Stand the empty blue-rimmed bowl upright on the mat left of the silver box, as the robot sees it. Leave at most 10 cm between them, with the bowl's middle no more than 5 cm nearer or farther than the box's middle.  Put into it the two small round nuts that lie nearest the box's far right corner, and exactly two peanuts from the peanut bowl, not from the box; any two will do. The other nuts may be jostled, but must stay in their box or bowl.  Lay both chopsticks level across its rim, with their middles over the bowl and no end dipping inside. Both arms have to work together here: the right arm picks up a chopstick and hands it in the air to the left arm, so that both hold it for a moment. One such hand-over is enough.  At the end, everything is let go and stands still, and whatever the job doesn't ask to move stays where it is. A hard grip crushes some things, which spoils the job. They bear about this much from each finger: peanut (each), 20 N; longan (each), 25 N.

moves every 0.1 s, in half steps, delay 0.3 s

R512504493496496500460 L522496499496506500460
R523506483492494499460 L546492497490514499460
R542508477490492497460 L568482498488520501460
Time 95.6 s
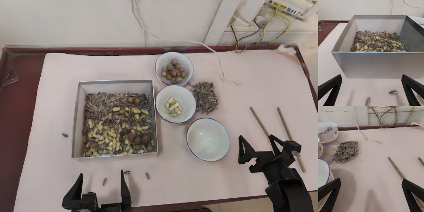C567 R581631283495539592600503504100e598626164 L469629258494536593600499507099e466623136

R550510469490492497465 L580464503490524503467
R546510467490492495481 L574460505494522502483
R544510467490492495494 L574462505494522502495
R542506469490492495500 L578472503490522503500
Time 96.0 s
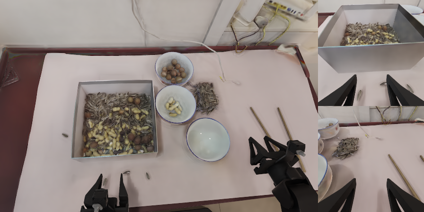C567 R584633282490542590600505509050e602625164 L475631256499545589600500501049e466623137

R544506469490492495500 L580468507492522503500
R542508471490492495500 L584470507492524503500
R542510471490492495500 L584474505492524505500
R538510472490492495500 L580478507492522503500
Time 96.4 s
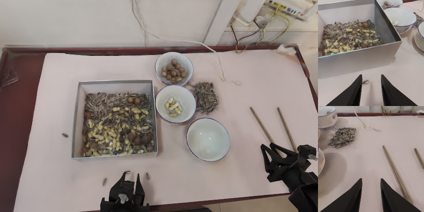C567 R592635277484550585599503516030e613621160 L490628257512556582599502484031e466625145

R538514470490494495500 L582482507492522503500
R536514470490492497500 L582488509491524507500
R536516472490494495500 L580492509491524507500e510504563
R540518475490496493500 L577500511490524507500e508502567
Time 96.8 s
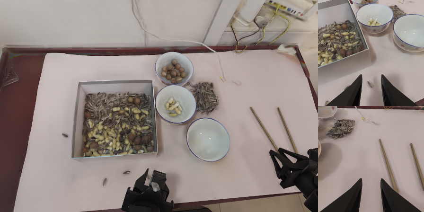C567 R598636273480555581597502523030e622617157 L504625258521564574595504469031e469627155

R536522472488494495500 L580506509487524511500
R534522474488496495500 L572506509490520507500
R538522474488496495500 L578506509491522507500
R534520474490494497500 L578512509489524511500e509492571
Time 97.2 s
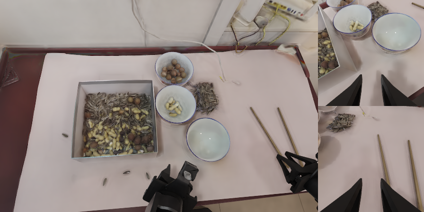C567 R603636270476558578596501528030e628613156 L517624259527571566589508455031e471627166

R531520478490498495500 L562508508493518508500e498490560
R531520478490498495500 L559508510495520508500
R524516477492496497500 L560518506491522511500
R525516480492498497500 L550518501491516507500
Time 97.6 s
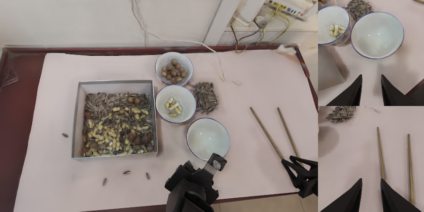C567 R607638267474562574594501533030e633610155 L529625261529576557583510444031e474627176

R525516482492500497500 L550504507496514504500
R519514483494498498500 L546510501494514506500e499486550
R521514483494500498500 L546510503494514506500e494482554
R517514485494502500500 L536506504499514508500
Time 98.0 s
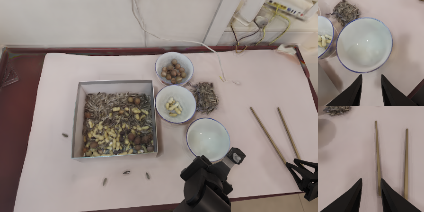C567 R611639265473565571593500536030e637607154 L539627264530580551575514435031e476625187

R509512489 L522516501495510508500
R509510489 L522516497496508506500
R509510489 L526506500498508504500e492486534
R509510489 L528502498498508502500e492484538
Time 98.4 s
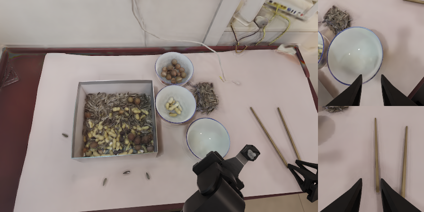C567 R613640264473566570593500536030e638606153 L546628265531582547569515429031e477622195

R507510490 L522502501500510506500
R504504496 L510514501498506506500
L512516497496506504500
L510508495498506502500e489490521
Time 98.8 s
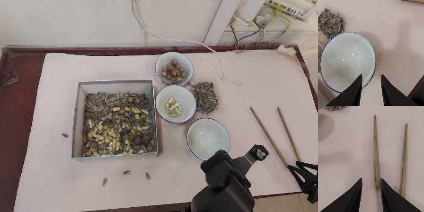C567 R613641263473567569593500536030e638605153 L550628266531584545565516426031e477620200

L508502497e489490519
hold
L498506496
L498506496
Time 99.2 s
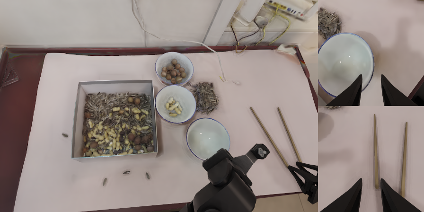C567 R614641262473567569593500536030e638605152 L552629266531585543564516424031e477619203

L498506496
L498506496
L500504496
hold
hold
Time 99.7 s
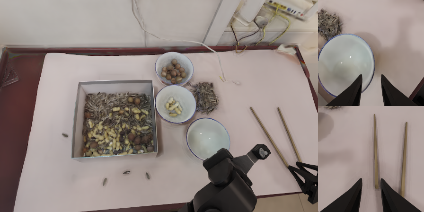C567 R614641262473567569593500536030e638605152 L552629266530585544563517424031e476618204

hold
L510516507
L517530513
L517544515
L519538517e507488522
L519524515e504486526
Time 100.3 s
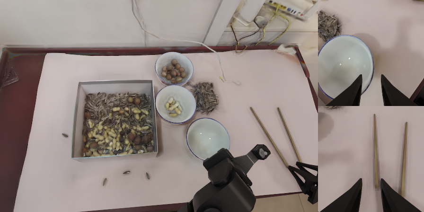C567 R614641262473567569593500536030e638605152 L553631266531584544563516424031e475618204

L515514515
L507514514
L509516511
L509512509
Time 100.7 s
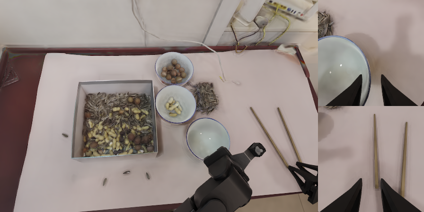C567 R614641262473567569593500536030e638605152 L555638268531585543563516424031e476617206

L511506511e501488522
L513504511e502486524
L511508511
L501512510
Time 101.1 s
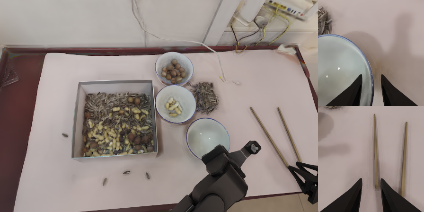C567 R614641262473567569593500536030e638605152 L556642270530585543563515424031e476617207

L502508506
L504498504
L504496502
L504496502
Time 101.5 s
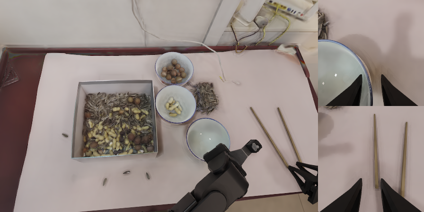C567 R614641262473567569593500536030e638605152 L557644271531585543563516424031e476615210

L504496504
L502496504
L502498502
L504496500
L504496500
L504496500
L504496500
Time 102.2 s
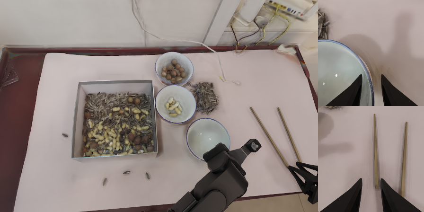C567 R614641262473567569593500536030e638605152 L557644272530585543563516424031e476615210

L504498500
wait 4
L500500500500500500468
L500500500500500500468
L500500500500500500483
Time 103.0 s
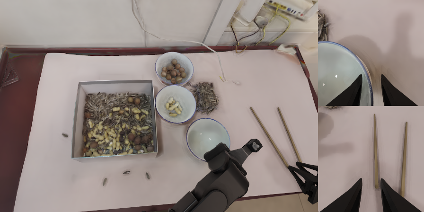C567 R614641262473567569593500536030e638605152 L558643272531585543563516424031e476615210

L498504496498500500490
L498504496498500500490
L498504498498500500490
hold
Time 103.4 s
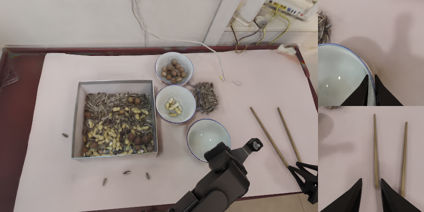C567 R614641262473567569593500536030e638605152 L558643272531585543563516424010e476615211

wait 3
L498480500
L500458500
L504420500
L508384507506500494490
L509350517511500491490e496462556
L509338519513502489491e496452568
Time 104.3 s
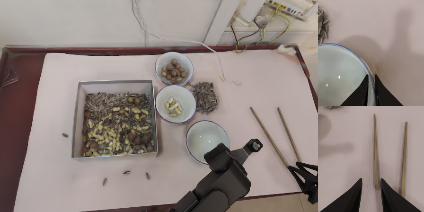C567 R614641262473567569593500536030e638605152 L557643271528587541562516423010e476615211

L481350521516504495491
L459376509510504495491
L433414512508502495491e402420566
L412434526518504505491e397430545
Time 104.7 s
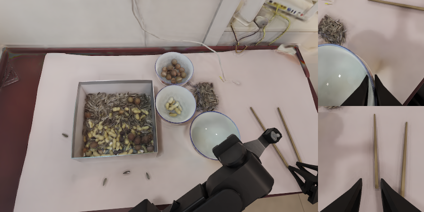C567 R614641262473567569593500536030e638605152 L555620272528588540563515423010e474608220

L427452511508502499491
L436466502506502496491
L429470505506502496491e416458501
L419476511506500496491e404446500
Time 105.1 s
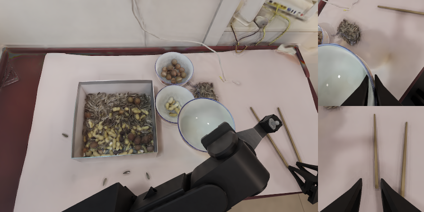C567 R614641262473567569593500536030e638605152 L544608274529587541562515423010e461596230

L413478518510500503491
L425478509506502498491
L429478505506504498491e421452483
L423478509506502498491e417442483
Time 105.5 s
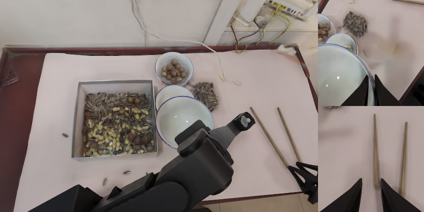C567 R614641262473567569593500536030e638605152 L529607275530587540561514422010e445590228

L415478512508500503491
L425478511508502501491
L427480507506502498491
L423480509e434450466
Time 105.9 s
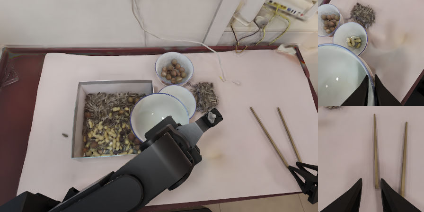C567 R614641262473567569593500536030e638605152 L514607276531587539560514422010e430582224

L419482511e436446466
L415482512506500504491
L423484513
L421484519504498500491
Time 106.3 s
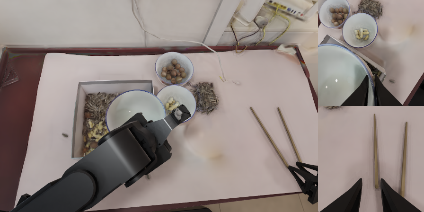C567 R614641262473567569593500536030e638605152 L501606277533586540560514421010e419576217

L414482522506498500491
L412482520506496500491
L412480520504496500491
L414480520
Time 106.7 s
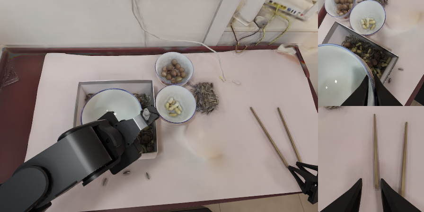C567 R614641262473567569593500536030e638605152 L487606278533586538557514419010e410569210

L412478522506496500491
L414478520506496500491
L412478520506496500491
L412478520506496498491
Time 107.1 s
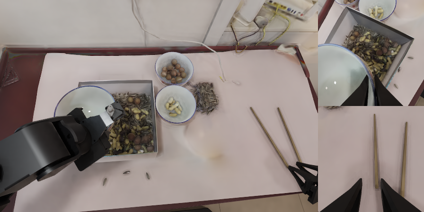C567 R614641262473567569593500536030e638605152 L472607279534586538556514418010e403563203

L412478522504496500491e484482473
L412486522504496500491e487488477
L416494523506494498491
L415510512502494502491
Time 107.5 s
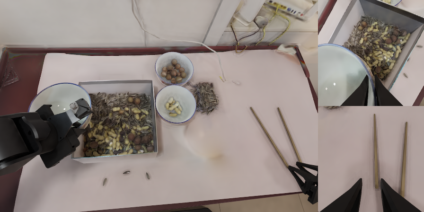C567 R614641262473567569593500536030e638605152 L460607280535586538555514417010e400559199

L419526511502494504491
L431540512
L449536507
L464550504
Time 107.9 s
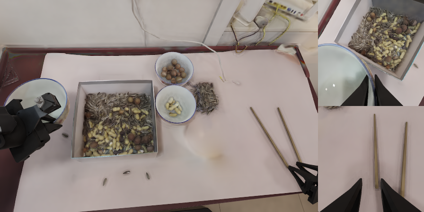C567 R614641262473567569593500536030e638605152 L444608284535585539554515417009e398557196

L478558505
L492544503
L502548500
L504554502
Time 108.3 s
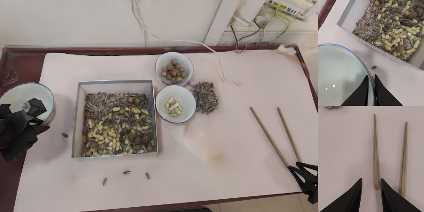C567 R614641262473567569593500536030e638605152 L434617285533585540556517419009e398559195

L504560504
L504556500
L502536500
L502528500e510522503
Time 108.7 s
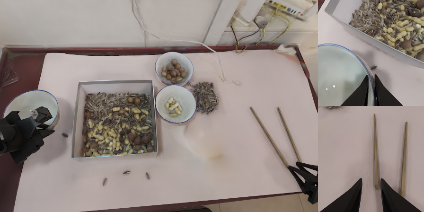C567 R614641262473567569593500536030e638605152 L434628285534585541556517419009e400563196

L502526504
L505514510
L504514506
L500512506
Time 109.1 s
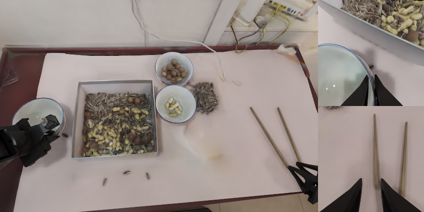C567 R614641262473567569593500536030e638605152 L433637284533586539556516418009e402566197

L502512504
L506506504
L506508504
L504512504
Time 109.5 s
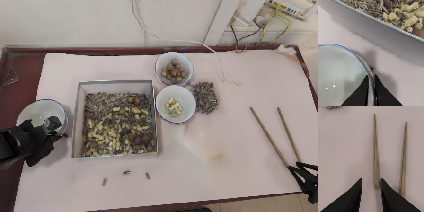C567 R614641262473567569593500536030e638605152 L433641284533586540556516419009e403569198

L504514504
L504512502
L504508502
L506506500
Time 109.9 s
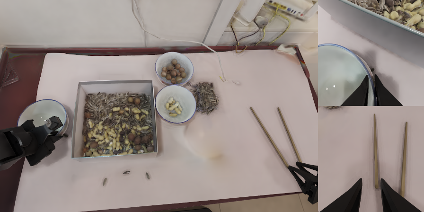C567 R614641262473567569593500536030e638605152 L433642285534585540556516419009e403569199

L504506500
L506506500
L506506500
L504506498
L506506498
L504506498
L504506496
L504506496
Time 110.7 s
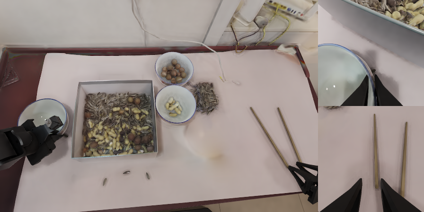C567 R614641262473567569593500536030e638605152 L433642286533585541556517419009e404570199

L504506496
L504504496498502500519
L504504496498502498519
L502504498500502500516
L494500498
L494498498
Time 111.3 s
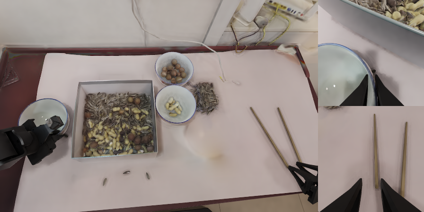C567 R614641262473567569593500536030e638605152 L434643286534585541556517419018e404570199

L496496500
L498496500
L491478491
L481460483
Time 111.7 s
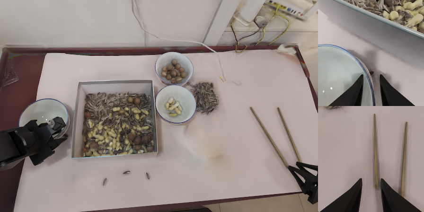C567 R614641262473567569593500536030e638605152 L435644285534585540555517418027e404570199

L479426479502496498500
L487406481502492498500
L523394510504482496500
L554396532505476492500
L585410544507476490500
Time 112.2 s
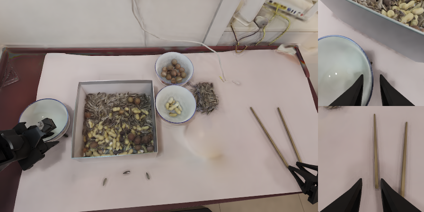C567 R614641262473567569593500536030e638605152 L431636281533586539558514420027e401567195

L595418550509472489500
L603440549509474487500
L599456547509478487500
L572470533507486490500e532544530
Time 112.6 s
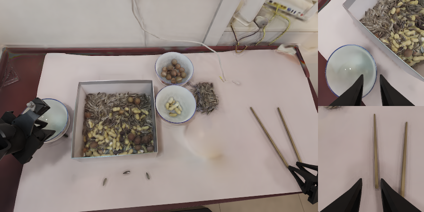C567 R614641262473567569593500536030e638605152 L434623285524586544574513434027e399564192

L566482534507484492500e538550531
L561494542509472493500
L566508526505482490500
L573518521503486490500
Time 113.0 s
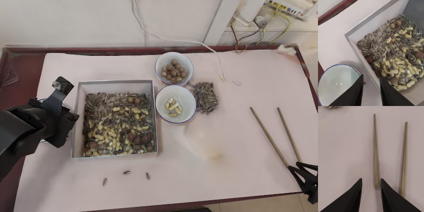C567 R614641262473567569593500536030e638605152 L450615294520583552587510452027e405573199

L556526530504478494500
L556528526502482494500
L559544522500484494500
L544550527502478496500
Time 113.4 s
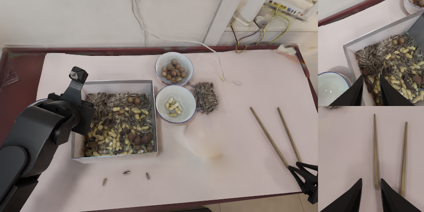C567 R614641262473567569593500536030e638605152 L459617301513580558595507469027e413581205

L535542518500484496500
L543542517498488496500
L534540524502480496500
L529532518500486496500
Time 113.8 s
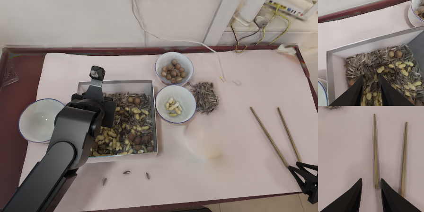C567 R614641262473567569593500536030e638605152 L469623306507578562598504483027e423589211

L535532510498492498500
L523530514500488498500
L521528513500488498500
L527524512500492498500
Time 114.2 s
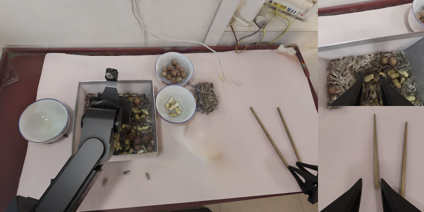C567 R614641262473567569593500536030e638605152 L475629309503577563600502493027e432594214

L519522511500492500500
L513520509500492500500
L518516507500494498500
L514514507
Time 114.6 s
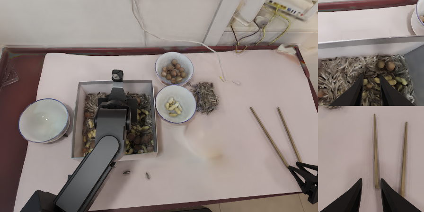C567 R614641262473567569593500536030e638605152 L478633311500577564600501499027e437597216

L514514507500496500500
L512514507502494500500
L514512507502494500500
L510510503
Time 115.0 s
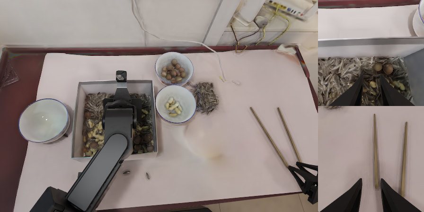C567 R614641262473567569593500536030e638605152 L480636313497577564600500504027e442598218

L506506500
hold
hold
hold
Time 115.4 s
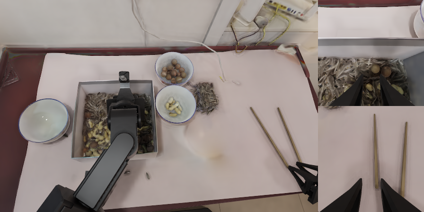C567 R614641262473567569593500536030e638605152 L482638314495576565600500507027e444599219

hold
L504502500
hold
hold
hold
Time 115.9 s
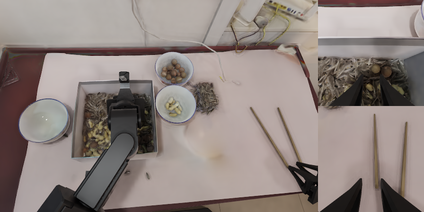C567 R614641262473567569593500536030e638605152 L482638314495576565600500507027e444600219

hold
L500502506
L501504512
L501506516
L501500514
L501500512
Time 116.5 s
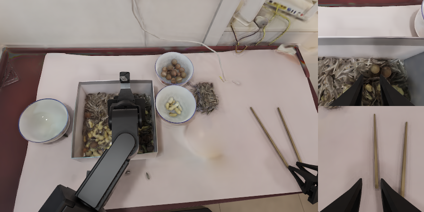C567 R614641262473567569593500536030e638605152 L482638314495576565600501507027e445600219

L503496516
L503496520
L503490518
L501492518
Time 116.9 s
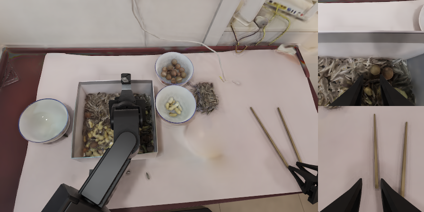C567 R614641262473567569593500536030e638605152 L482642315494577564600502507027e446600219

L503498516
L503502516
L503496514
L501498510
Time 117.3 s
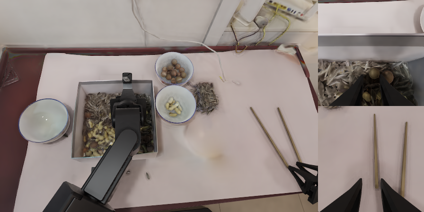C567 R614641262473567569593500536030e638605152 L483644316494577564600502507027e448600220

L499502508
L500502506
L500504504
L500506504
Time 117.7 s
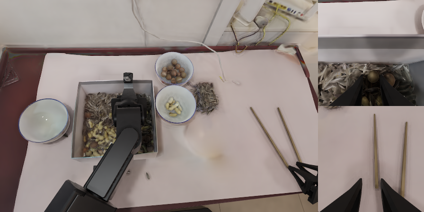C567 R614641262473567569593500536030e638605152 L483645318494576565600502507027e449600221

L500506504
L500506504
L500504504
L498502502
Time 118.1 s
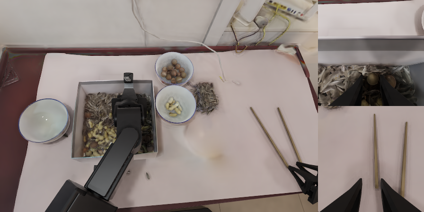C567 R614641262473567569593500536030e638605152 L483645318494575565600502507027e450600221

L498502502
hold
hold
hold
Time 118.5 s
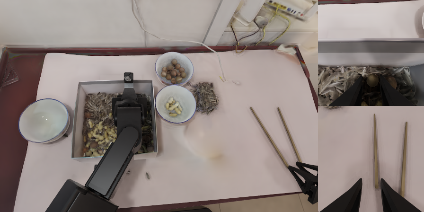C567 R614641262473567569593500536030e638605152 L483646319494575566600502507027e450600221

hold
hold
hold
hold
hold
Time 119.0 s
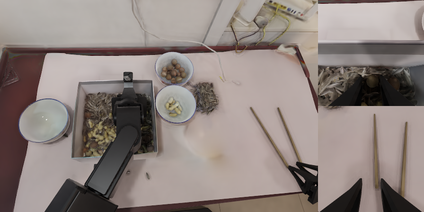C567 R614641262473567569593500536030e638605152 L483646319495575565600501507027e450600222

hold
L498502500498500500489
L498502500498500500489
L502500498500500500493
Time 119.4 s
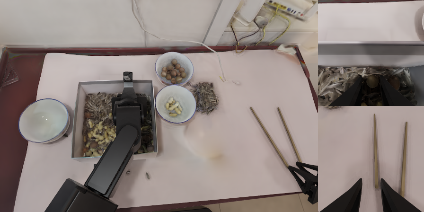C567 R614641262473567569593500536030e638605152 L483646319495576565600501507027e450600222

hold
hold
hold
hold
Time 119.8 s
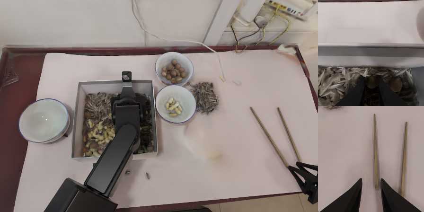C567 R614641262473567569593500536030e638605152 L483646319495576565600501508018e450600222

hold
L503482486
L502464472
L498426472
L483396477506502502500
L483372491510504501500
L488370495510504501500
L488380505512502503500
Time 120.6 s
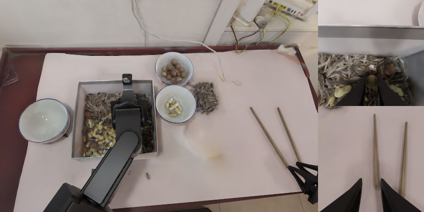C567 R614641262473567569593500536030e638605152 L483640313495579561600500509018e446600220

L489396511512504503500
L491440507508502503500e488486505
L491468507508500503500e496496500
L495482508
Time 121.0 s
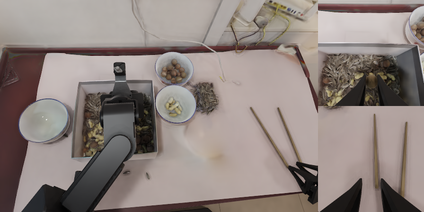C567 R614641262473567569593500536030e638605152 L481624309496579561600499508018e440596219

L495482508
L496482506
L498482506
L498484506
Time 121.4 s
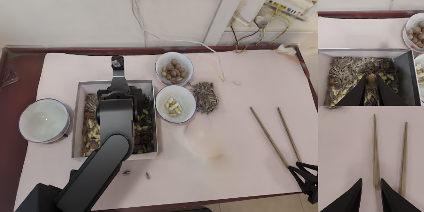C567 R614641262473567569593500536030e638605152 L480618310495578563600500507018e438594220

L496492504
L498496502
L498496502
hold
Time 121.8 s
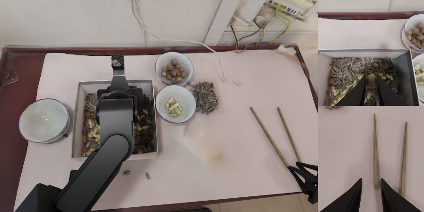C567 R614641262473567569593500536030e638605152 L481617310496577563600500507018e438594220

hold
L478500497496502500500
L458500491490504499500
L429500487486504499500
L419498487486504501500
L430494491488502501500
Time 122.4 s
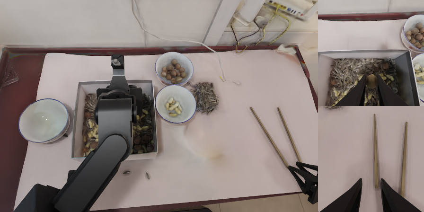C567 R614641262473567569593500536030e638605152 L479617310497578563600500505018e437593219

L434492492488504499500
L432494492486506497500
L418496491486502501500
L410500490484500501500
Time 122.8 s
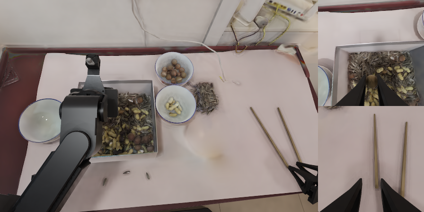C567 R614641262473567569593500536030e638605152 L466617306499583555600501500018e427589215

L417502489484502501500
L418502491484500501500e459454487
L416508491484500501500e461452489
L412512490484502505500
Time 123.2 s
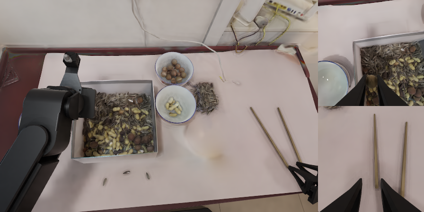C567 R614641262473567569593500536030e638605152 L456616304502588548600500495018e420584212

L427524485484500503500
L433542486484500503500
L439552486484502501500
L449544491486498499500
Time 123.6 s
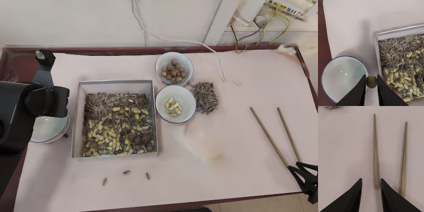C567 R614641262473567569593500536030e638605152 L440617302503592539600501490018e413576209

L451550489488496499500e494484502
L456560493490500501500e498488506
L453570487488500503500
L455568489490496501500
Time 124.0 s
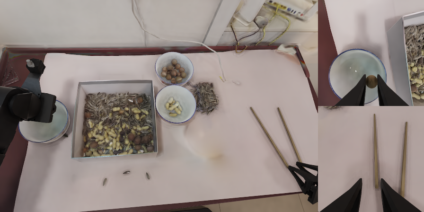C567 R614641262473567569593500536030e638605152 L431624300504595531599500487018e411574208

L475546490492496501500
L486546493492498499500
L496548498
L494548496492498499500
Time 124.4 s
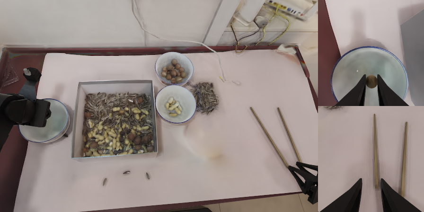C567 R614641262473567569593500536030e638605152 L423634299503596528599501486018e411573209

L494540496492498501500
L498536500
L502534500
L502528500
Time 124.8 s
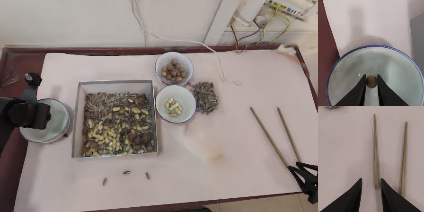C567 R614641262473567569593500536030e638605152 L422640298504596526599500486018e412574210

L502526500
L502526502
L504526502
L504522502
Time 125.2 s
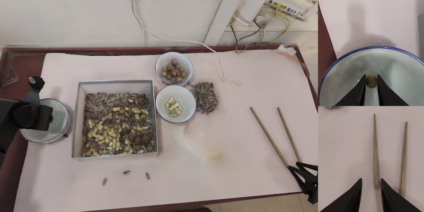C567 R614641262473567569593500536030e638605152 L421644299503597525599500486018e414575211

L504514502
L504508502
L504506502
L504506502
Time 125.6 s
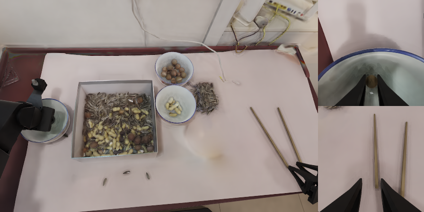C567 R614641262473567569593500536030e638605152 L421647299503597525599500486018e415576212

L504506502
L504504502
hold
hold
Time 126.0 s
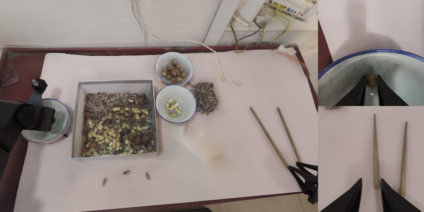C567 R614641262473567569593500536030e638605152 L421648299503597524599500487018e415576213

hold
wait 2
L502500500500500500514
L500500500500500500514
L500500500500500500509
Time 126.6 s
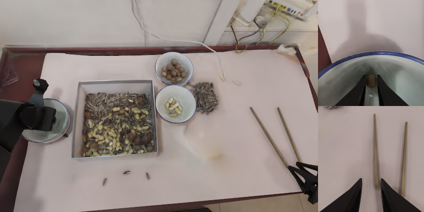C567 R614641262473567569593500536030e638605152 L421648299503597524599500486018e416576213

hold
hold
hold
L500480496
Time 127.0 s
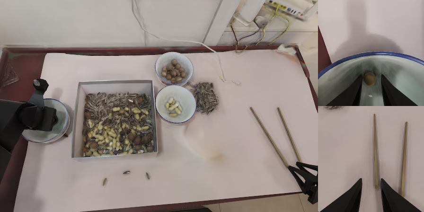C567 R614641262473567569593500536030e638605152 L421648299503597524599500486031e416576213

L499460490
L512428493506502498500
L516408493508500497500
L538400502511500491500
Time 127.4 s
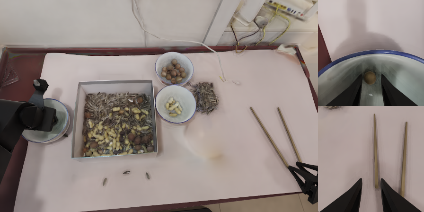C567 R614641262473567569593500536030e638605152 L422647298502597522599501487031e415576213

L559402512513500489500
L571408515515500491500
L573404519517500489500
L575422521517502489500
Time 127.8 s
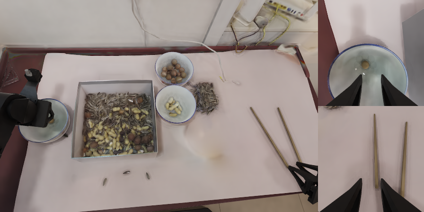C567 R614641262473567569593500536030e638605152 L426632298504597525599499489031e411573209

L577442521517502489500
L577464515513502491500
L581480513513502491500
L577490515515500491500e519514515
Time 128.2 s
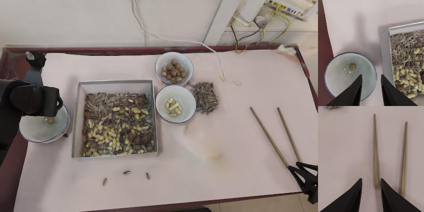C567 R614641262473567569593500536030e638605152 L438618302508594534600495491031e411573210

L575498511513500491500e519516513
L576514505509504493500
L582524509511504491500
L572530505509502493500
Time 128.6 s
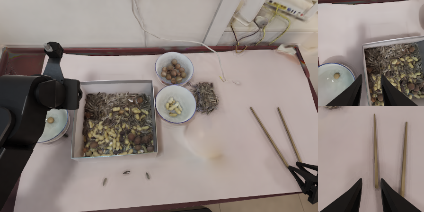C567 R614641262473567569593500536030e638605152 L451614306511589544599491493031e416576214

L564546496506500494500
L560550500506500494500
L552542495502502494500
L550546497504500494500
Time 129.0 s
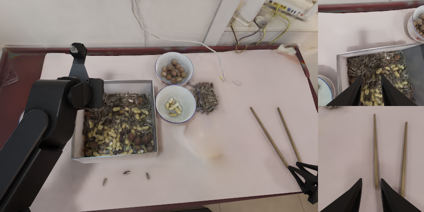C567 R614641262473567569593500536030e638605152 L464616310515584552599487492031e421581217

L544554503506498496500
L550564499502498494500
L550562499502498494500
L526544496
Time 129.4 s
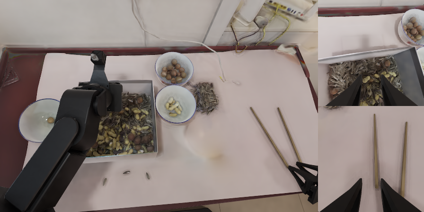C567 R614641262473567569593500536030e638605152 L475621313518579558598484490031e427586218

L518540495498498500500
L518536499502498500500
L522536493
L521538489498500498500
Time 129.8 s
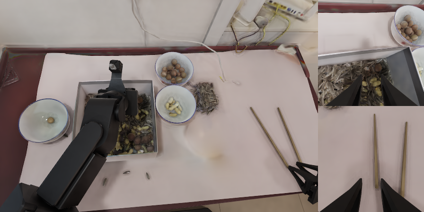C567 R614641262473567569593500536030e638605152 L484628314520576561598482490031e434592219

L512532493e517524489
L510532493498498498500
L514528493498498494500
L506524494
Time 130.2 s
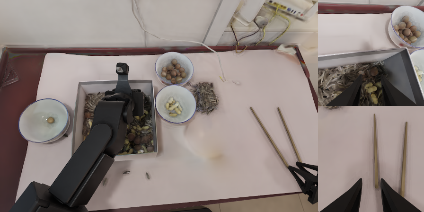C567 R614641262473567569593500536030e638605152 L488632316520574564598482489031e437594220

L504520496
L506520496
L508520495500498498500
L500518494
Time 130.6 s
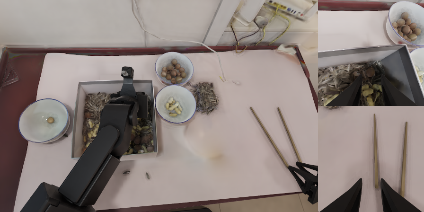C567 R614641262473567569593500536030e638605152 L491635316521574564598482489031e440596220

L497518490
L495516490
L497514492
L497514492
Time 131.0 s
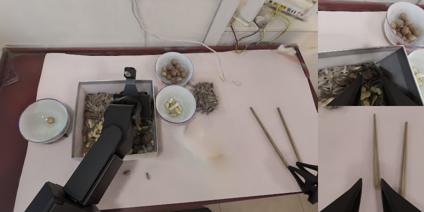C567 R614641262473567569593500536030e638605152 L492636316521573565598481489031e442597220

L497514492
L496510494
L496504496
hold
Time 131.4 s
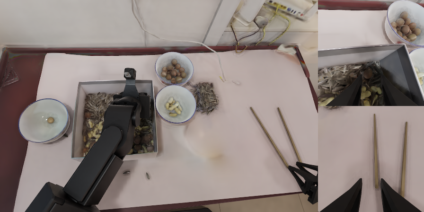C567 R614641262473567569593500536030e638605152 L492636316521573565598481489031e442597220

hold
hold
hold
L500504504
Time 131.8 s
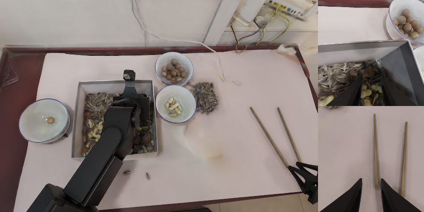C567 R614641262473567569593500536030e638605152 L492637315521574564598481490031e442597219

L499506510
L499508512
L501508514
L503508514
L503508514
L503506514
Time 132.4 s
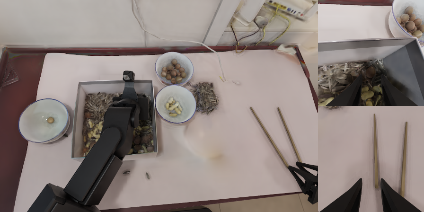C567 R614641262473567569593500536030e638605152 L491640316521574564598481490031e442598219

L503504514
L503500514
L503502512
L505502512
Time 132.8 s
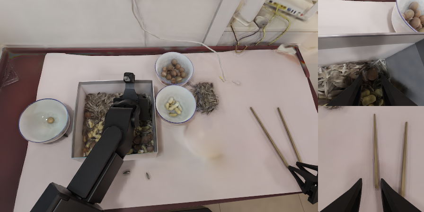C567 R614641262473567569593500536030e638605152 L491643316521575563598481490031e443598219

L505498510
L505496510
L505498508
L505500508
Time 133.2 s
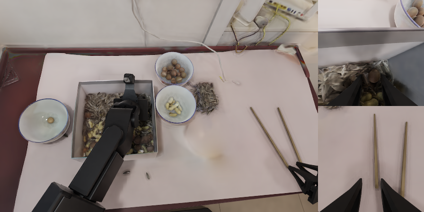C567 R614641262473567569593500536030e638605152 L491646317520575563598481490031e444598220

L504502506
L502502506
L502504504
L500504504
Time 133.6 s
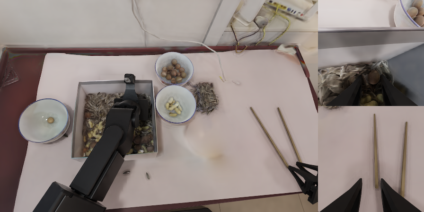C567 R614641262473567569593500536030e638605152 L491646317521574564598481490031e445598220

L500502504
L500502504
L500502504
L500502504
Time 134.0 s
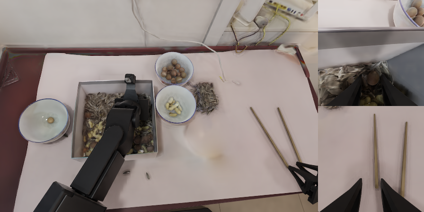C567 R614641262473567569593500536030e638605152 L492646318521574564598481490031e445599220

L498500504
L498498504
L498498504
L498498504500500500485
L498498504500500500485
L500496504500500500492
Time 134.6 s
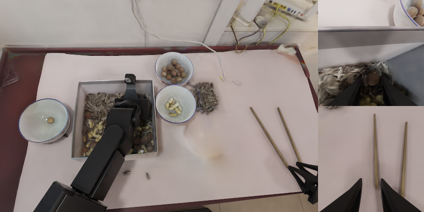C567 R614641262473567569593500536030e638605152 L492646318521574564598481490031e445598220

L496496504
L498498504
hold
L502500500500500500507
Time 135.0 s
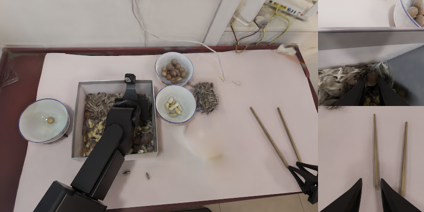C567 R614641262473567569593500536030e638605152 L492647318521574564598480490020e445598220

hold
L499486490
L495474480
L492448471
L486430469
L484420471
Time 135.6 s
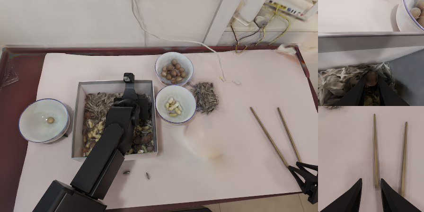C567 R614641262473567569593500536030e638605152 L491645318520575563598481492020e444598220

L487408477
L487404485506502498500
L487406489506502498500
L488414497508502499500
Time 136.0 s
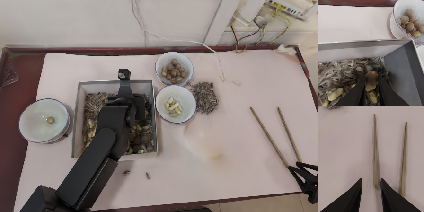C567 R614641262473567569593500536030e638605152 L488634313520576562598481492020e438596218

L488426501510502501500
L492458497e494498496
L494478498e498504494
L498488500
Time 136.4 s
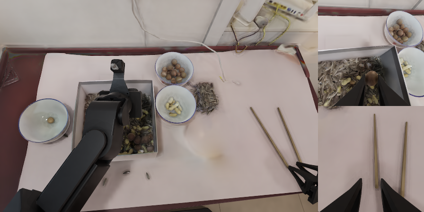C567 R614641262473567569593500536030e638605152 L486620310521575562598480491020e433593217

L504492498
L504494498
L502494498
hold
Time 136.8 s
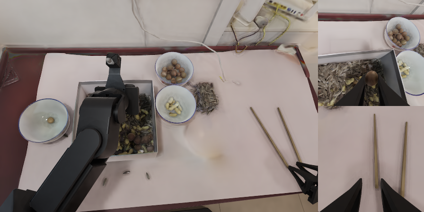C567 R614641262473567569593500536030e638605152 L484617311520574564598481491020e433592217

hold
hold
hold
hold
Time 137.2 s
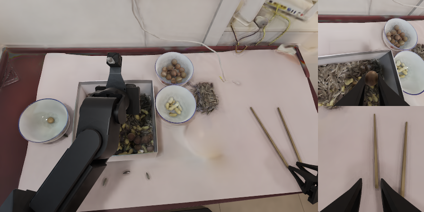C567 R614641262473567569593500536030e638605152 L485615311521574564598481490020e433592217

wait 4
L480500495496502502500
L460500491492506503500
L431496489490506505500
L412492490490504507500
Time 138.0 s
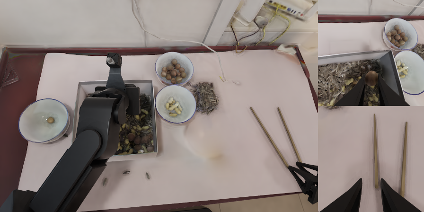C567 R614641262473567569593500536030e638605152 L485616311521574564598481489020e432592217

L424494493492502505500
L426490495491504507500
L424490495490506507500
L412488498489502509500
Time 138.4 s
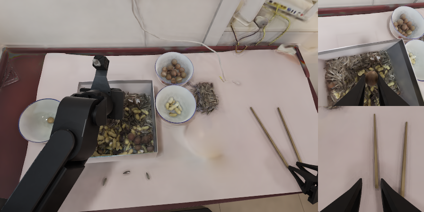C567 R614641262473567569593500536030e638605152 L475617306522579557597484484020e425588213

L410492496489502509500
L414490494490506507500
L414492494489504509500
L408496496491502511500
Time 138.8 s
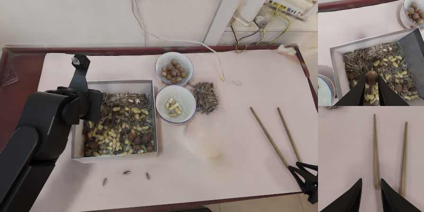C567 R614641262473567569593500536030e638605152 L463616304521584549597488479020e417582210

L414504494489506509500
L424508493490502507500
L426526495491500509500
L434540492491504509500
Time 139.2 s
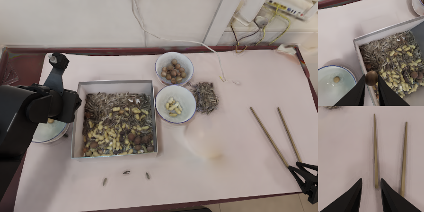C567 R614641262473567569593500536030e638605152 L451615302519588544596492473020e412577208

L444538492491500507500
L446542494494498506500
L450554497496502506500
L448568493491500507500
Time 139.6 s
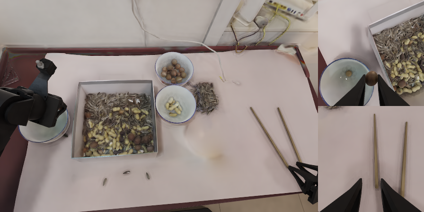C567 R614641262473567569593500536030e638605152 L439621299517591537594496467020e409573206

L450566491491498507500
L468540496494498504500
L482538499494498502500
L490540503
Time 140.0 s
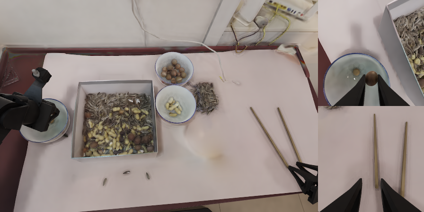C567 R614641262473567569593500536030e638605152 L431629299514592535593499464020e409573206

L494538504
L494532504496498502500
L496530504
L498528504
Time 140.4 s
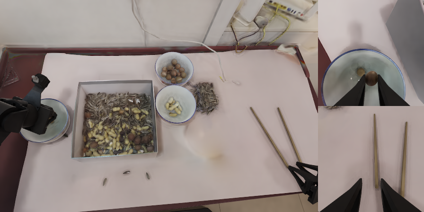C567 R614641262473567569593500536030e638605152 L428636299513593534593500464020e410574207

L500522506
L498520506
L500520506
L502520506
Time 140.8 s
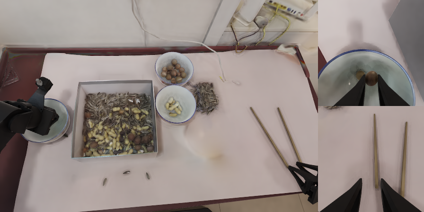C567 R614641262473567569593500536030e638605152 L427640299513593533593500464020e411575208

L502518506
L500512504
L498506504
L498502504
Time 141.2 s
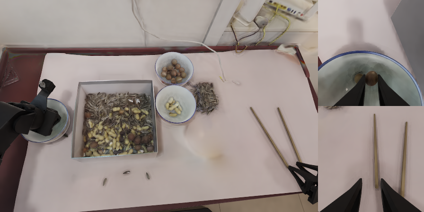C567 R614641262473567569593500536030e638605152 L427644299513594533593499464020e412576209

L498502504
L500502504
L500502504
L500498504
L500496506
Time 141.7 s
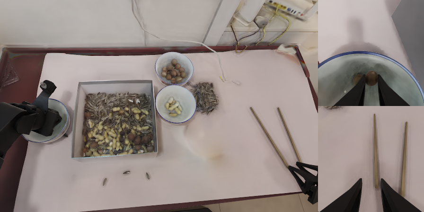C567 R614641262473567569593500536030e638605152 L427645299513594532593499465020e413576210

L500498504
hold
hold
hold
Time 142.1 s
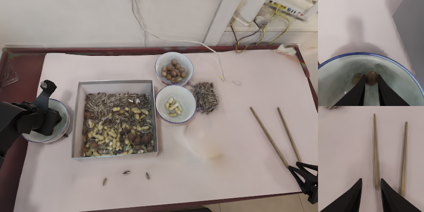C567 R614641262473567569593500536030e638605152 L427645300513594532594499465020e413576210

hold
L500500500500502502514
L500500500500502502505
hold
hold
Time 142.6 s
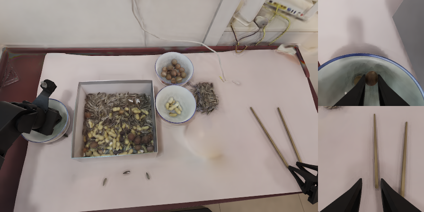C567 R614641262473567569593500536030e638605152 L427645300513594532594500465020e413576211

hold
hold
hold
L499480492
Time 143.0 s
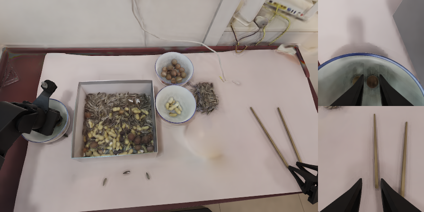C567 R614641262473567569593500536030e638605152 L427645300512594532593500464025e413576211

L495460486
L507424486
L509404487502504500500
L538394498504512498500
L557394510504514498500
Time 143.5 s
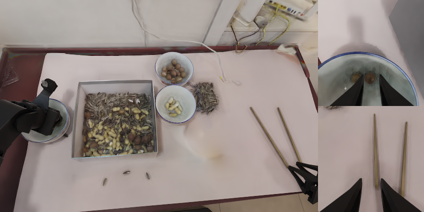C567 R614641262473567569593500536030e638605152 L428643299512594531593500463025e412575210

L569412519504516498500
L571436519504516498500
L573460513500514498500
L583476511500516498500
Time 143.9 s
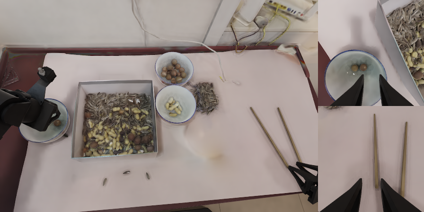C567 R614641262473567569593500536030e638605152 L434624298512595528591501458025e409571208

L585486514500518500500
L581494511498518500500
L581496511498518500500e525486540
L575496511498516502500e525480542
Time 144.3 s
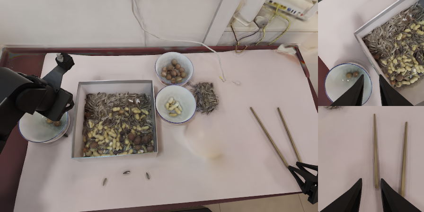C567 R614641262473567569593500536030e638605152 L447617301515595527587501450025e412569214

L571496511498516502500
L577500511498516500500
L578504509496516502500
L571504511496514502500
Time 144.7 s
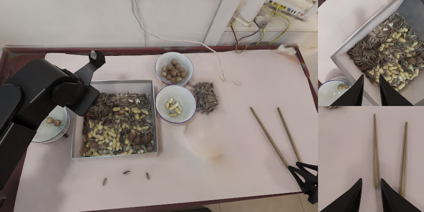C567 R614641262473567569593500536030e638605152 L460616303516596524581501442025e417568221

L567500514498514504500e537478543
L565502514498514504500e539472543
L565500512496514504500
L569504511496514502500
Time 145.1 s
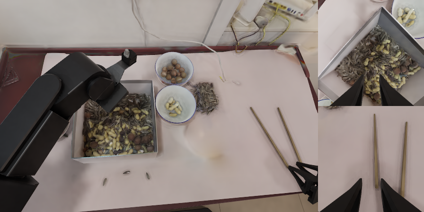C567 R614641262473567569593500536030e638605152 L478616306519596521573500432025e426568229

L574508509496514502500
L565506510496512502500
L563504512496512502500e552474535
L563504514498512504500e556470538
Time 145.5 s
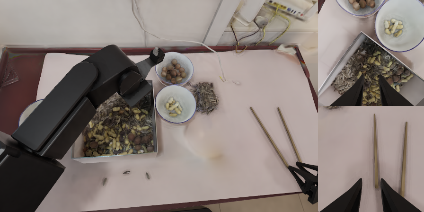C567 R614641262473567569593500536030e638605152 L492616309519597518565501424025e436564238

L549504513498510506500
L553520511498510502500
L551536511496510502500
L532532506496506504500
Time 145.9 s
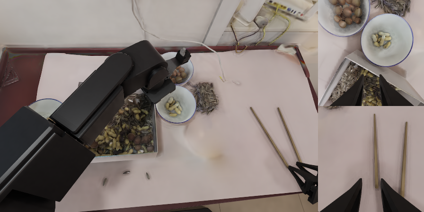C567 R614641262473567569593500536030e638605152 L506616311519597514557501418025e447561244

L524536508498502504500
L517546509500504502500
L508542505
L508542499
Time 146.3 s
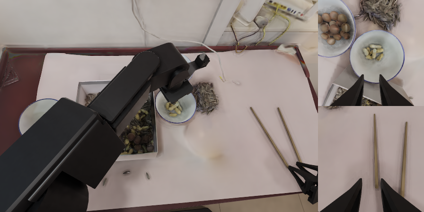C567 R614641262473567569593500536030e638605152 L517620312520597511551499414025e457560248

L504546500498500502500
L502544498
L505544492
L503542492496502502500
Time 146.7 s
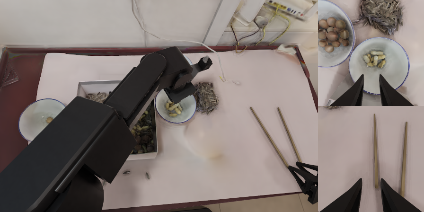C567 R614641262473567569593500536030e638605152 L520626315520597513549501413025e463561250

L499542490
L499536492
L499534492
L501534492
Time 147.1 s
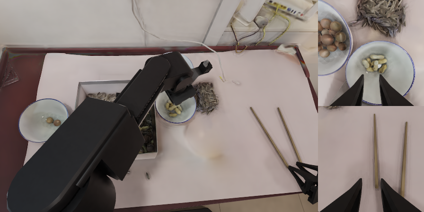C567 R614641262473567569593500536030e638605152 L522630315520597512548501412025e467561250

L501534490
L501532490
L497526490
L497520490
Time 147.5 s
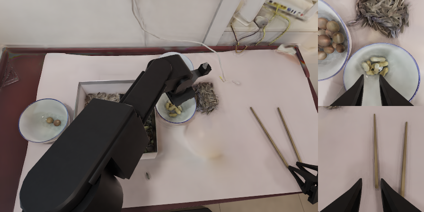C567 R614641262473567569593500536030e638605152 L522633316519597512548501412025e470562250

L495518490
L497518490
L497518490
L497518490
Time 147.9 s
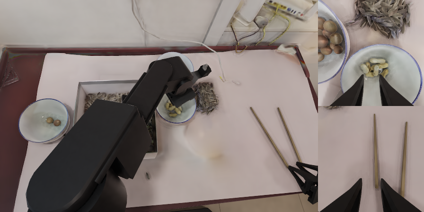C567 R614641262473567569593500536030e638605152 L523635316519597512548501412025e472562250

L497514492
L496508498
hold
hold
hold
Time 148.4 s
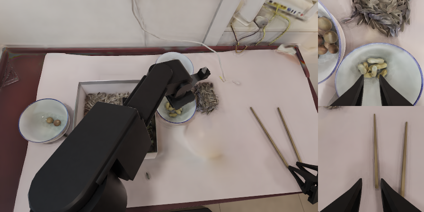C567 R614641262473567569593500536030e638605152 L523637314519598510548500412025e472564250

hold
L502504496500502500500
L502508494
L503514490
L505516490500504500500
L505516492
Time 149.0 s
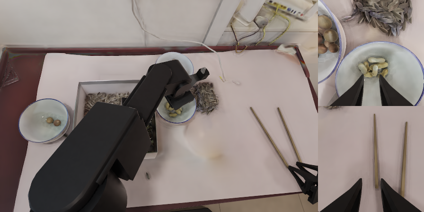C567 R614641262473567569593500536030e638605152 L522638314518598510548500412025e472564250

L504514494
L506516496
L504518494
L502518496
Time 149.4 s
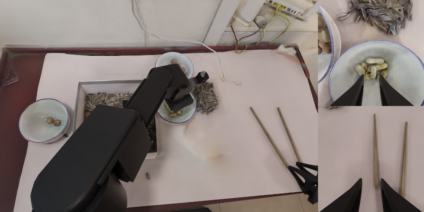C567 R614641262473567569593500536030e638605152 L522640313519598511546501411025e472565250

L502518498
L502512498
L502512498
L502512498
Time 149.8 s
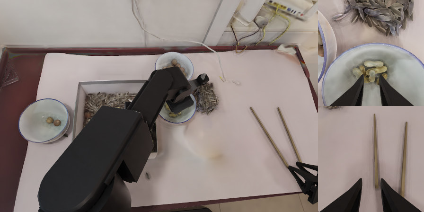C567 R614641262473567569593500536030e638605152 L523642313519598511546501411025e473565250

L502512498
L502510498
L500510498
L500508498
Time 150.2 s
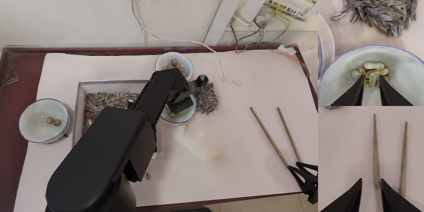C567 R614641262473567569593500536030e638605152 L523644313519598511546501411025e476566250

L500506498
L502504498
L502504496
L502504496
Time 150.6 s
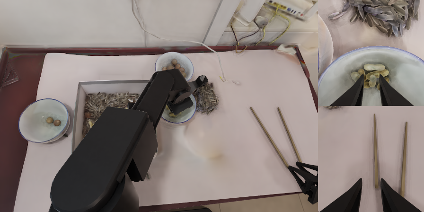C567 R614641262473567569593500536030e638605152 L523645313519598511546501411025e477566250

L502502496
hold
hold
hold
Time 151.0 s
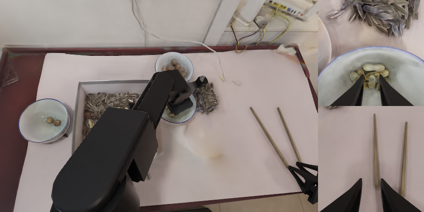C567 R614641262473567569593500536030e638605152 L523646313519598510546500411025e477566250

L500498502500500500483
L500498502500500500483
L500498502500500500493
hold
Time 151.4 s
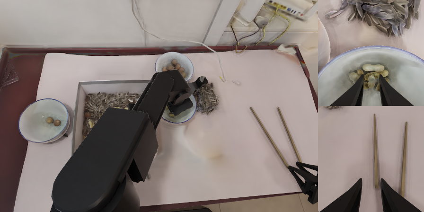C567 R614641262473567569593500536030e638605152 L523646313519598510546500411020e477566250

hold
hold
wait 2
L496480498
L490460497
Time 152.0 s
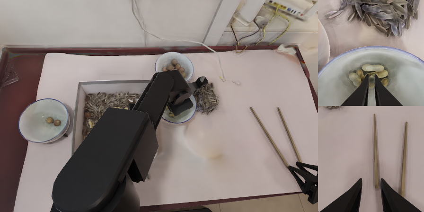C567 R614641262473567569593500536030e638605152 L524646313519598510546500411009e477566250

L490424495
L478402499
L482382507506502494500
L487376509507502492500
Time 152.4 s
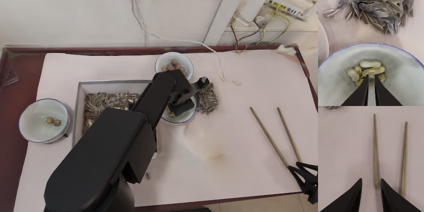C567 R614641262473567569593500536030e638605152 L523643311516598508546500411009e473565250

L494396506505502492500
L490422503504500496500
L490458501
L496478502
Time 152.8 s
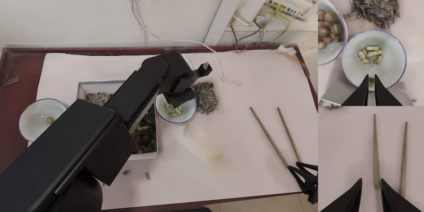C567 R614641262473567569593500536030e638605152 L519624311517598508546500411009e462561249

L496486504
L494488504
L494490504
L496492504
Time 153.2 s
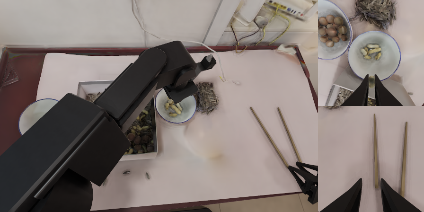C567 R614641262473567569593500536030e638605152 L518618311517598509546501411009e459559249

L500494502
hold
hold
hold
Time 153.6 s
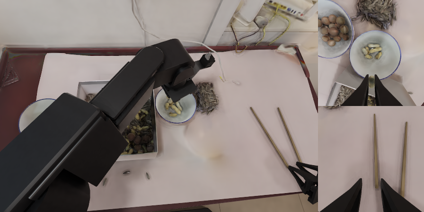C567 R614641262473567569593500536030e638605152 L518617311518598510546500411009e458558249

hold
L478498497500496498500
L456496491500492498500
L431496487500488500500
L427500483500488500500
L441504478500490498500e441492478
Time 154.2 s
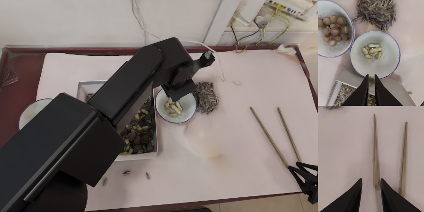C567 R614641262473567569593500536030e638605152 L516616311518598511548501412009e455558248

L444512474498490498500e445492476
L431514475498492506500
L429506479498488502500
L429506479500488500500
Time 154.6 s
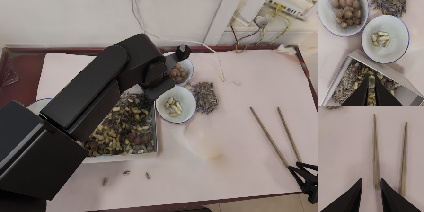C567 R614641262473567569593500536030e638605152 L502613310519597514557500418009e442557243

L431508479500488500500
L433516476498486500500e452492469
L434518474496486500500e454490469
L425516475498490504500
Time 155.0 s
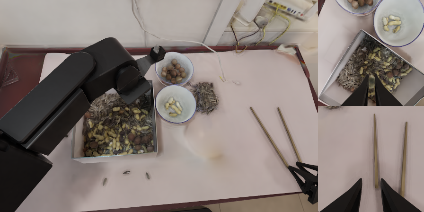C567 R614641262473567569593500536030e638605152 L487611307516597516564502423009e432555238

L429512479498488500500
L429512479498486500500
L429512479498486500500
L431516477498488500500
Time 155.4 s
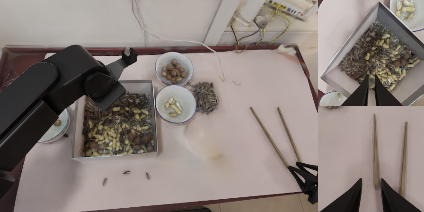C567 R614641262473567569593500536030e638605152 L475612304516597517570501429009e423554232

L429516477498486500500
L429516479498486500500
L431514479498486498500
L429516479498486498500
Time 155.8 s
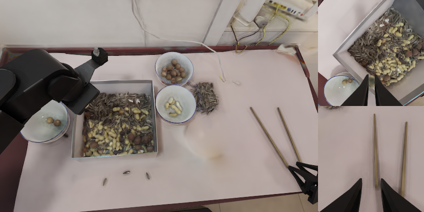C567 R614641262473567569593500536030e638605152 L458612301513597519578502437009e415552224

L425520479498486500500e474492466
L425522479498484500500
L425536479496486504500
L425548481496486502500
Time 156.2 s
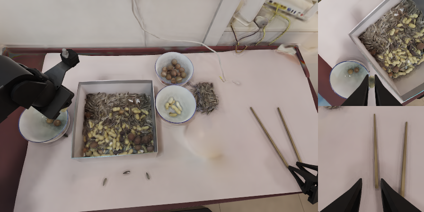C567 R614641262473567569593500536030e638605152 L445611299513597522583501444009e409551217

L437556480494488502500
L443570478494488504500
L449578483496490504500
L463570482492494503500
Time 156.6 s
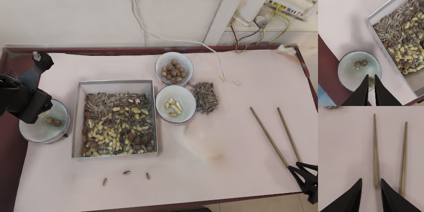C567 R614641262473567569593500536030e638605152 L434614297513596524587501451009e405550212

L463572482492492503500
L471572490496494504500
L479562487494496504500
L489566485494498504500
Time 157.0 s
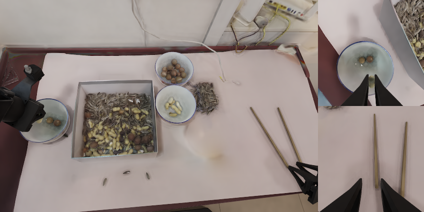C567 R614641262473567569593500536030e638605152 L426623295512596524590500456009e405553211

L494560494
L493558491494500504500
L495558490492498503500
L496550494e513530509
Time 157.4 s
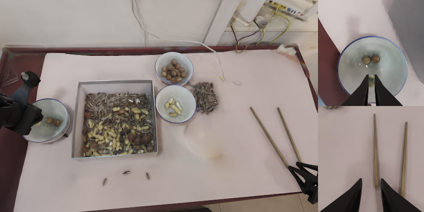C567 R614641262473567569593500536030e638605152 L422630295511596526591501459009e405555211

L501548492e513528509
L504542494
L502534498
L502534498
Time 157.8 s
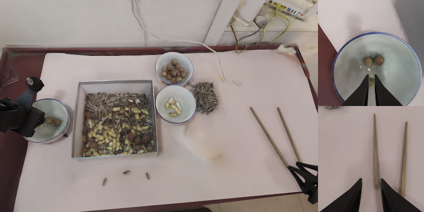C567 R614641262473567569593500536030e638605152 L421637295509597524591501459009e407558213

L502536496
L502538494
L503534490
L503528488
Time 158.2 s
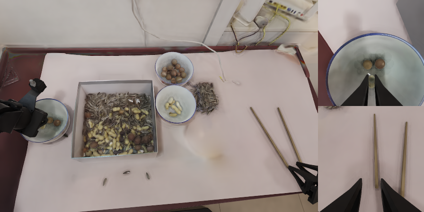C567 R614641262473567569593500536030e638605152 L421640296510596525592500460009e409560214

L503524488
L503524490
L503524490
L503524490
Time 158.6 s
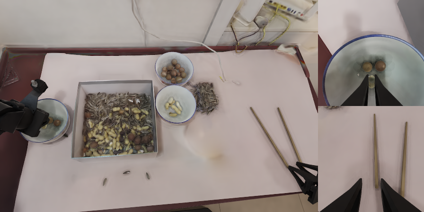C567 R614641262473567569593500536030e638605152 L421641296510596525592500460009e410561215

L503520490
L500512494
L498504500
hold
hold
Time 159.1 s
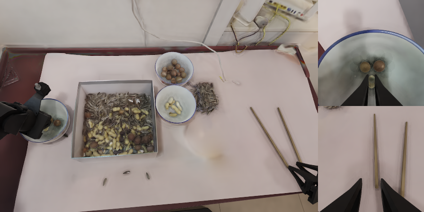C567 R614641262473567569593500536030e638605152 L422644295510597523591500460009e410562215

hold
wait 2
L500500500500500500512
L502500500500500500512
L502500500500500500508
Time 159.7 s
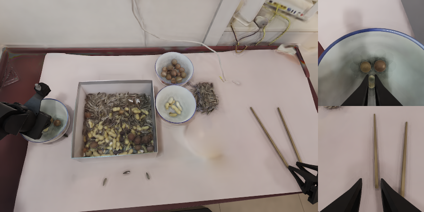C567 R614641262473567569593500536030e638605152 L421644295509597523591501460009e410562215

hold
hold
hold
L500480496
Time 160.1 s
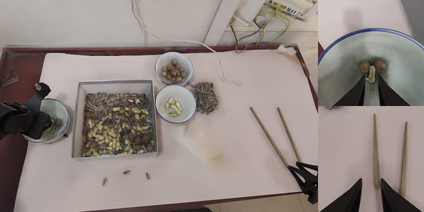C567 R614641262473567569593500536030e638605152 L421644295509597523591501460020e410562215

L497460492
L514428495
L520406495502494500500
L553392515506494500500
L584394530508496499500
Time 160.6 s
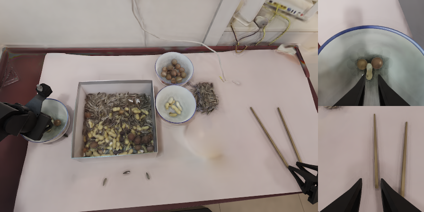C567 R614641262473567569593500536030e638605152 L422643293508597521591501459020e410561215

L598408528506498496500
L604416527504498498500
L602430527502500498500
L594442526504500498500
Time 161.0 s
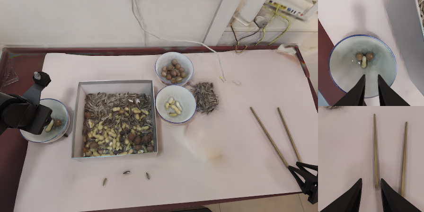C567 R614641262473567569593500536030e638605152 L427629293503598519594504466020e406556212

L577456521504498498500
L573468519502498500500
L575474521502496502500
L579476521502496502500
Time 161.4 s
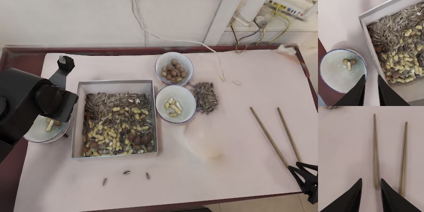C567 R614641262473567569593500536030e638605152 L446618297501598518596504471020e411556219

L581482517500498502500
L577486519500496502500e549478551
L573488519500496502500e549470551
L569484519500496504500
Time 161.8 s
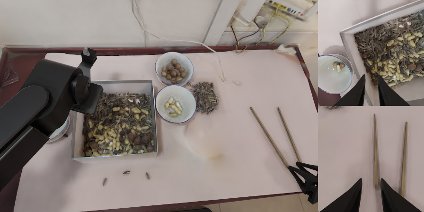C567 R614641262473567569593500536030e638605152 L460615300498598517597506476020e419556227

L569488521498494504500
L567494518496494504500
L567492522500492504500
L563488524500490504500e565466542
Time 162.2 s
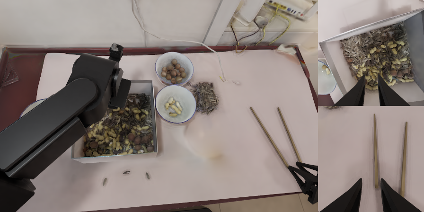C567 R614641262473567569593500536030e638605152 L475614303496599516598507479020e429554236

L561490522500492504500e566458540
L559484524500494506500
L563490522498490504500
L557496518496490502500
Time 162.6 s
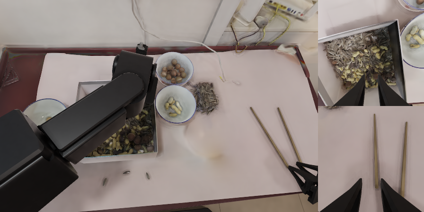C567 R614641262473567569593500536030e638605152 L489615305493599513598509484020e442553244

L559506518498492502500e575480525
L553514521498490502500e579480523
L533508522500494506500
L531524516498492502500
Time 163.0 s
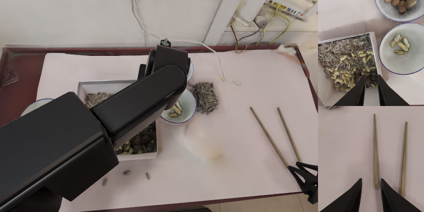C567 R614641262473567569593500536030e638605152 L501615308490599512599512487020e454551249

L525546514498492502500
L519562509498492502500
L516574497496494502500
L500548496496496500500e526516500
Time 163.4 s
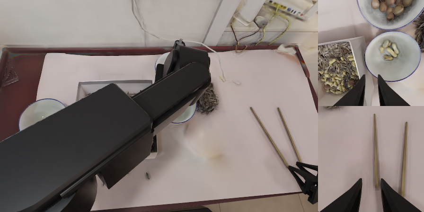C567 R614641262473567569593500536030e638605152 L512619312488599511599513491020e468550253

L496534502496494500500e522506499
L495528508
L501524510
L502528502
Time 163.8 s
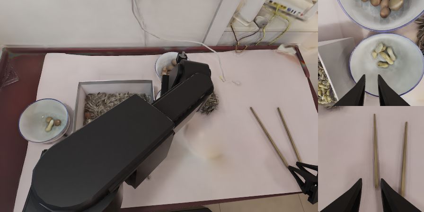C567 R614641262473567569593500536030e638605152 L516631311488599508599513493020e477555253

L500530500
L498524500
L500518502
L500516502
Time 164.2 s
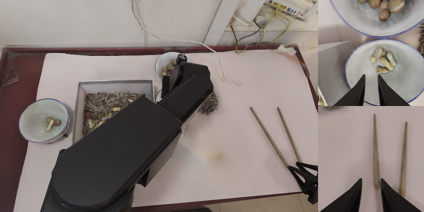C567 R614641262473567569593500536030e638605152 L517635312487599509599513493020e481557252

L498518500
L500518500
L498516500
L498508500
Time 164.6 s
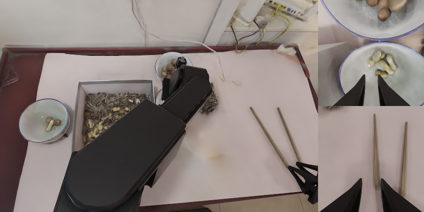C567 R614641262473567569593500536030e638605152 L517638313487599509599513494020e483559252

L496504500
L496502502
L496502502
hold
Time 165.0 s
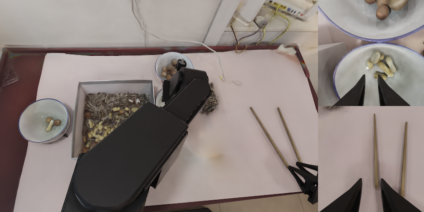C567 R614641262473567569593500536030e638605152 L518640312487599509599514494020e485560252

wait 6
L500506498
L500512498
L500516496
L500514496
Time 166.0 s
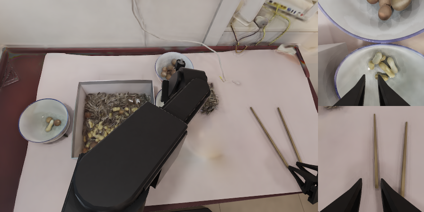C567 R614641262473567569593500536030e638605152 L517640313487599508599514494020e485560252

L500512498
L498512500
L498514500
L498516500
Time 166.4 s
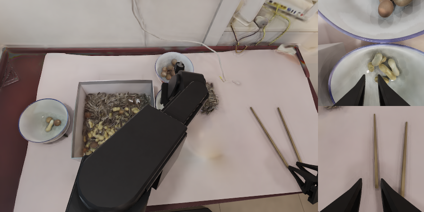C567 R614641262473567569593500536030e638605152 L517643312487599508599514494020e485562251

L500514500
L500512500
L498512500
L498512502
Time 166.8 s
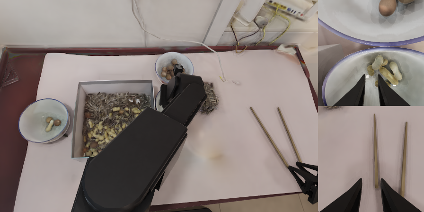C567 R614641262473567569593500536030e638605152 L517646312487599508599514494020e487563251

L498512500
L498508500
L500506500
L500504502
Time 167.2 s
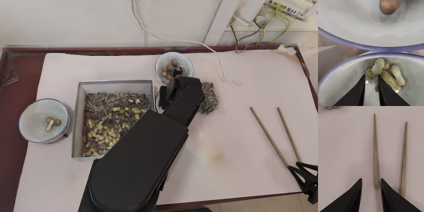C567 R614641262473567569593500536030e638605152 L516649312487599508599514494020e488564250

L498506500
L498506498
L500500500
hold
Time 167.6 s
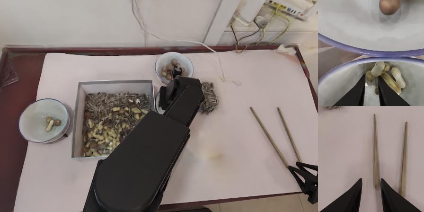C567 R614641262473567569593500536030e638605152 L516649313487599509599514494020e489565250

hold
hold
hold
L500500500500500500489
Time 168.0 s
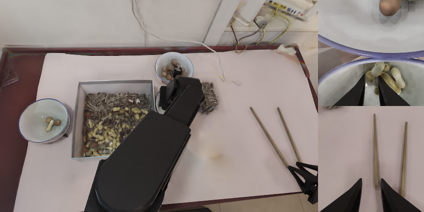C567 R614641262473567569593500536030e638605152 L516649313486599509599514494020e490565250

L500500500500500500489
L500500500500500500493
hold
hold
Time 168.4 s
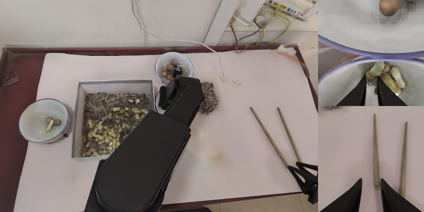C567 R614641262473567569593500536030e638605152 L516649313486599509599514494016e490565250

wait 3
L502484498
L504466496
L508438499
L500414506
L491390515506504498500
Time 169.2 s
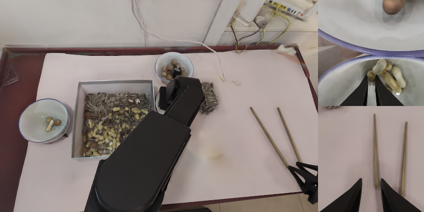C567 R614641262473567569593500536030e638605152 L517649312486599508599514496011e489564250

L491388513506506498500
L492398505504506498500
L494408502
L494424502
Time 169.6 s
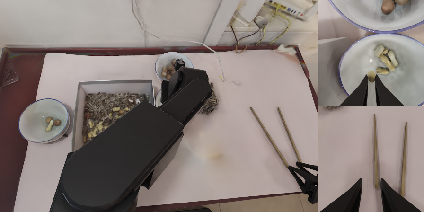C567 R614641262473567569593500536030e638605152 L516638310486599506599514496011e482559252

L492438503
L492464501
L494482502
L494490502
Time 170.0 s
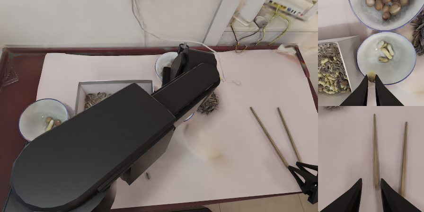C567 R614641262473567569593500536030e638605152 L515620311487599508599514494011e475549254

L494490502
L494490502
L494490502
L496490502
L496492502
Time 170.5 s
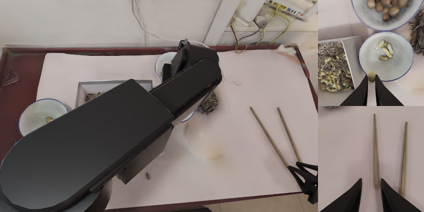C567 R614641262473567569593500536030e638605152 L515618311487599508599514494011e473547254

hold
hold
hold
hold
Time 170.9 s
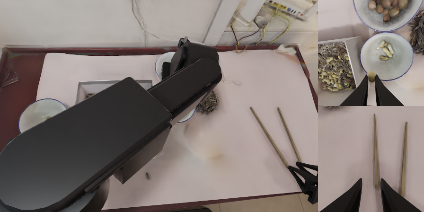C567 R614641262473567569593500536030e638605152 L515617311487599509599514494011e472546254

L480496497502502500500
L458494493504504498500
L434490494506506498500
L426490493506508496500
L438490492506510496500
L443490490506510496500e431482481
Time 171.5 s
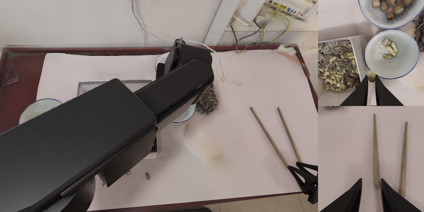C567 R614641262473567569593500536030e638605152 L511616310488599510599513492011e468546253

L443490490508512495500e431480477
L433490490508510499500
L425500485504508498500
L429506483504510496500
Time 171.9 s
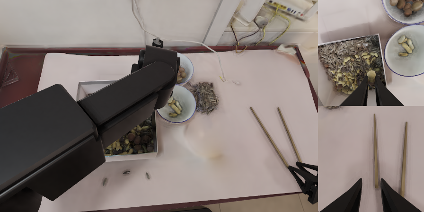C567 R614641262473567569593500536030e638605152 L496615309492599515599510487011e450544249

L433506486504510496500
L429506485504508496500
L431506485506508496500
L431504485506508496500
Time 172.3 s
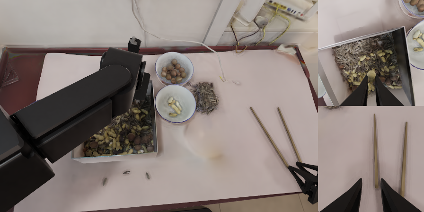C567 R614641262473567569593500536030e638605152 L481613307495598520598508481011e436542243

L429504487504508496500
L429506487504508496500e447516452
L427508489506508496500e449518453
L429520485504506494500
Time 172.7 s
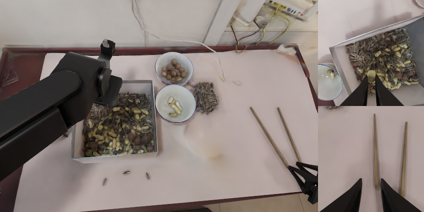C567 R614641262473567569593500536030e638605152 L467613305500597524597506475011e424540234

L425524485504506496500
L429524489504506498500
R501508512 L422536491502502500500
R502516526 L422548493502502498500
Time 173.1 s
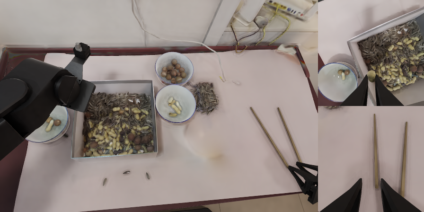C567 R614641262473567569593500536030e638605152 L456613303505596527595504469011e415541226

R504522528 L436550492
R502522534500498498500 L434558492500498502500
R500528534 L442562494502502500500e495536486
R500524524 L450556491e497532490
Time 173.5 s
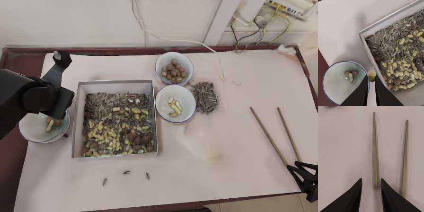C567 R614643264473568569593501536030e638606154 L443618301511595530593501463011e410543220

R501520522 L451558489498496500500
R497524520 L454552495502502500500
R497518518 L456542495
R497512510 L462550492498498504500
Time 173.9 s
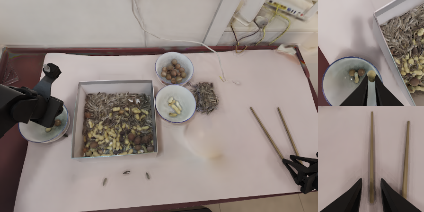C567 R614647269473568568593500537030e638607159 L436627299513594531592500460011e408548218

R496512506 L474550494
R496514504 L474550492
R496512504 L488550495496502502500
R496510506 L502544500
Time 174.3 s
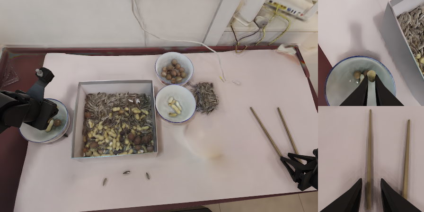C567 R615649270474568569593499537030e638607161 L430631300515593534591500459011e409550217

R496510506 L498542502
R496508506 L496540498
R495506508 L498538498
R495504508 L502536498
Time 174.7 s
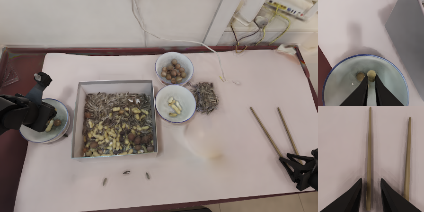C567 R615650270474568568593499537030e638607161 L428636301516593534591499459011e410552219

R495504508 L504536498
R498504504 L504534498
L502530494
L502524494
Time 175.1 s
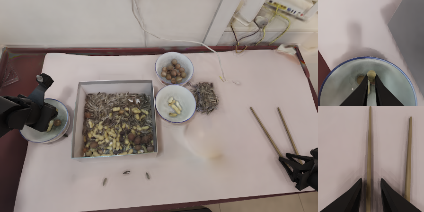C567 R615651271474568568593499537030e637608161 L427639302515593534591500460011e412554220

L502520494
L502520494
L502520494
L502520494
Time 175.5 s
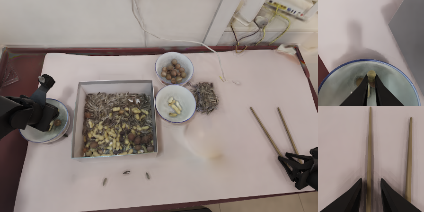C567 R615651271473568569593499537030e637608162 L427641302515593533592500460011e413554221

L504516494
L502510496
hold
hold
hold
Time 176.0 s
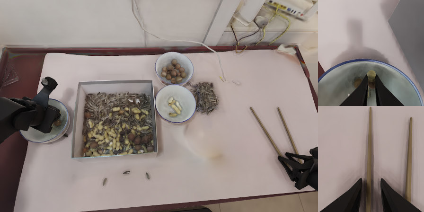C567 R615651271473568569593499537030e637608162 L428643301514594532591500459011e413555222

hold
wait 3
R498502498500500500470 L500500500500500500523
R498504498500500500470 L500500500500500500523
R502500496500502500484 L500500500500500500514
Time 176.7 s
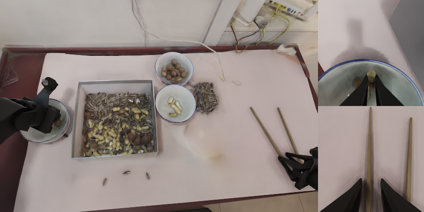C567 R615651271473568569593499537030e637608162 L428644301514594532591500459011e413556222

R504500496498502500495
R502500496498502500495
R502498496498502500495
R502498496
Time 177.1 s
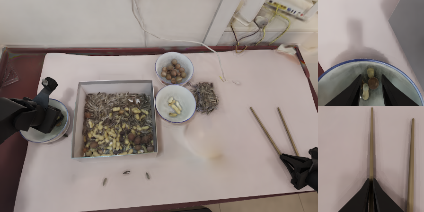C567 R614651271473567569593499538006e637608162 L428644301514594532591500459033e413556222

R502498496 L498484496
R502498496 L495470490
R502498496 L503442484504504498500
R502498496 L503422478508508497500
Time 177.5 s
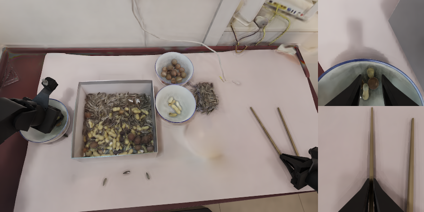C567 R614651271473568569593499537006e637608162 L428644301514594532591500459033e413555221

R502500496 L505430492508506497500
R502478496 L524428496512514493500
R502456496 L547424489517522489500
R492418499502494500495 L555408484521526487500
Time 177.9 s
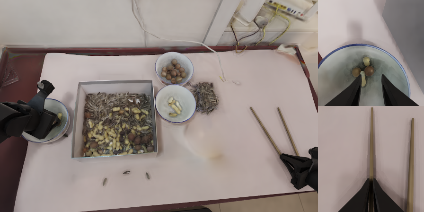C567 R614651271473568568593499537006e637608162 L427638296515594531590500457033e408552216

R484388503506490500495 L549402487523526487500
R463374512512476499495 L555408486521528487500e475482458
R445374518512466499495 L557412484519528487500e478486463
R428392521510462499495 L563420486519526483500
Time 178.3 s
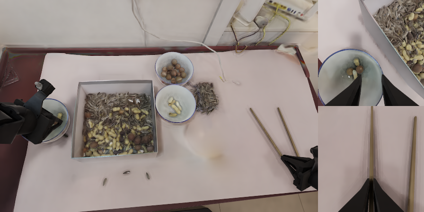C567 R612646270471571564593503538006e638608163 L435627293525590536583499444033e404547210

R417408519510458499495 L562438476515528487500
R419430509506460500495 L561446480513526489500
R429438511506464498495 L561448486511524491500
R445448508506472498495 L549454493510520493500
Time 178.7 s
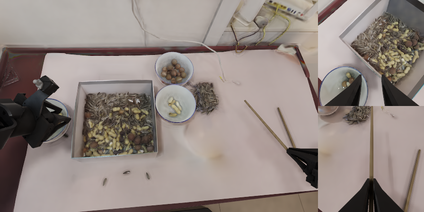C567 R601628272458570558583502556006e642604170 L447613290541582540570500429033e400545205

R443452506506472500495 L556456498510520493500
R438458502504470500495 L570462497509522493500
R445462506504474500495 L572464497509522493500
R443464508504474500495 L574470497509522493500e513514519
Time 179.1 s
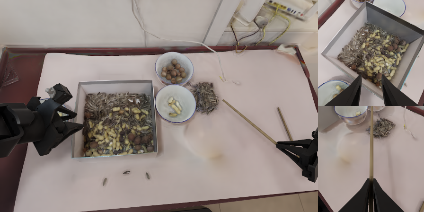C567 R587620274446569549568502573006e644602182 L457609286551578536559499419033e400544205

R437474506500470500495 L570474497508522495500e515518521
R441476508500474502495 L568478496507520492500
R439478512502476502495 L569494486502520494500
R433484506500472502495 L569496488502520496500
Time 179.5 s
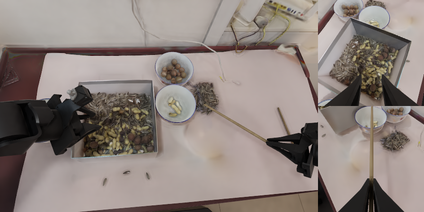C567 R576614275438569538552500585006e643600192 L469605285558575531547500412033e403546209

R441484506500476504495 L563494490502520496500
R441484510500476502495 L569492490502520494500
R437492508498472500495 L567494492502520494500
R449488509500480504495 L551494493502514496500
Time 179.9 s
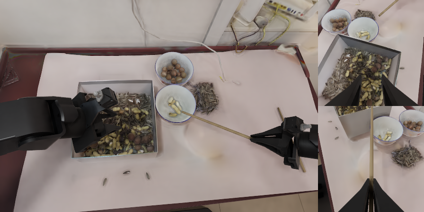C567 R565612277433569527537500593006e639599203 L480604284563573526537501407033e406548214

R451488507500482504495 L548496497502514498500
R450496503498478502495e479478549 L550496495502516498500
R443492510500478500495e474470560 L562496496502518496500
R441486510502478502495 L564496496502518496500e536522532
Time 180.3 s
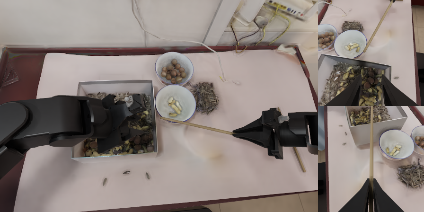C567 R551610279428568514519500598006e631597216 L494604282569570516523500403033e412551221

R450492505500480502495 L550504501502512498500e532524526
R458496505496484502495 L546506507502508496500
R478494505498492502495 L526504504
R484492505500494502495 L522504505
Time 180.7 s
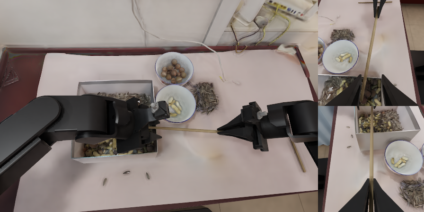C567 R541609280428569504504499600006e626593225 L506606280571570508510500401033e417553227

R486494501500492502495 L518508505500500498500
R484492503500492502495 L520510503
R488488499 L518510503
R498492498e508490505 L512508505
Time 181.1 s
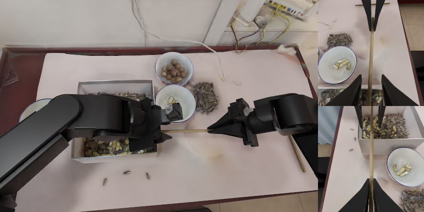C567 R536610281428569498497500600006e621592230 L512608280572569506507501400033e421556230

R502494496e512490501 L512506505
R506494498 L510504505
R508490501 L510504505
R508492501 L510506507
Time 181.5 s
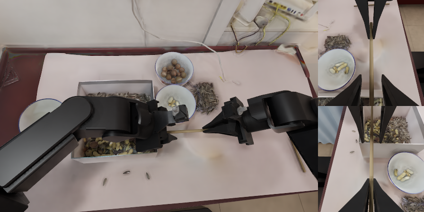C567 R532610281427569495493500600006e619591233 L515610280573568505506500400033e424558231

R506490500 L512508505
R504492500 L508502505
R500494500
L498498504
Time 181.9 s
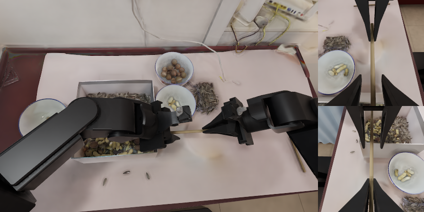C567 R533610281427569495493500600006e620590233 L517612280573568505506501400033e425560232

L498496504
L498496504
L498496504
L498496502
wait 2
L498498500500500500467
L500498500500500500467
L500498500500500500481
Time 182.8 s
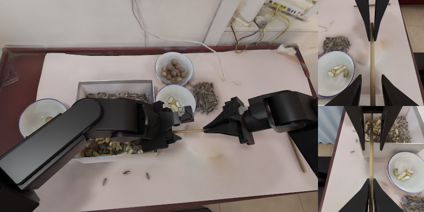C567 R533609281427569495493500600006e620590233 L518612280573568505507501400033e426560232

L500498502500500500494
L500498502500500500494
L500500502502500500494
hold
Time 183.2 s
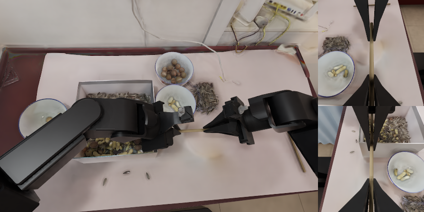C567 R533609281427568495494501600006e620590233 L518612280573568505506500400006e426560232

hold
hold
hold
R500500500500500500525
R500500498500500500525
R500500500500502500520
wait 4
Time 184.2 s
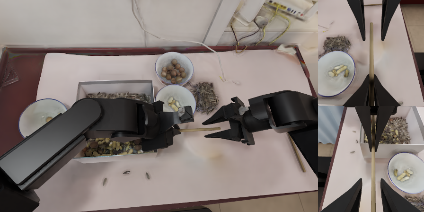C567 R533609281427568495493500600030e620590233 L518612281573568506507501400006e426560232

R518490501
R536476502498504500500
R560482498500512500500 L486500501498494500494
R572490495502520498500 L474500504498488500494
R561498486502518500500 L466502502500486498494
R558524472498520500500 L454502499498482498494
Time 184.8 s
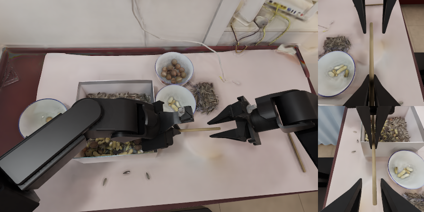C567 R538606281427568496496501600030e624589231 L518612281573568506507501400006e425560232

R558532474498526500500 L444504498498476498494
R550530473500522500500 L448500499498478498494
R554530475500524498500 L444500498498476498494
R556530478500528500500 L442500500500472498494
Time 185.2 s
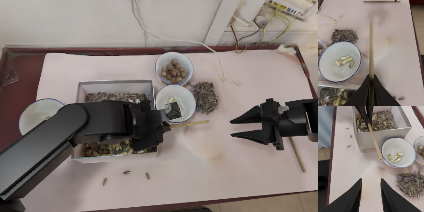C567 R550606281427568509512500599030e634589222 L510613284571569515520502402006e421560228

R548528475498522500500 L448500495498478498494
R554534475498522498500 L444502494498478498494
R553530479502528500500 L442500502500472496494e469512452
R550530475498522498500 L448500499498478498494e473512456
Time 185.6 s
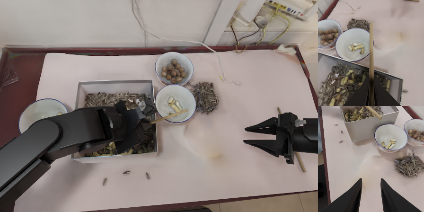C567 R561611277430568523531500595030e641593208 L498614286567569529538502407006e413560220

R552536471496522498500e528498436 L444504498498476498494
R555528482500528500500 L442498504500472498494
R552532473498522498500 L446496498500478498494
R550536471496522498500 L442500498498476498494
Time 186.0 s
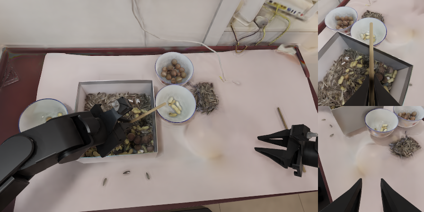C567 R571616274435568533545501589030e646595196 L487615287562569539552501414006e408561212

R554530477500528500500 L442500502498472496494
R550530477498524498500 L450500499500478498494
R552536473496522498500 L444500498500476498494
R557530480500528500500 L442496502500472498494
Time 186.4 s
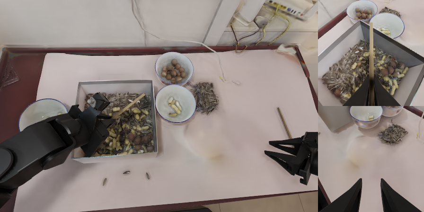C567 R582621272442567547563500578030e650594184 L474615289552568551569502428006e404560206

R552532475496524498500 L448498499498478498494
R548534473496522498500 L446498500498476498494
R553528479500528500500 L437498506500470498494e490506469
R548530477498524500500 L446498498500478498494e490506471
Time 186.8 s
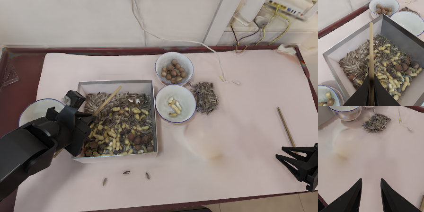C567 R594626269452567557577500564030e651594173 L462615291542568560581502442006e401559200

R540536473496522500500 L446500498498478498494
R545532479498526502500 L435500506498470500494
R540530477498520502500 L444498504500476500494
R538534476496520500500 L440506500500476498494
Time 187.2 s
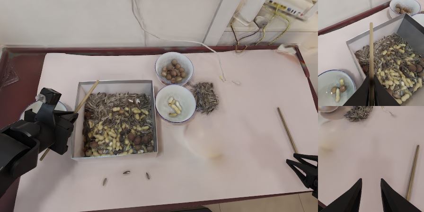C567 R604630267463568563586499551030e652594164 L452615292532567566589501455006e399560196

R545534481496524500500 L430512503498470498494
R535532480496518502500 L438512502498474500494
R537534478496518502500 L436520504498474500494
R545536479496522500500 L432534504498472498494
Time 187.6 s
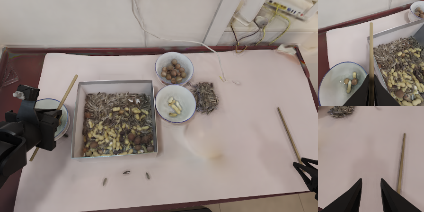C567 R613633264474567569593499537030e650595157 L440615294519567572596501474006e398559193

R535538478494518500500 L448532503498480500494
R531540478494516502500 L458540501496484500494e506526496
R537536480496518500500 L466544506500482498494e510534501
R531534480494514500500 L476540502500486498494
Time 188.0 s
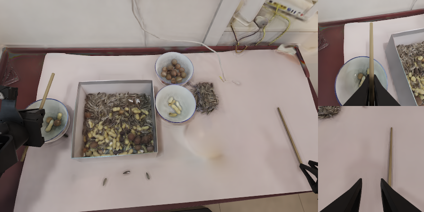C567 R619635263481566573597499526030e648596153 L428618295506567574600501491006e398561192

R523534479492510501500 L482540499496490500494
R525530484494512502500 L482536503498492500494
R525530484494512502500 L486538503498492498494
R513530481494508502500 L490540497498494498494
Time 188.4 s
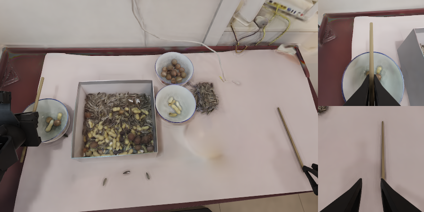C567 R624638261487566574598499518030e646597150 L422624296499567574600501501006e399564192

R509526483494504500500 L494536498
R509524487494504500500 L496532498498496500494
R509522487494504500500 L496528498
R507522486 L502526498
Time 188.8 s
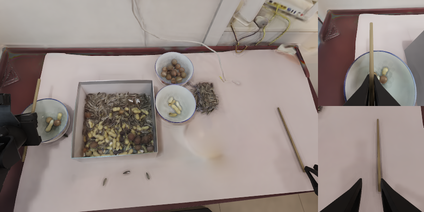C567 R626639261490566574599500514030e645598149 L419629296496567574600501505006e400567193

R507522488 L500528496
R507518490 L502528496
R505512492 L504526496
R500506496 L504520496
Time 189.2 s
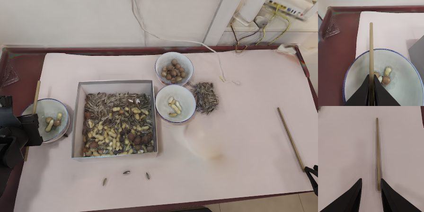C567 R626640260490566574599500513030e645598149 L417632297495567574600501506006e401568194

L504514496
L504514496
L504514496
L504510496
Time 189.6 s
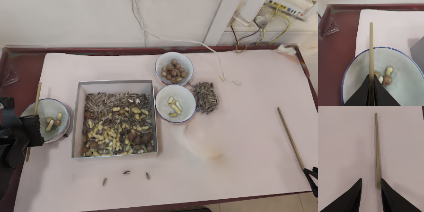C567 R627642259491568573599500512030e645598148 L417634297495567574600500507006e401569194

L502506498
hold
hold
hold
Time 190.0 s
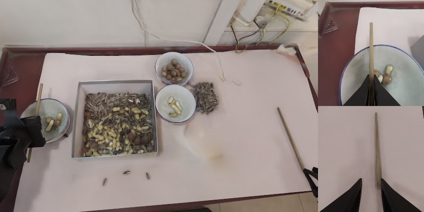C567 R627642259491568573599500512030e645598148 L418635296495567574600500507006e402570194

hold
R507508516 L500500500500500500528
R516516531 L500500500500500500528
R519520543 L500500500500500500522
R511514551
R503516540 L500484494
R500518532 L501468490
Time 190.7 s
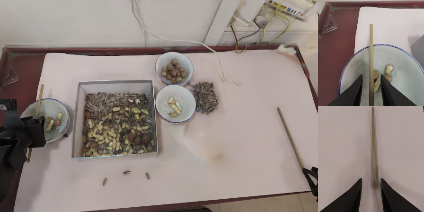C567 R629645261492569572599500511030e644599150 L418636296495567574600500507031e402570194

R497514522 L509442481
R497506516 L510426475
R495500512 L509438483
R493498512 L517448485
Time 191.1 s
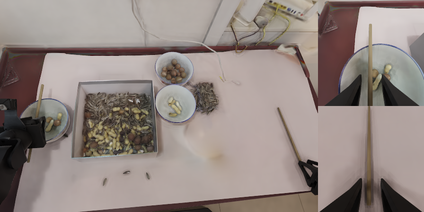C567 R631649266492569572599500511030e644601155 L418634295494568573600501507033e401569193

R493498512 L519456483
R493498512 L519454481
R493500512 L513460485
R493500512 L511468487
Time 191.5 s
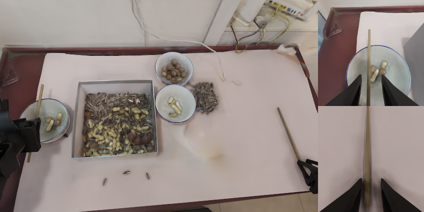C567 R632651266493569572599499511030e644601156 L420626291494568573600502507033e398565190

R493500510 L509474489
R493500510 L507474488
R493500510 L505474488
R493500508 L505474488
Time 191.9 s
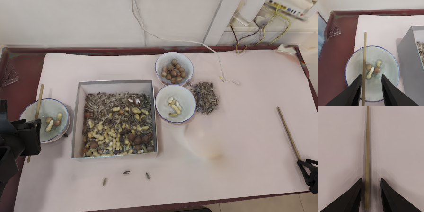C567 R632651267493568572599499511030e644601156 L423621289494567574600502506033e397563188

R494500506 L505474490
R494500506 L503478490
R494500504 L500482494
R494500504 L496486496
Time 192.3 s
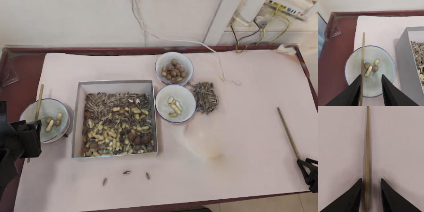C567 R631651267492568573599499511030e644601157 L425618288494567574600502506033e397562187

R496500504 L494488496
L496488496
L494488496
L496490498
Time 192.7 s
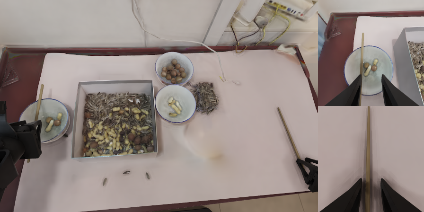C567 R631651268492568573599499511030e644601157 L425618287495567574600502506033e396561187

L500494498
hold
hold
hold
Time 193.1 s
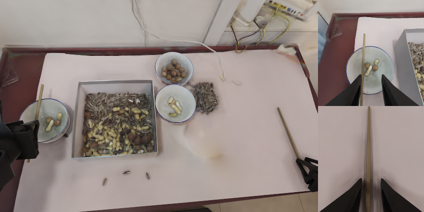C567 R631651268492568573599499511030e644601157 L424616287494567574600501506033e396560186

hold
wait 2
R500500500500500500470
R500500500500500500470
R506500498500502500484
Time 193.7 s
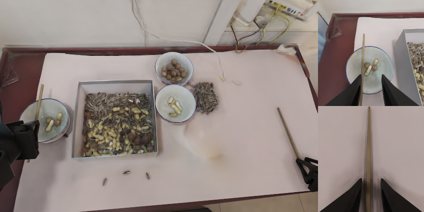C567 R631651268492568573599500511030e644601157 L425616287495567574600501506033e396560186

R508494497500502498495
R508494497500502498495
R506494496500500498495
R506494496 L508498501498506500500
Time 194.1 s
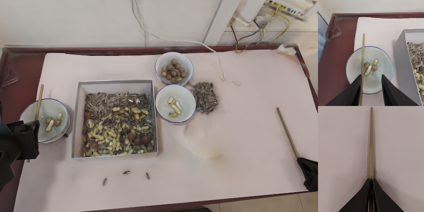C567 R629651268490568573599500513006e644602158 L425616287495567574600501506033e396560186

R506494496 L516496501498514500500
R506494496 L528488506498522500500
R506494496 L532486506498526502500
R506470498 L533478512500530502500
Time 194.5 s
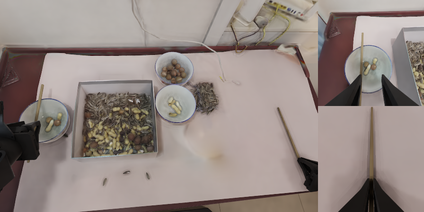C567 R629651268491568573599500513006e644602158 L426616286497568573600500503033e396560186

R506450498 L533478510500532504500
R494430500502496500495 L521482511500526506500
R486414503504492500495 L515486511500522506500
R482412505506490500495 L511488511500518504500
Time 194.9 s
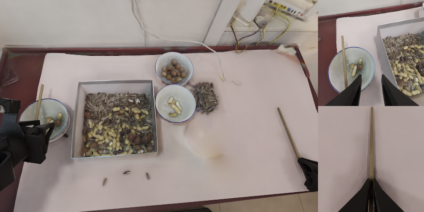C567 R629649268491569572599500512006e644601157 L436614286515570570598498481033e395558186

R463424508506484500495 L513490511500518504500
R449436507504478500495 L517492511500520504500
R441438512504476500495 L519490513500520504500
R431440518506472500495 L523492516500520504500
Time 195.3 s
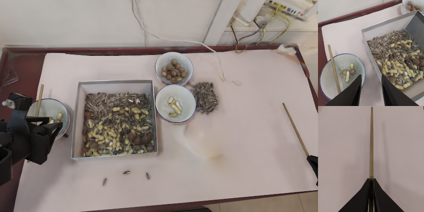C567 R627637268488569571599500516006e647598158 L442611286526571565593498464033e395556188

R422440523508468503495 L529492516500522504500
R427448517506470500495 L531492516500522504500
R429454515504472500495 L529492516500522504500
R423452515504470502495 L531492514500522504500
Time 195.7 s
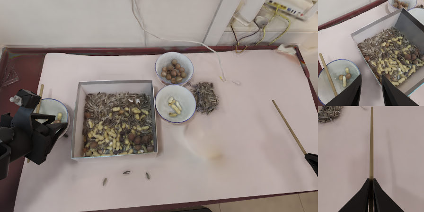C567 R618630268479570568596501529006e649596160 L446609286534572561588499452033e395555189

R427450517506470502495 L531492514502522502500e512514527
R429452517506470500495 L535494514502522502500e514516529
R427456513504468500495 L535490518502522502500
R429458513504470502495 L533492514500520502500
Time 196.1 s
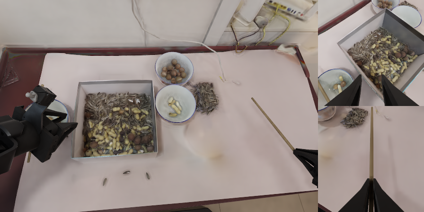C567 R604624271466570563588501547006e650596168 L452607286542573553579499438033e397555193

R433462514504470500495 L535486518502520502500
R429466513504468500495 L541492511502524502500
R439472514504474502495 L541496511502522502500
R441478516502476504495 L545496511502522502500
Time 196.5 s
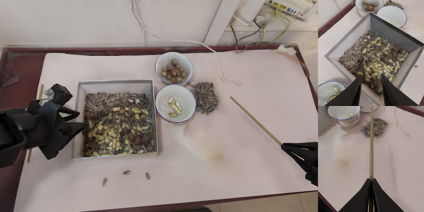C567 R589617273452569554575501566006e650595180 L460605286551574544566500425033e399557198

R431486514498472504495 L550496509502524502500
R437484514498474504495 L548498509502522502500
R441482518500474502495 L554498508502522500500
R439490516500472500495 L562500504502524500500
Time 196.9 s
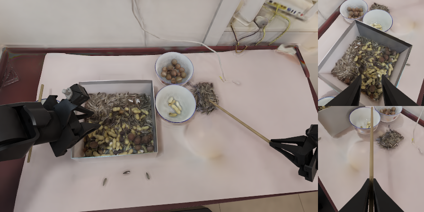C567 R579613274444569546562498578006e649595189 L467604285557574536554500416033e401558203

R443490516500478504495 L556500506502520500500
R439490514498476504495 L562502504502520500500
R437494512498470502495 L564504502502522500500
R447490517500478502495 L554504504504516498500e530522532
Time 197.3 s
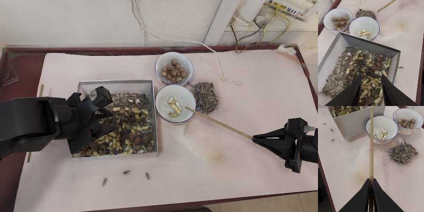C567 R564610277435569532543498590006e643595203 L480603284564573525538499407033e406560210

R447492517498478502495 L558502502504516498500e532524530
R441498510498472502495 L564500498502518496500
R437494520498472502495 L576510495500520494500
R435490516498474504495 L576512495502520496500
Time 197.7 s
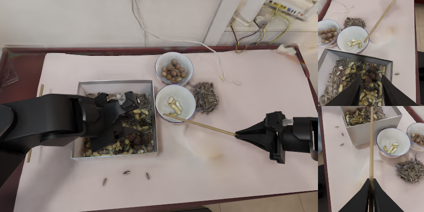C567 R553609278430568521528499596006e637594213 L490604283567572518526500403033e411562216

R451496517498478502495 L560518498500514498500
R459498513498482502495 L556522500500512500500
R477498513498492500495 L536520502500508502500
R479494509498492502495 L530522502
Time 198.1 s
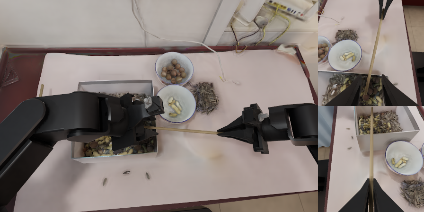C567 R542609279427568506508499600006e629592224 L502603281572569511514501401033e417566221

R482494505498490502495 L528526504500502500500
R479492509498492502495 L528526502
R488490505 L528526500
R498494506 L520522503
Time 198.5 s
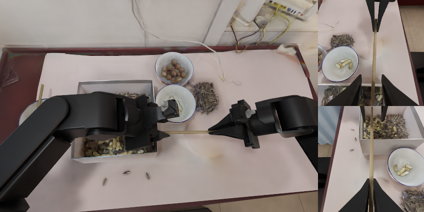C567 R536609280427569498497500600006e623590230 L510605281573568507508502400033e421568225

R500496504 L520522503
R500494504 L518522501
R500494502 L518522503
R500494502 L518522503
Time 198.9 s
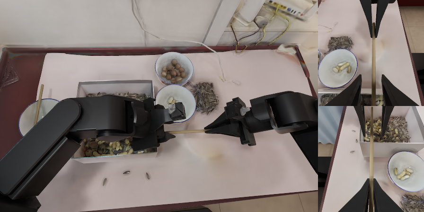C567 R534609281427569496494500600006e621589232 L513607280574567507508502400033e424570226

R500494504 L518524503
R500496502 L516522501
L510518501
L508514501
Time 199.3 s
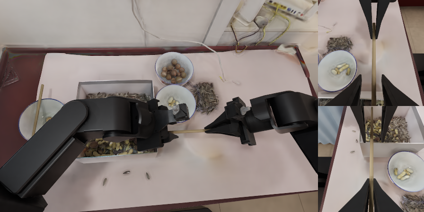C567 R534609281427568496494500600006e621589233 L516609281574567507508502400033e425572227

L506512502
L506512502
L506512502
L506512502
L506508500
L504504500
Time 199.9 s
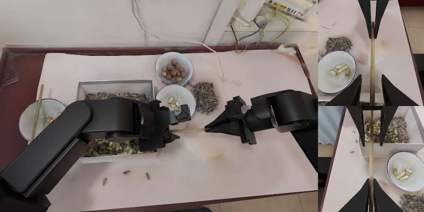C567 R534608281427568496494500600006e621589233 L516610281574567507508501400033e426572227

hold
hold
hold
hold
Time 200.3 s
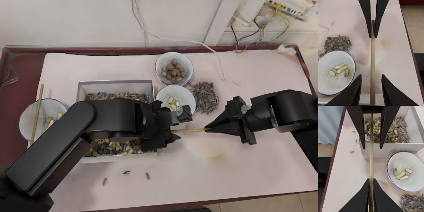C567 R534608281427568496494500600006e621589233 L517612281573568506508501400033e427572227

hold
L500500500500502500467
L500500500500502500467
L500498502500500500481
L500498502500500500494
L500498502500500500494
L500500502500500500494
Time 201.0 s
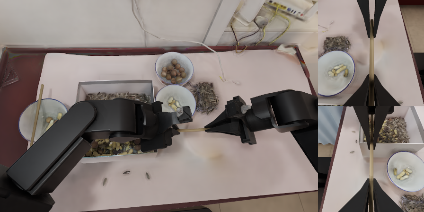C567 R534608281427568496494500600006e621589233 L517612280573568505507501400006e427573228

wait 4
R500500500500500500525
R500498500500500500525
R500498502500502500520
L500498498
L502496496
L502498496
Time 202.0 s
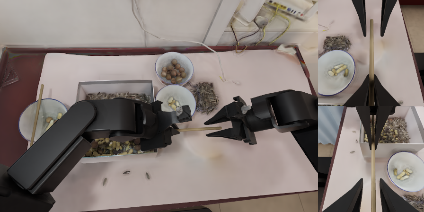C567 R534608281427568495494500600028e621589233 L517613281573568505507500400006e427573228

L502498496
R514488501 L500498498
R528476502
R546466499502504500500 L484500501500492500494
R564462500504510498500 L468500504500484500494
R563466492504514498500 L439502506500474500494
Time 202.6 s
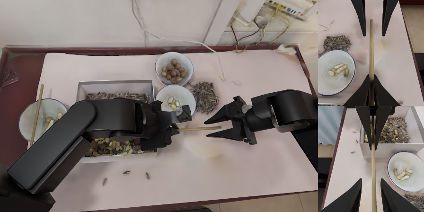C567 R534607281426568495494501600030e622588232 L517613281573568505507500400006e427573227

R557476484504516500500 L419508509498466500494
R548490475502514502500 L415506507500464500494
R544504471500514502500 L421502507500464500494
R527500480502508502500 L450498499500480500494
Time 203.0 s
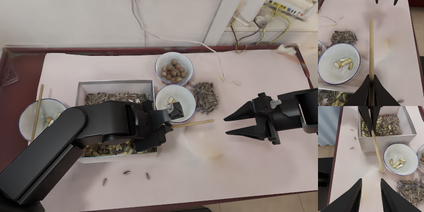C567 R546602282427569502503500600030e631585228 L511613283572568516521501402006e423573223

R523496483502508500500e528494472 L448498501502478500494
R525498488502512500500e530494472 L435496510502468498494
R527504486502506496500 L442502502500478500494
R523508483500506498500 L438504504500476500494
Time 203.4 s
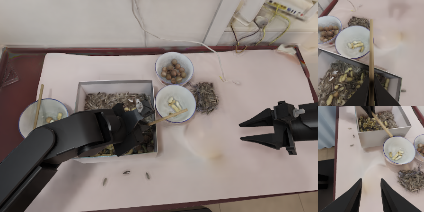C567 R553601278427567508512501599030e638586221 L498614285566568530541500409006e414573214

R519500489502508500500 L435498512502468498494e479510455
R517500487 L444498500500478500494e481508459
R513502491 L438502502500476502494
R502498496 L435496510502468500494
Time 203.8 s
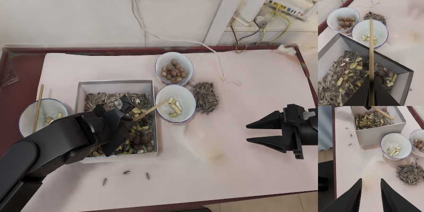C567 R557601277427568513518501598030e642585217 L487614288560568543558500419006e410574207

R500500496 L444496504500476500494
L442500500500478502494
R502500496 L433494510500470500494
L444496502500476500494
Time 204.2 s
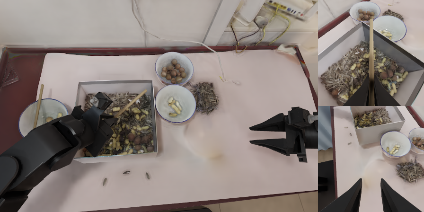C567 R558601276428568514519500598030e644585215 L476615289550568553572500431006e407575201

L440498502500476500494
L435496506500470498494
L446496502500476500494
L442496504500476500494
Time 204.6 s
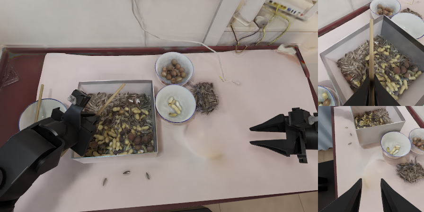C567 R558601276428568514519500598030e644585215 L465615291540568561583501445006e404574196

L435494508502470498494
L446496502500476500494e495508478
L442502500498476500494e497510478
L433506508502470500494
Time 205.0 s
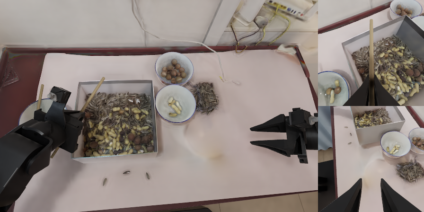C567 R559601276428568514519500598030e644585215 L454615293528568568592501462006e403574193

L447508507502476500494
L450524505500478500494
L435536510498472500494
L450534505496478500494
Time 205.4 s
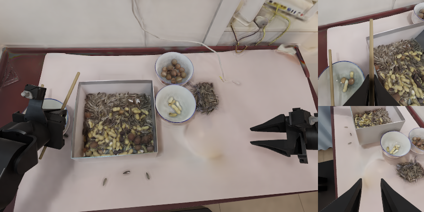C567 R559601276428568514520500598030e644585215 L443615294515568572598501479006e403576190

L462540504498482500494
L462546506500482500494
L468542502498486498494
L470542500498488500494
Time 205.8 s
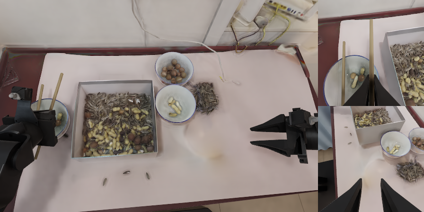C567 R559601276428568514520500598030e644585215 L434620296504568574600501493006e404578189

L472536502500488500494
L476536502498490500494
L482536497496492500494
L484530499498494500494
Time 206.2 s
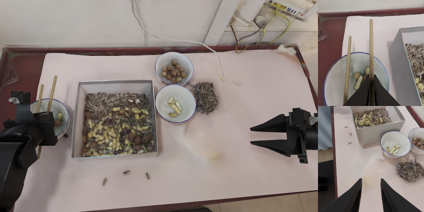C567 R559601276428568514520500598030e644585215 L430626297499567574600501501006e405580189

L488530499
L488530497
L490528495498496500494
L490526495e510518495
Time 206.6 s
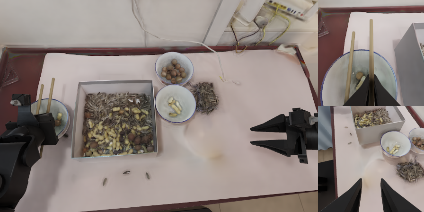C567 R559601276428568514520500598030e644585215 L428631297496567574600500505006e407583190

L494526496
L494524496
L490514497
L490510497
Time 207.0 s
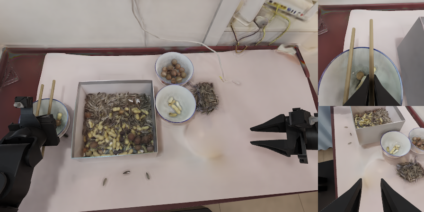C567 R559601276428568514520500598030e644585215 L427634297496567574600501505006e408584190

L494508498
L494506498
L494506498
L494506498
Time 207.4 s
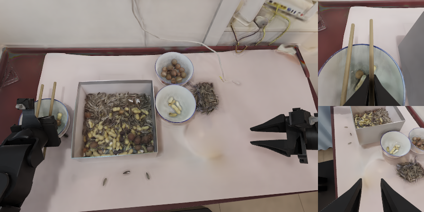C567 R559601276428568514520500598030e644585215 L427636297496567574600500506006e408585190

L494506498
L496506498
L498506498
L498506498
L498506498
L498506498
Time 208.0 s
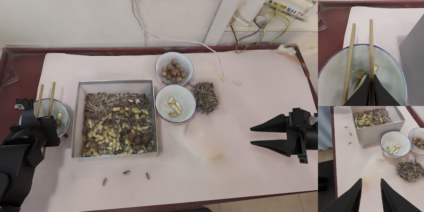C567 R559601276428568514520500598030e644585215 L427636297495567574600500506006e408586189

L500506496
L498504496
L500504498
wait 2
L500500500500500500514
L500500500500500500514
L500500500500500500512
L506492504
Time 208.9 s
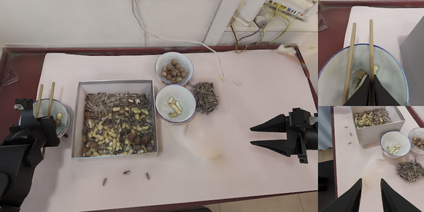C567 R559601276428568514520500598030e644585215 L426636297495567574600500507007e409586189

L506490504
L506490504
L504490504
L502492504
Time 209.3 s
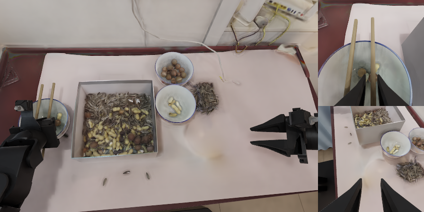C567 R559601276428568514520500598030e644585215 L426638296495568573600500507019e408586189

L502494502
L502476494
L503458486
L504426466
L494412445
L497414428
L507420422
L510438433
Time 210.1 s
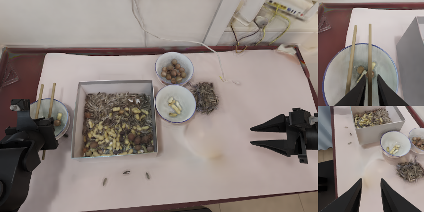C567 R559601276428568514520500598030e644585215 L427629292494568573600501507019e406583186

L509448449
L502470474e492488475
L499484490e497498488
L494496498
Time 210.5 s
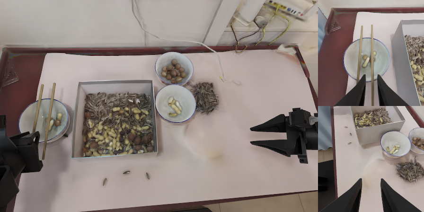C567 R559601276428568514520500598030e644585215 L427617279494568573600501507019e399575176

L498498498
L498496498
hold
hold
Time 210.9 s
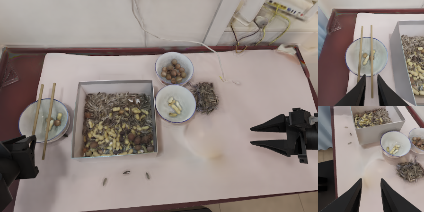C567 R559601276428568514520500598030e644585215 L428614277495568574600500507019e398574173

hold
hold
hold
hold
hold
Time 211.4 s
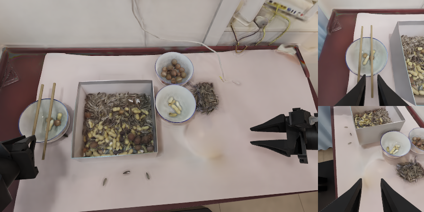C567 R559601276428568514520500598030e644585215 L428614277495567574600500507019e398574173

hold
hold
hold
hold
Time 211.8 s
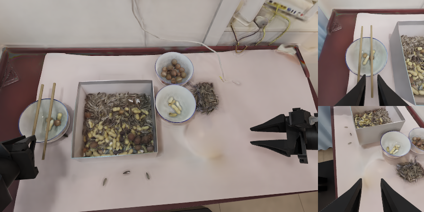C567 R559601276428568514520500598030e644585215 L428614277495567574600500507019e398574173

hold
hold
hold
hold
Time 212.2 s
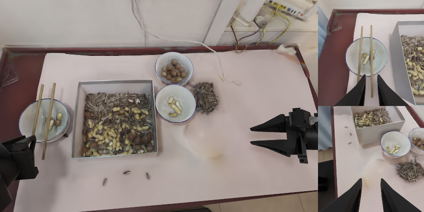C567 R559601276428568514520500598030e644585215 L428614277495567574600500507019e398574173

done
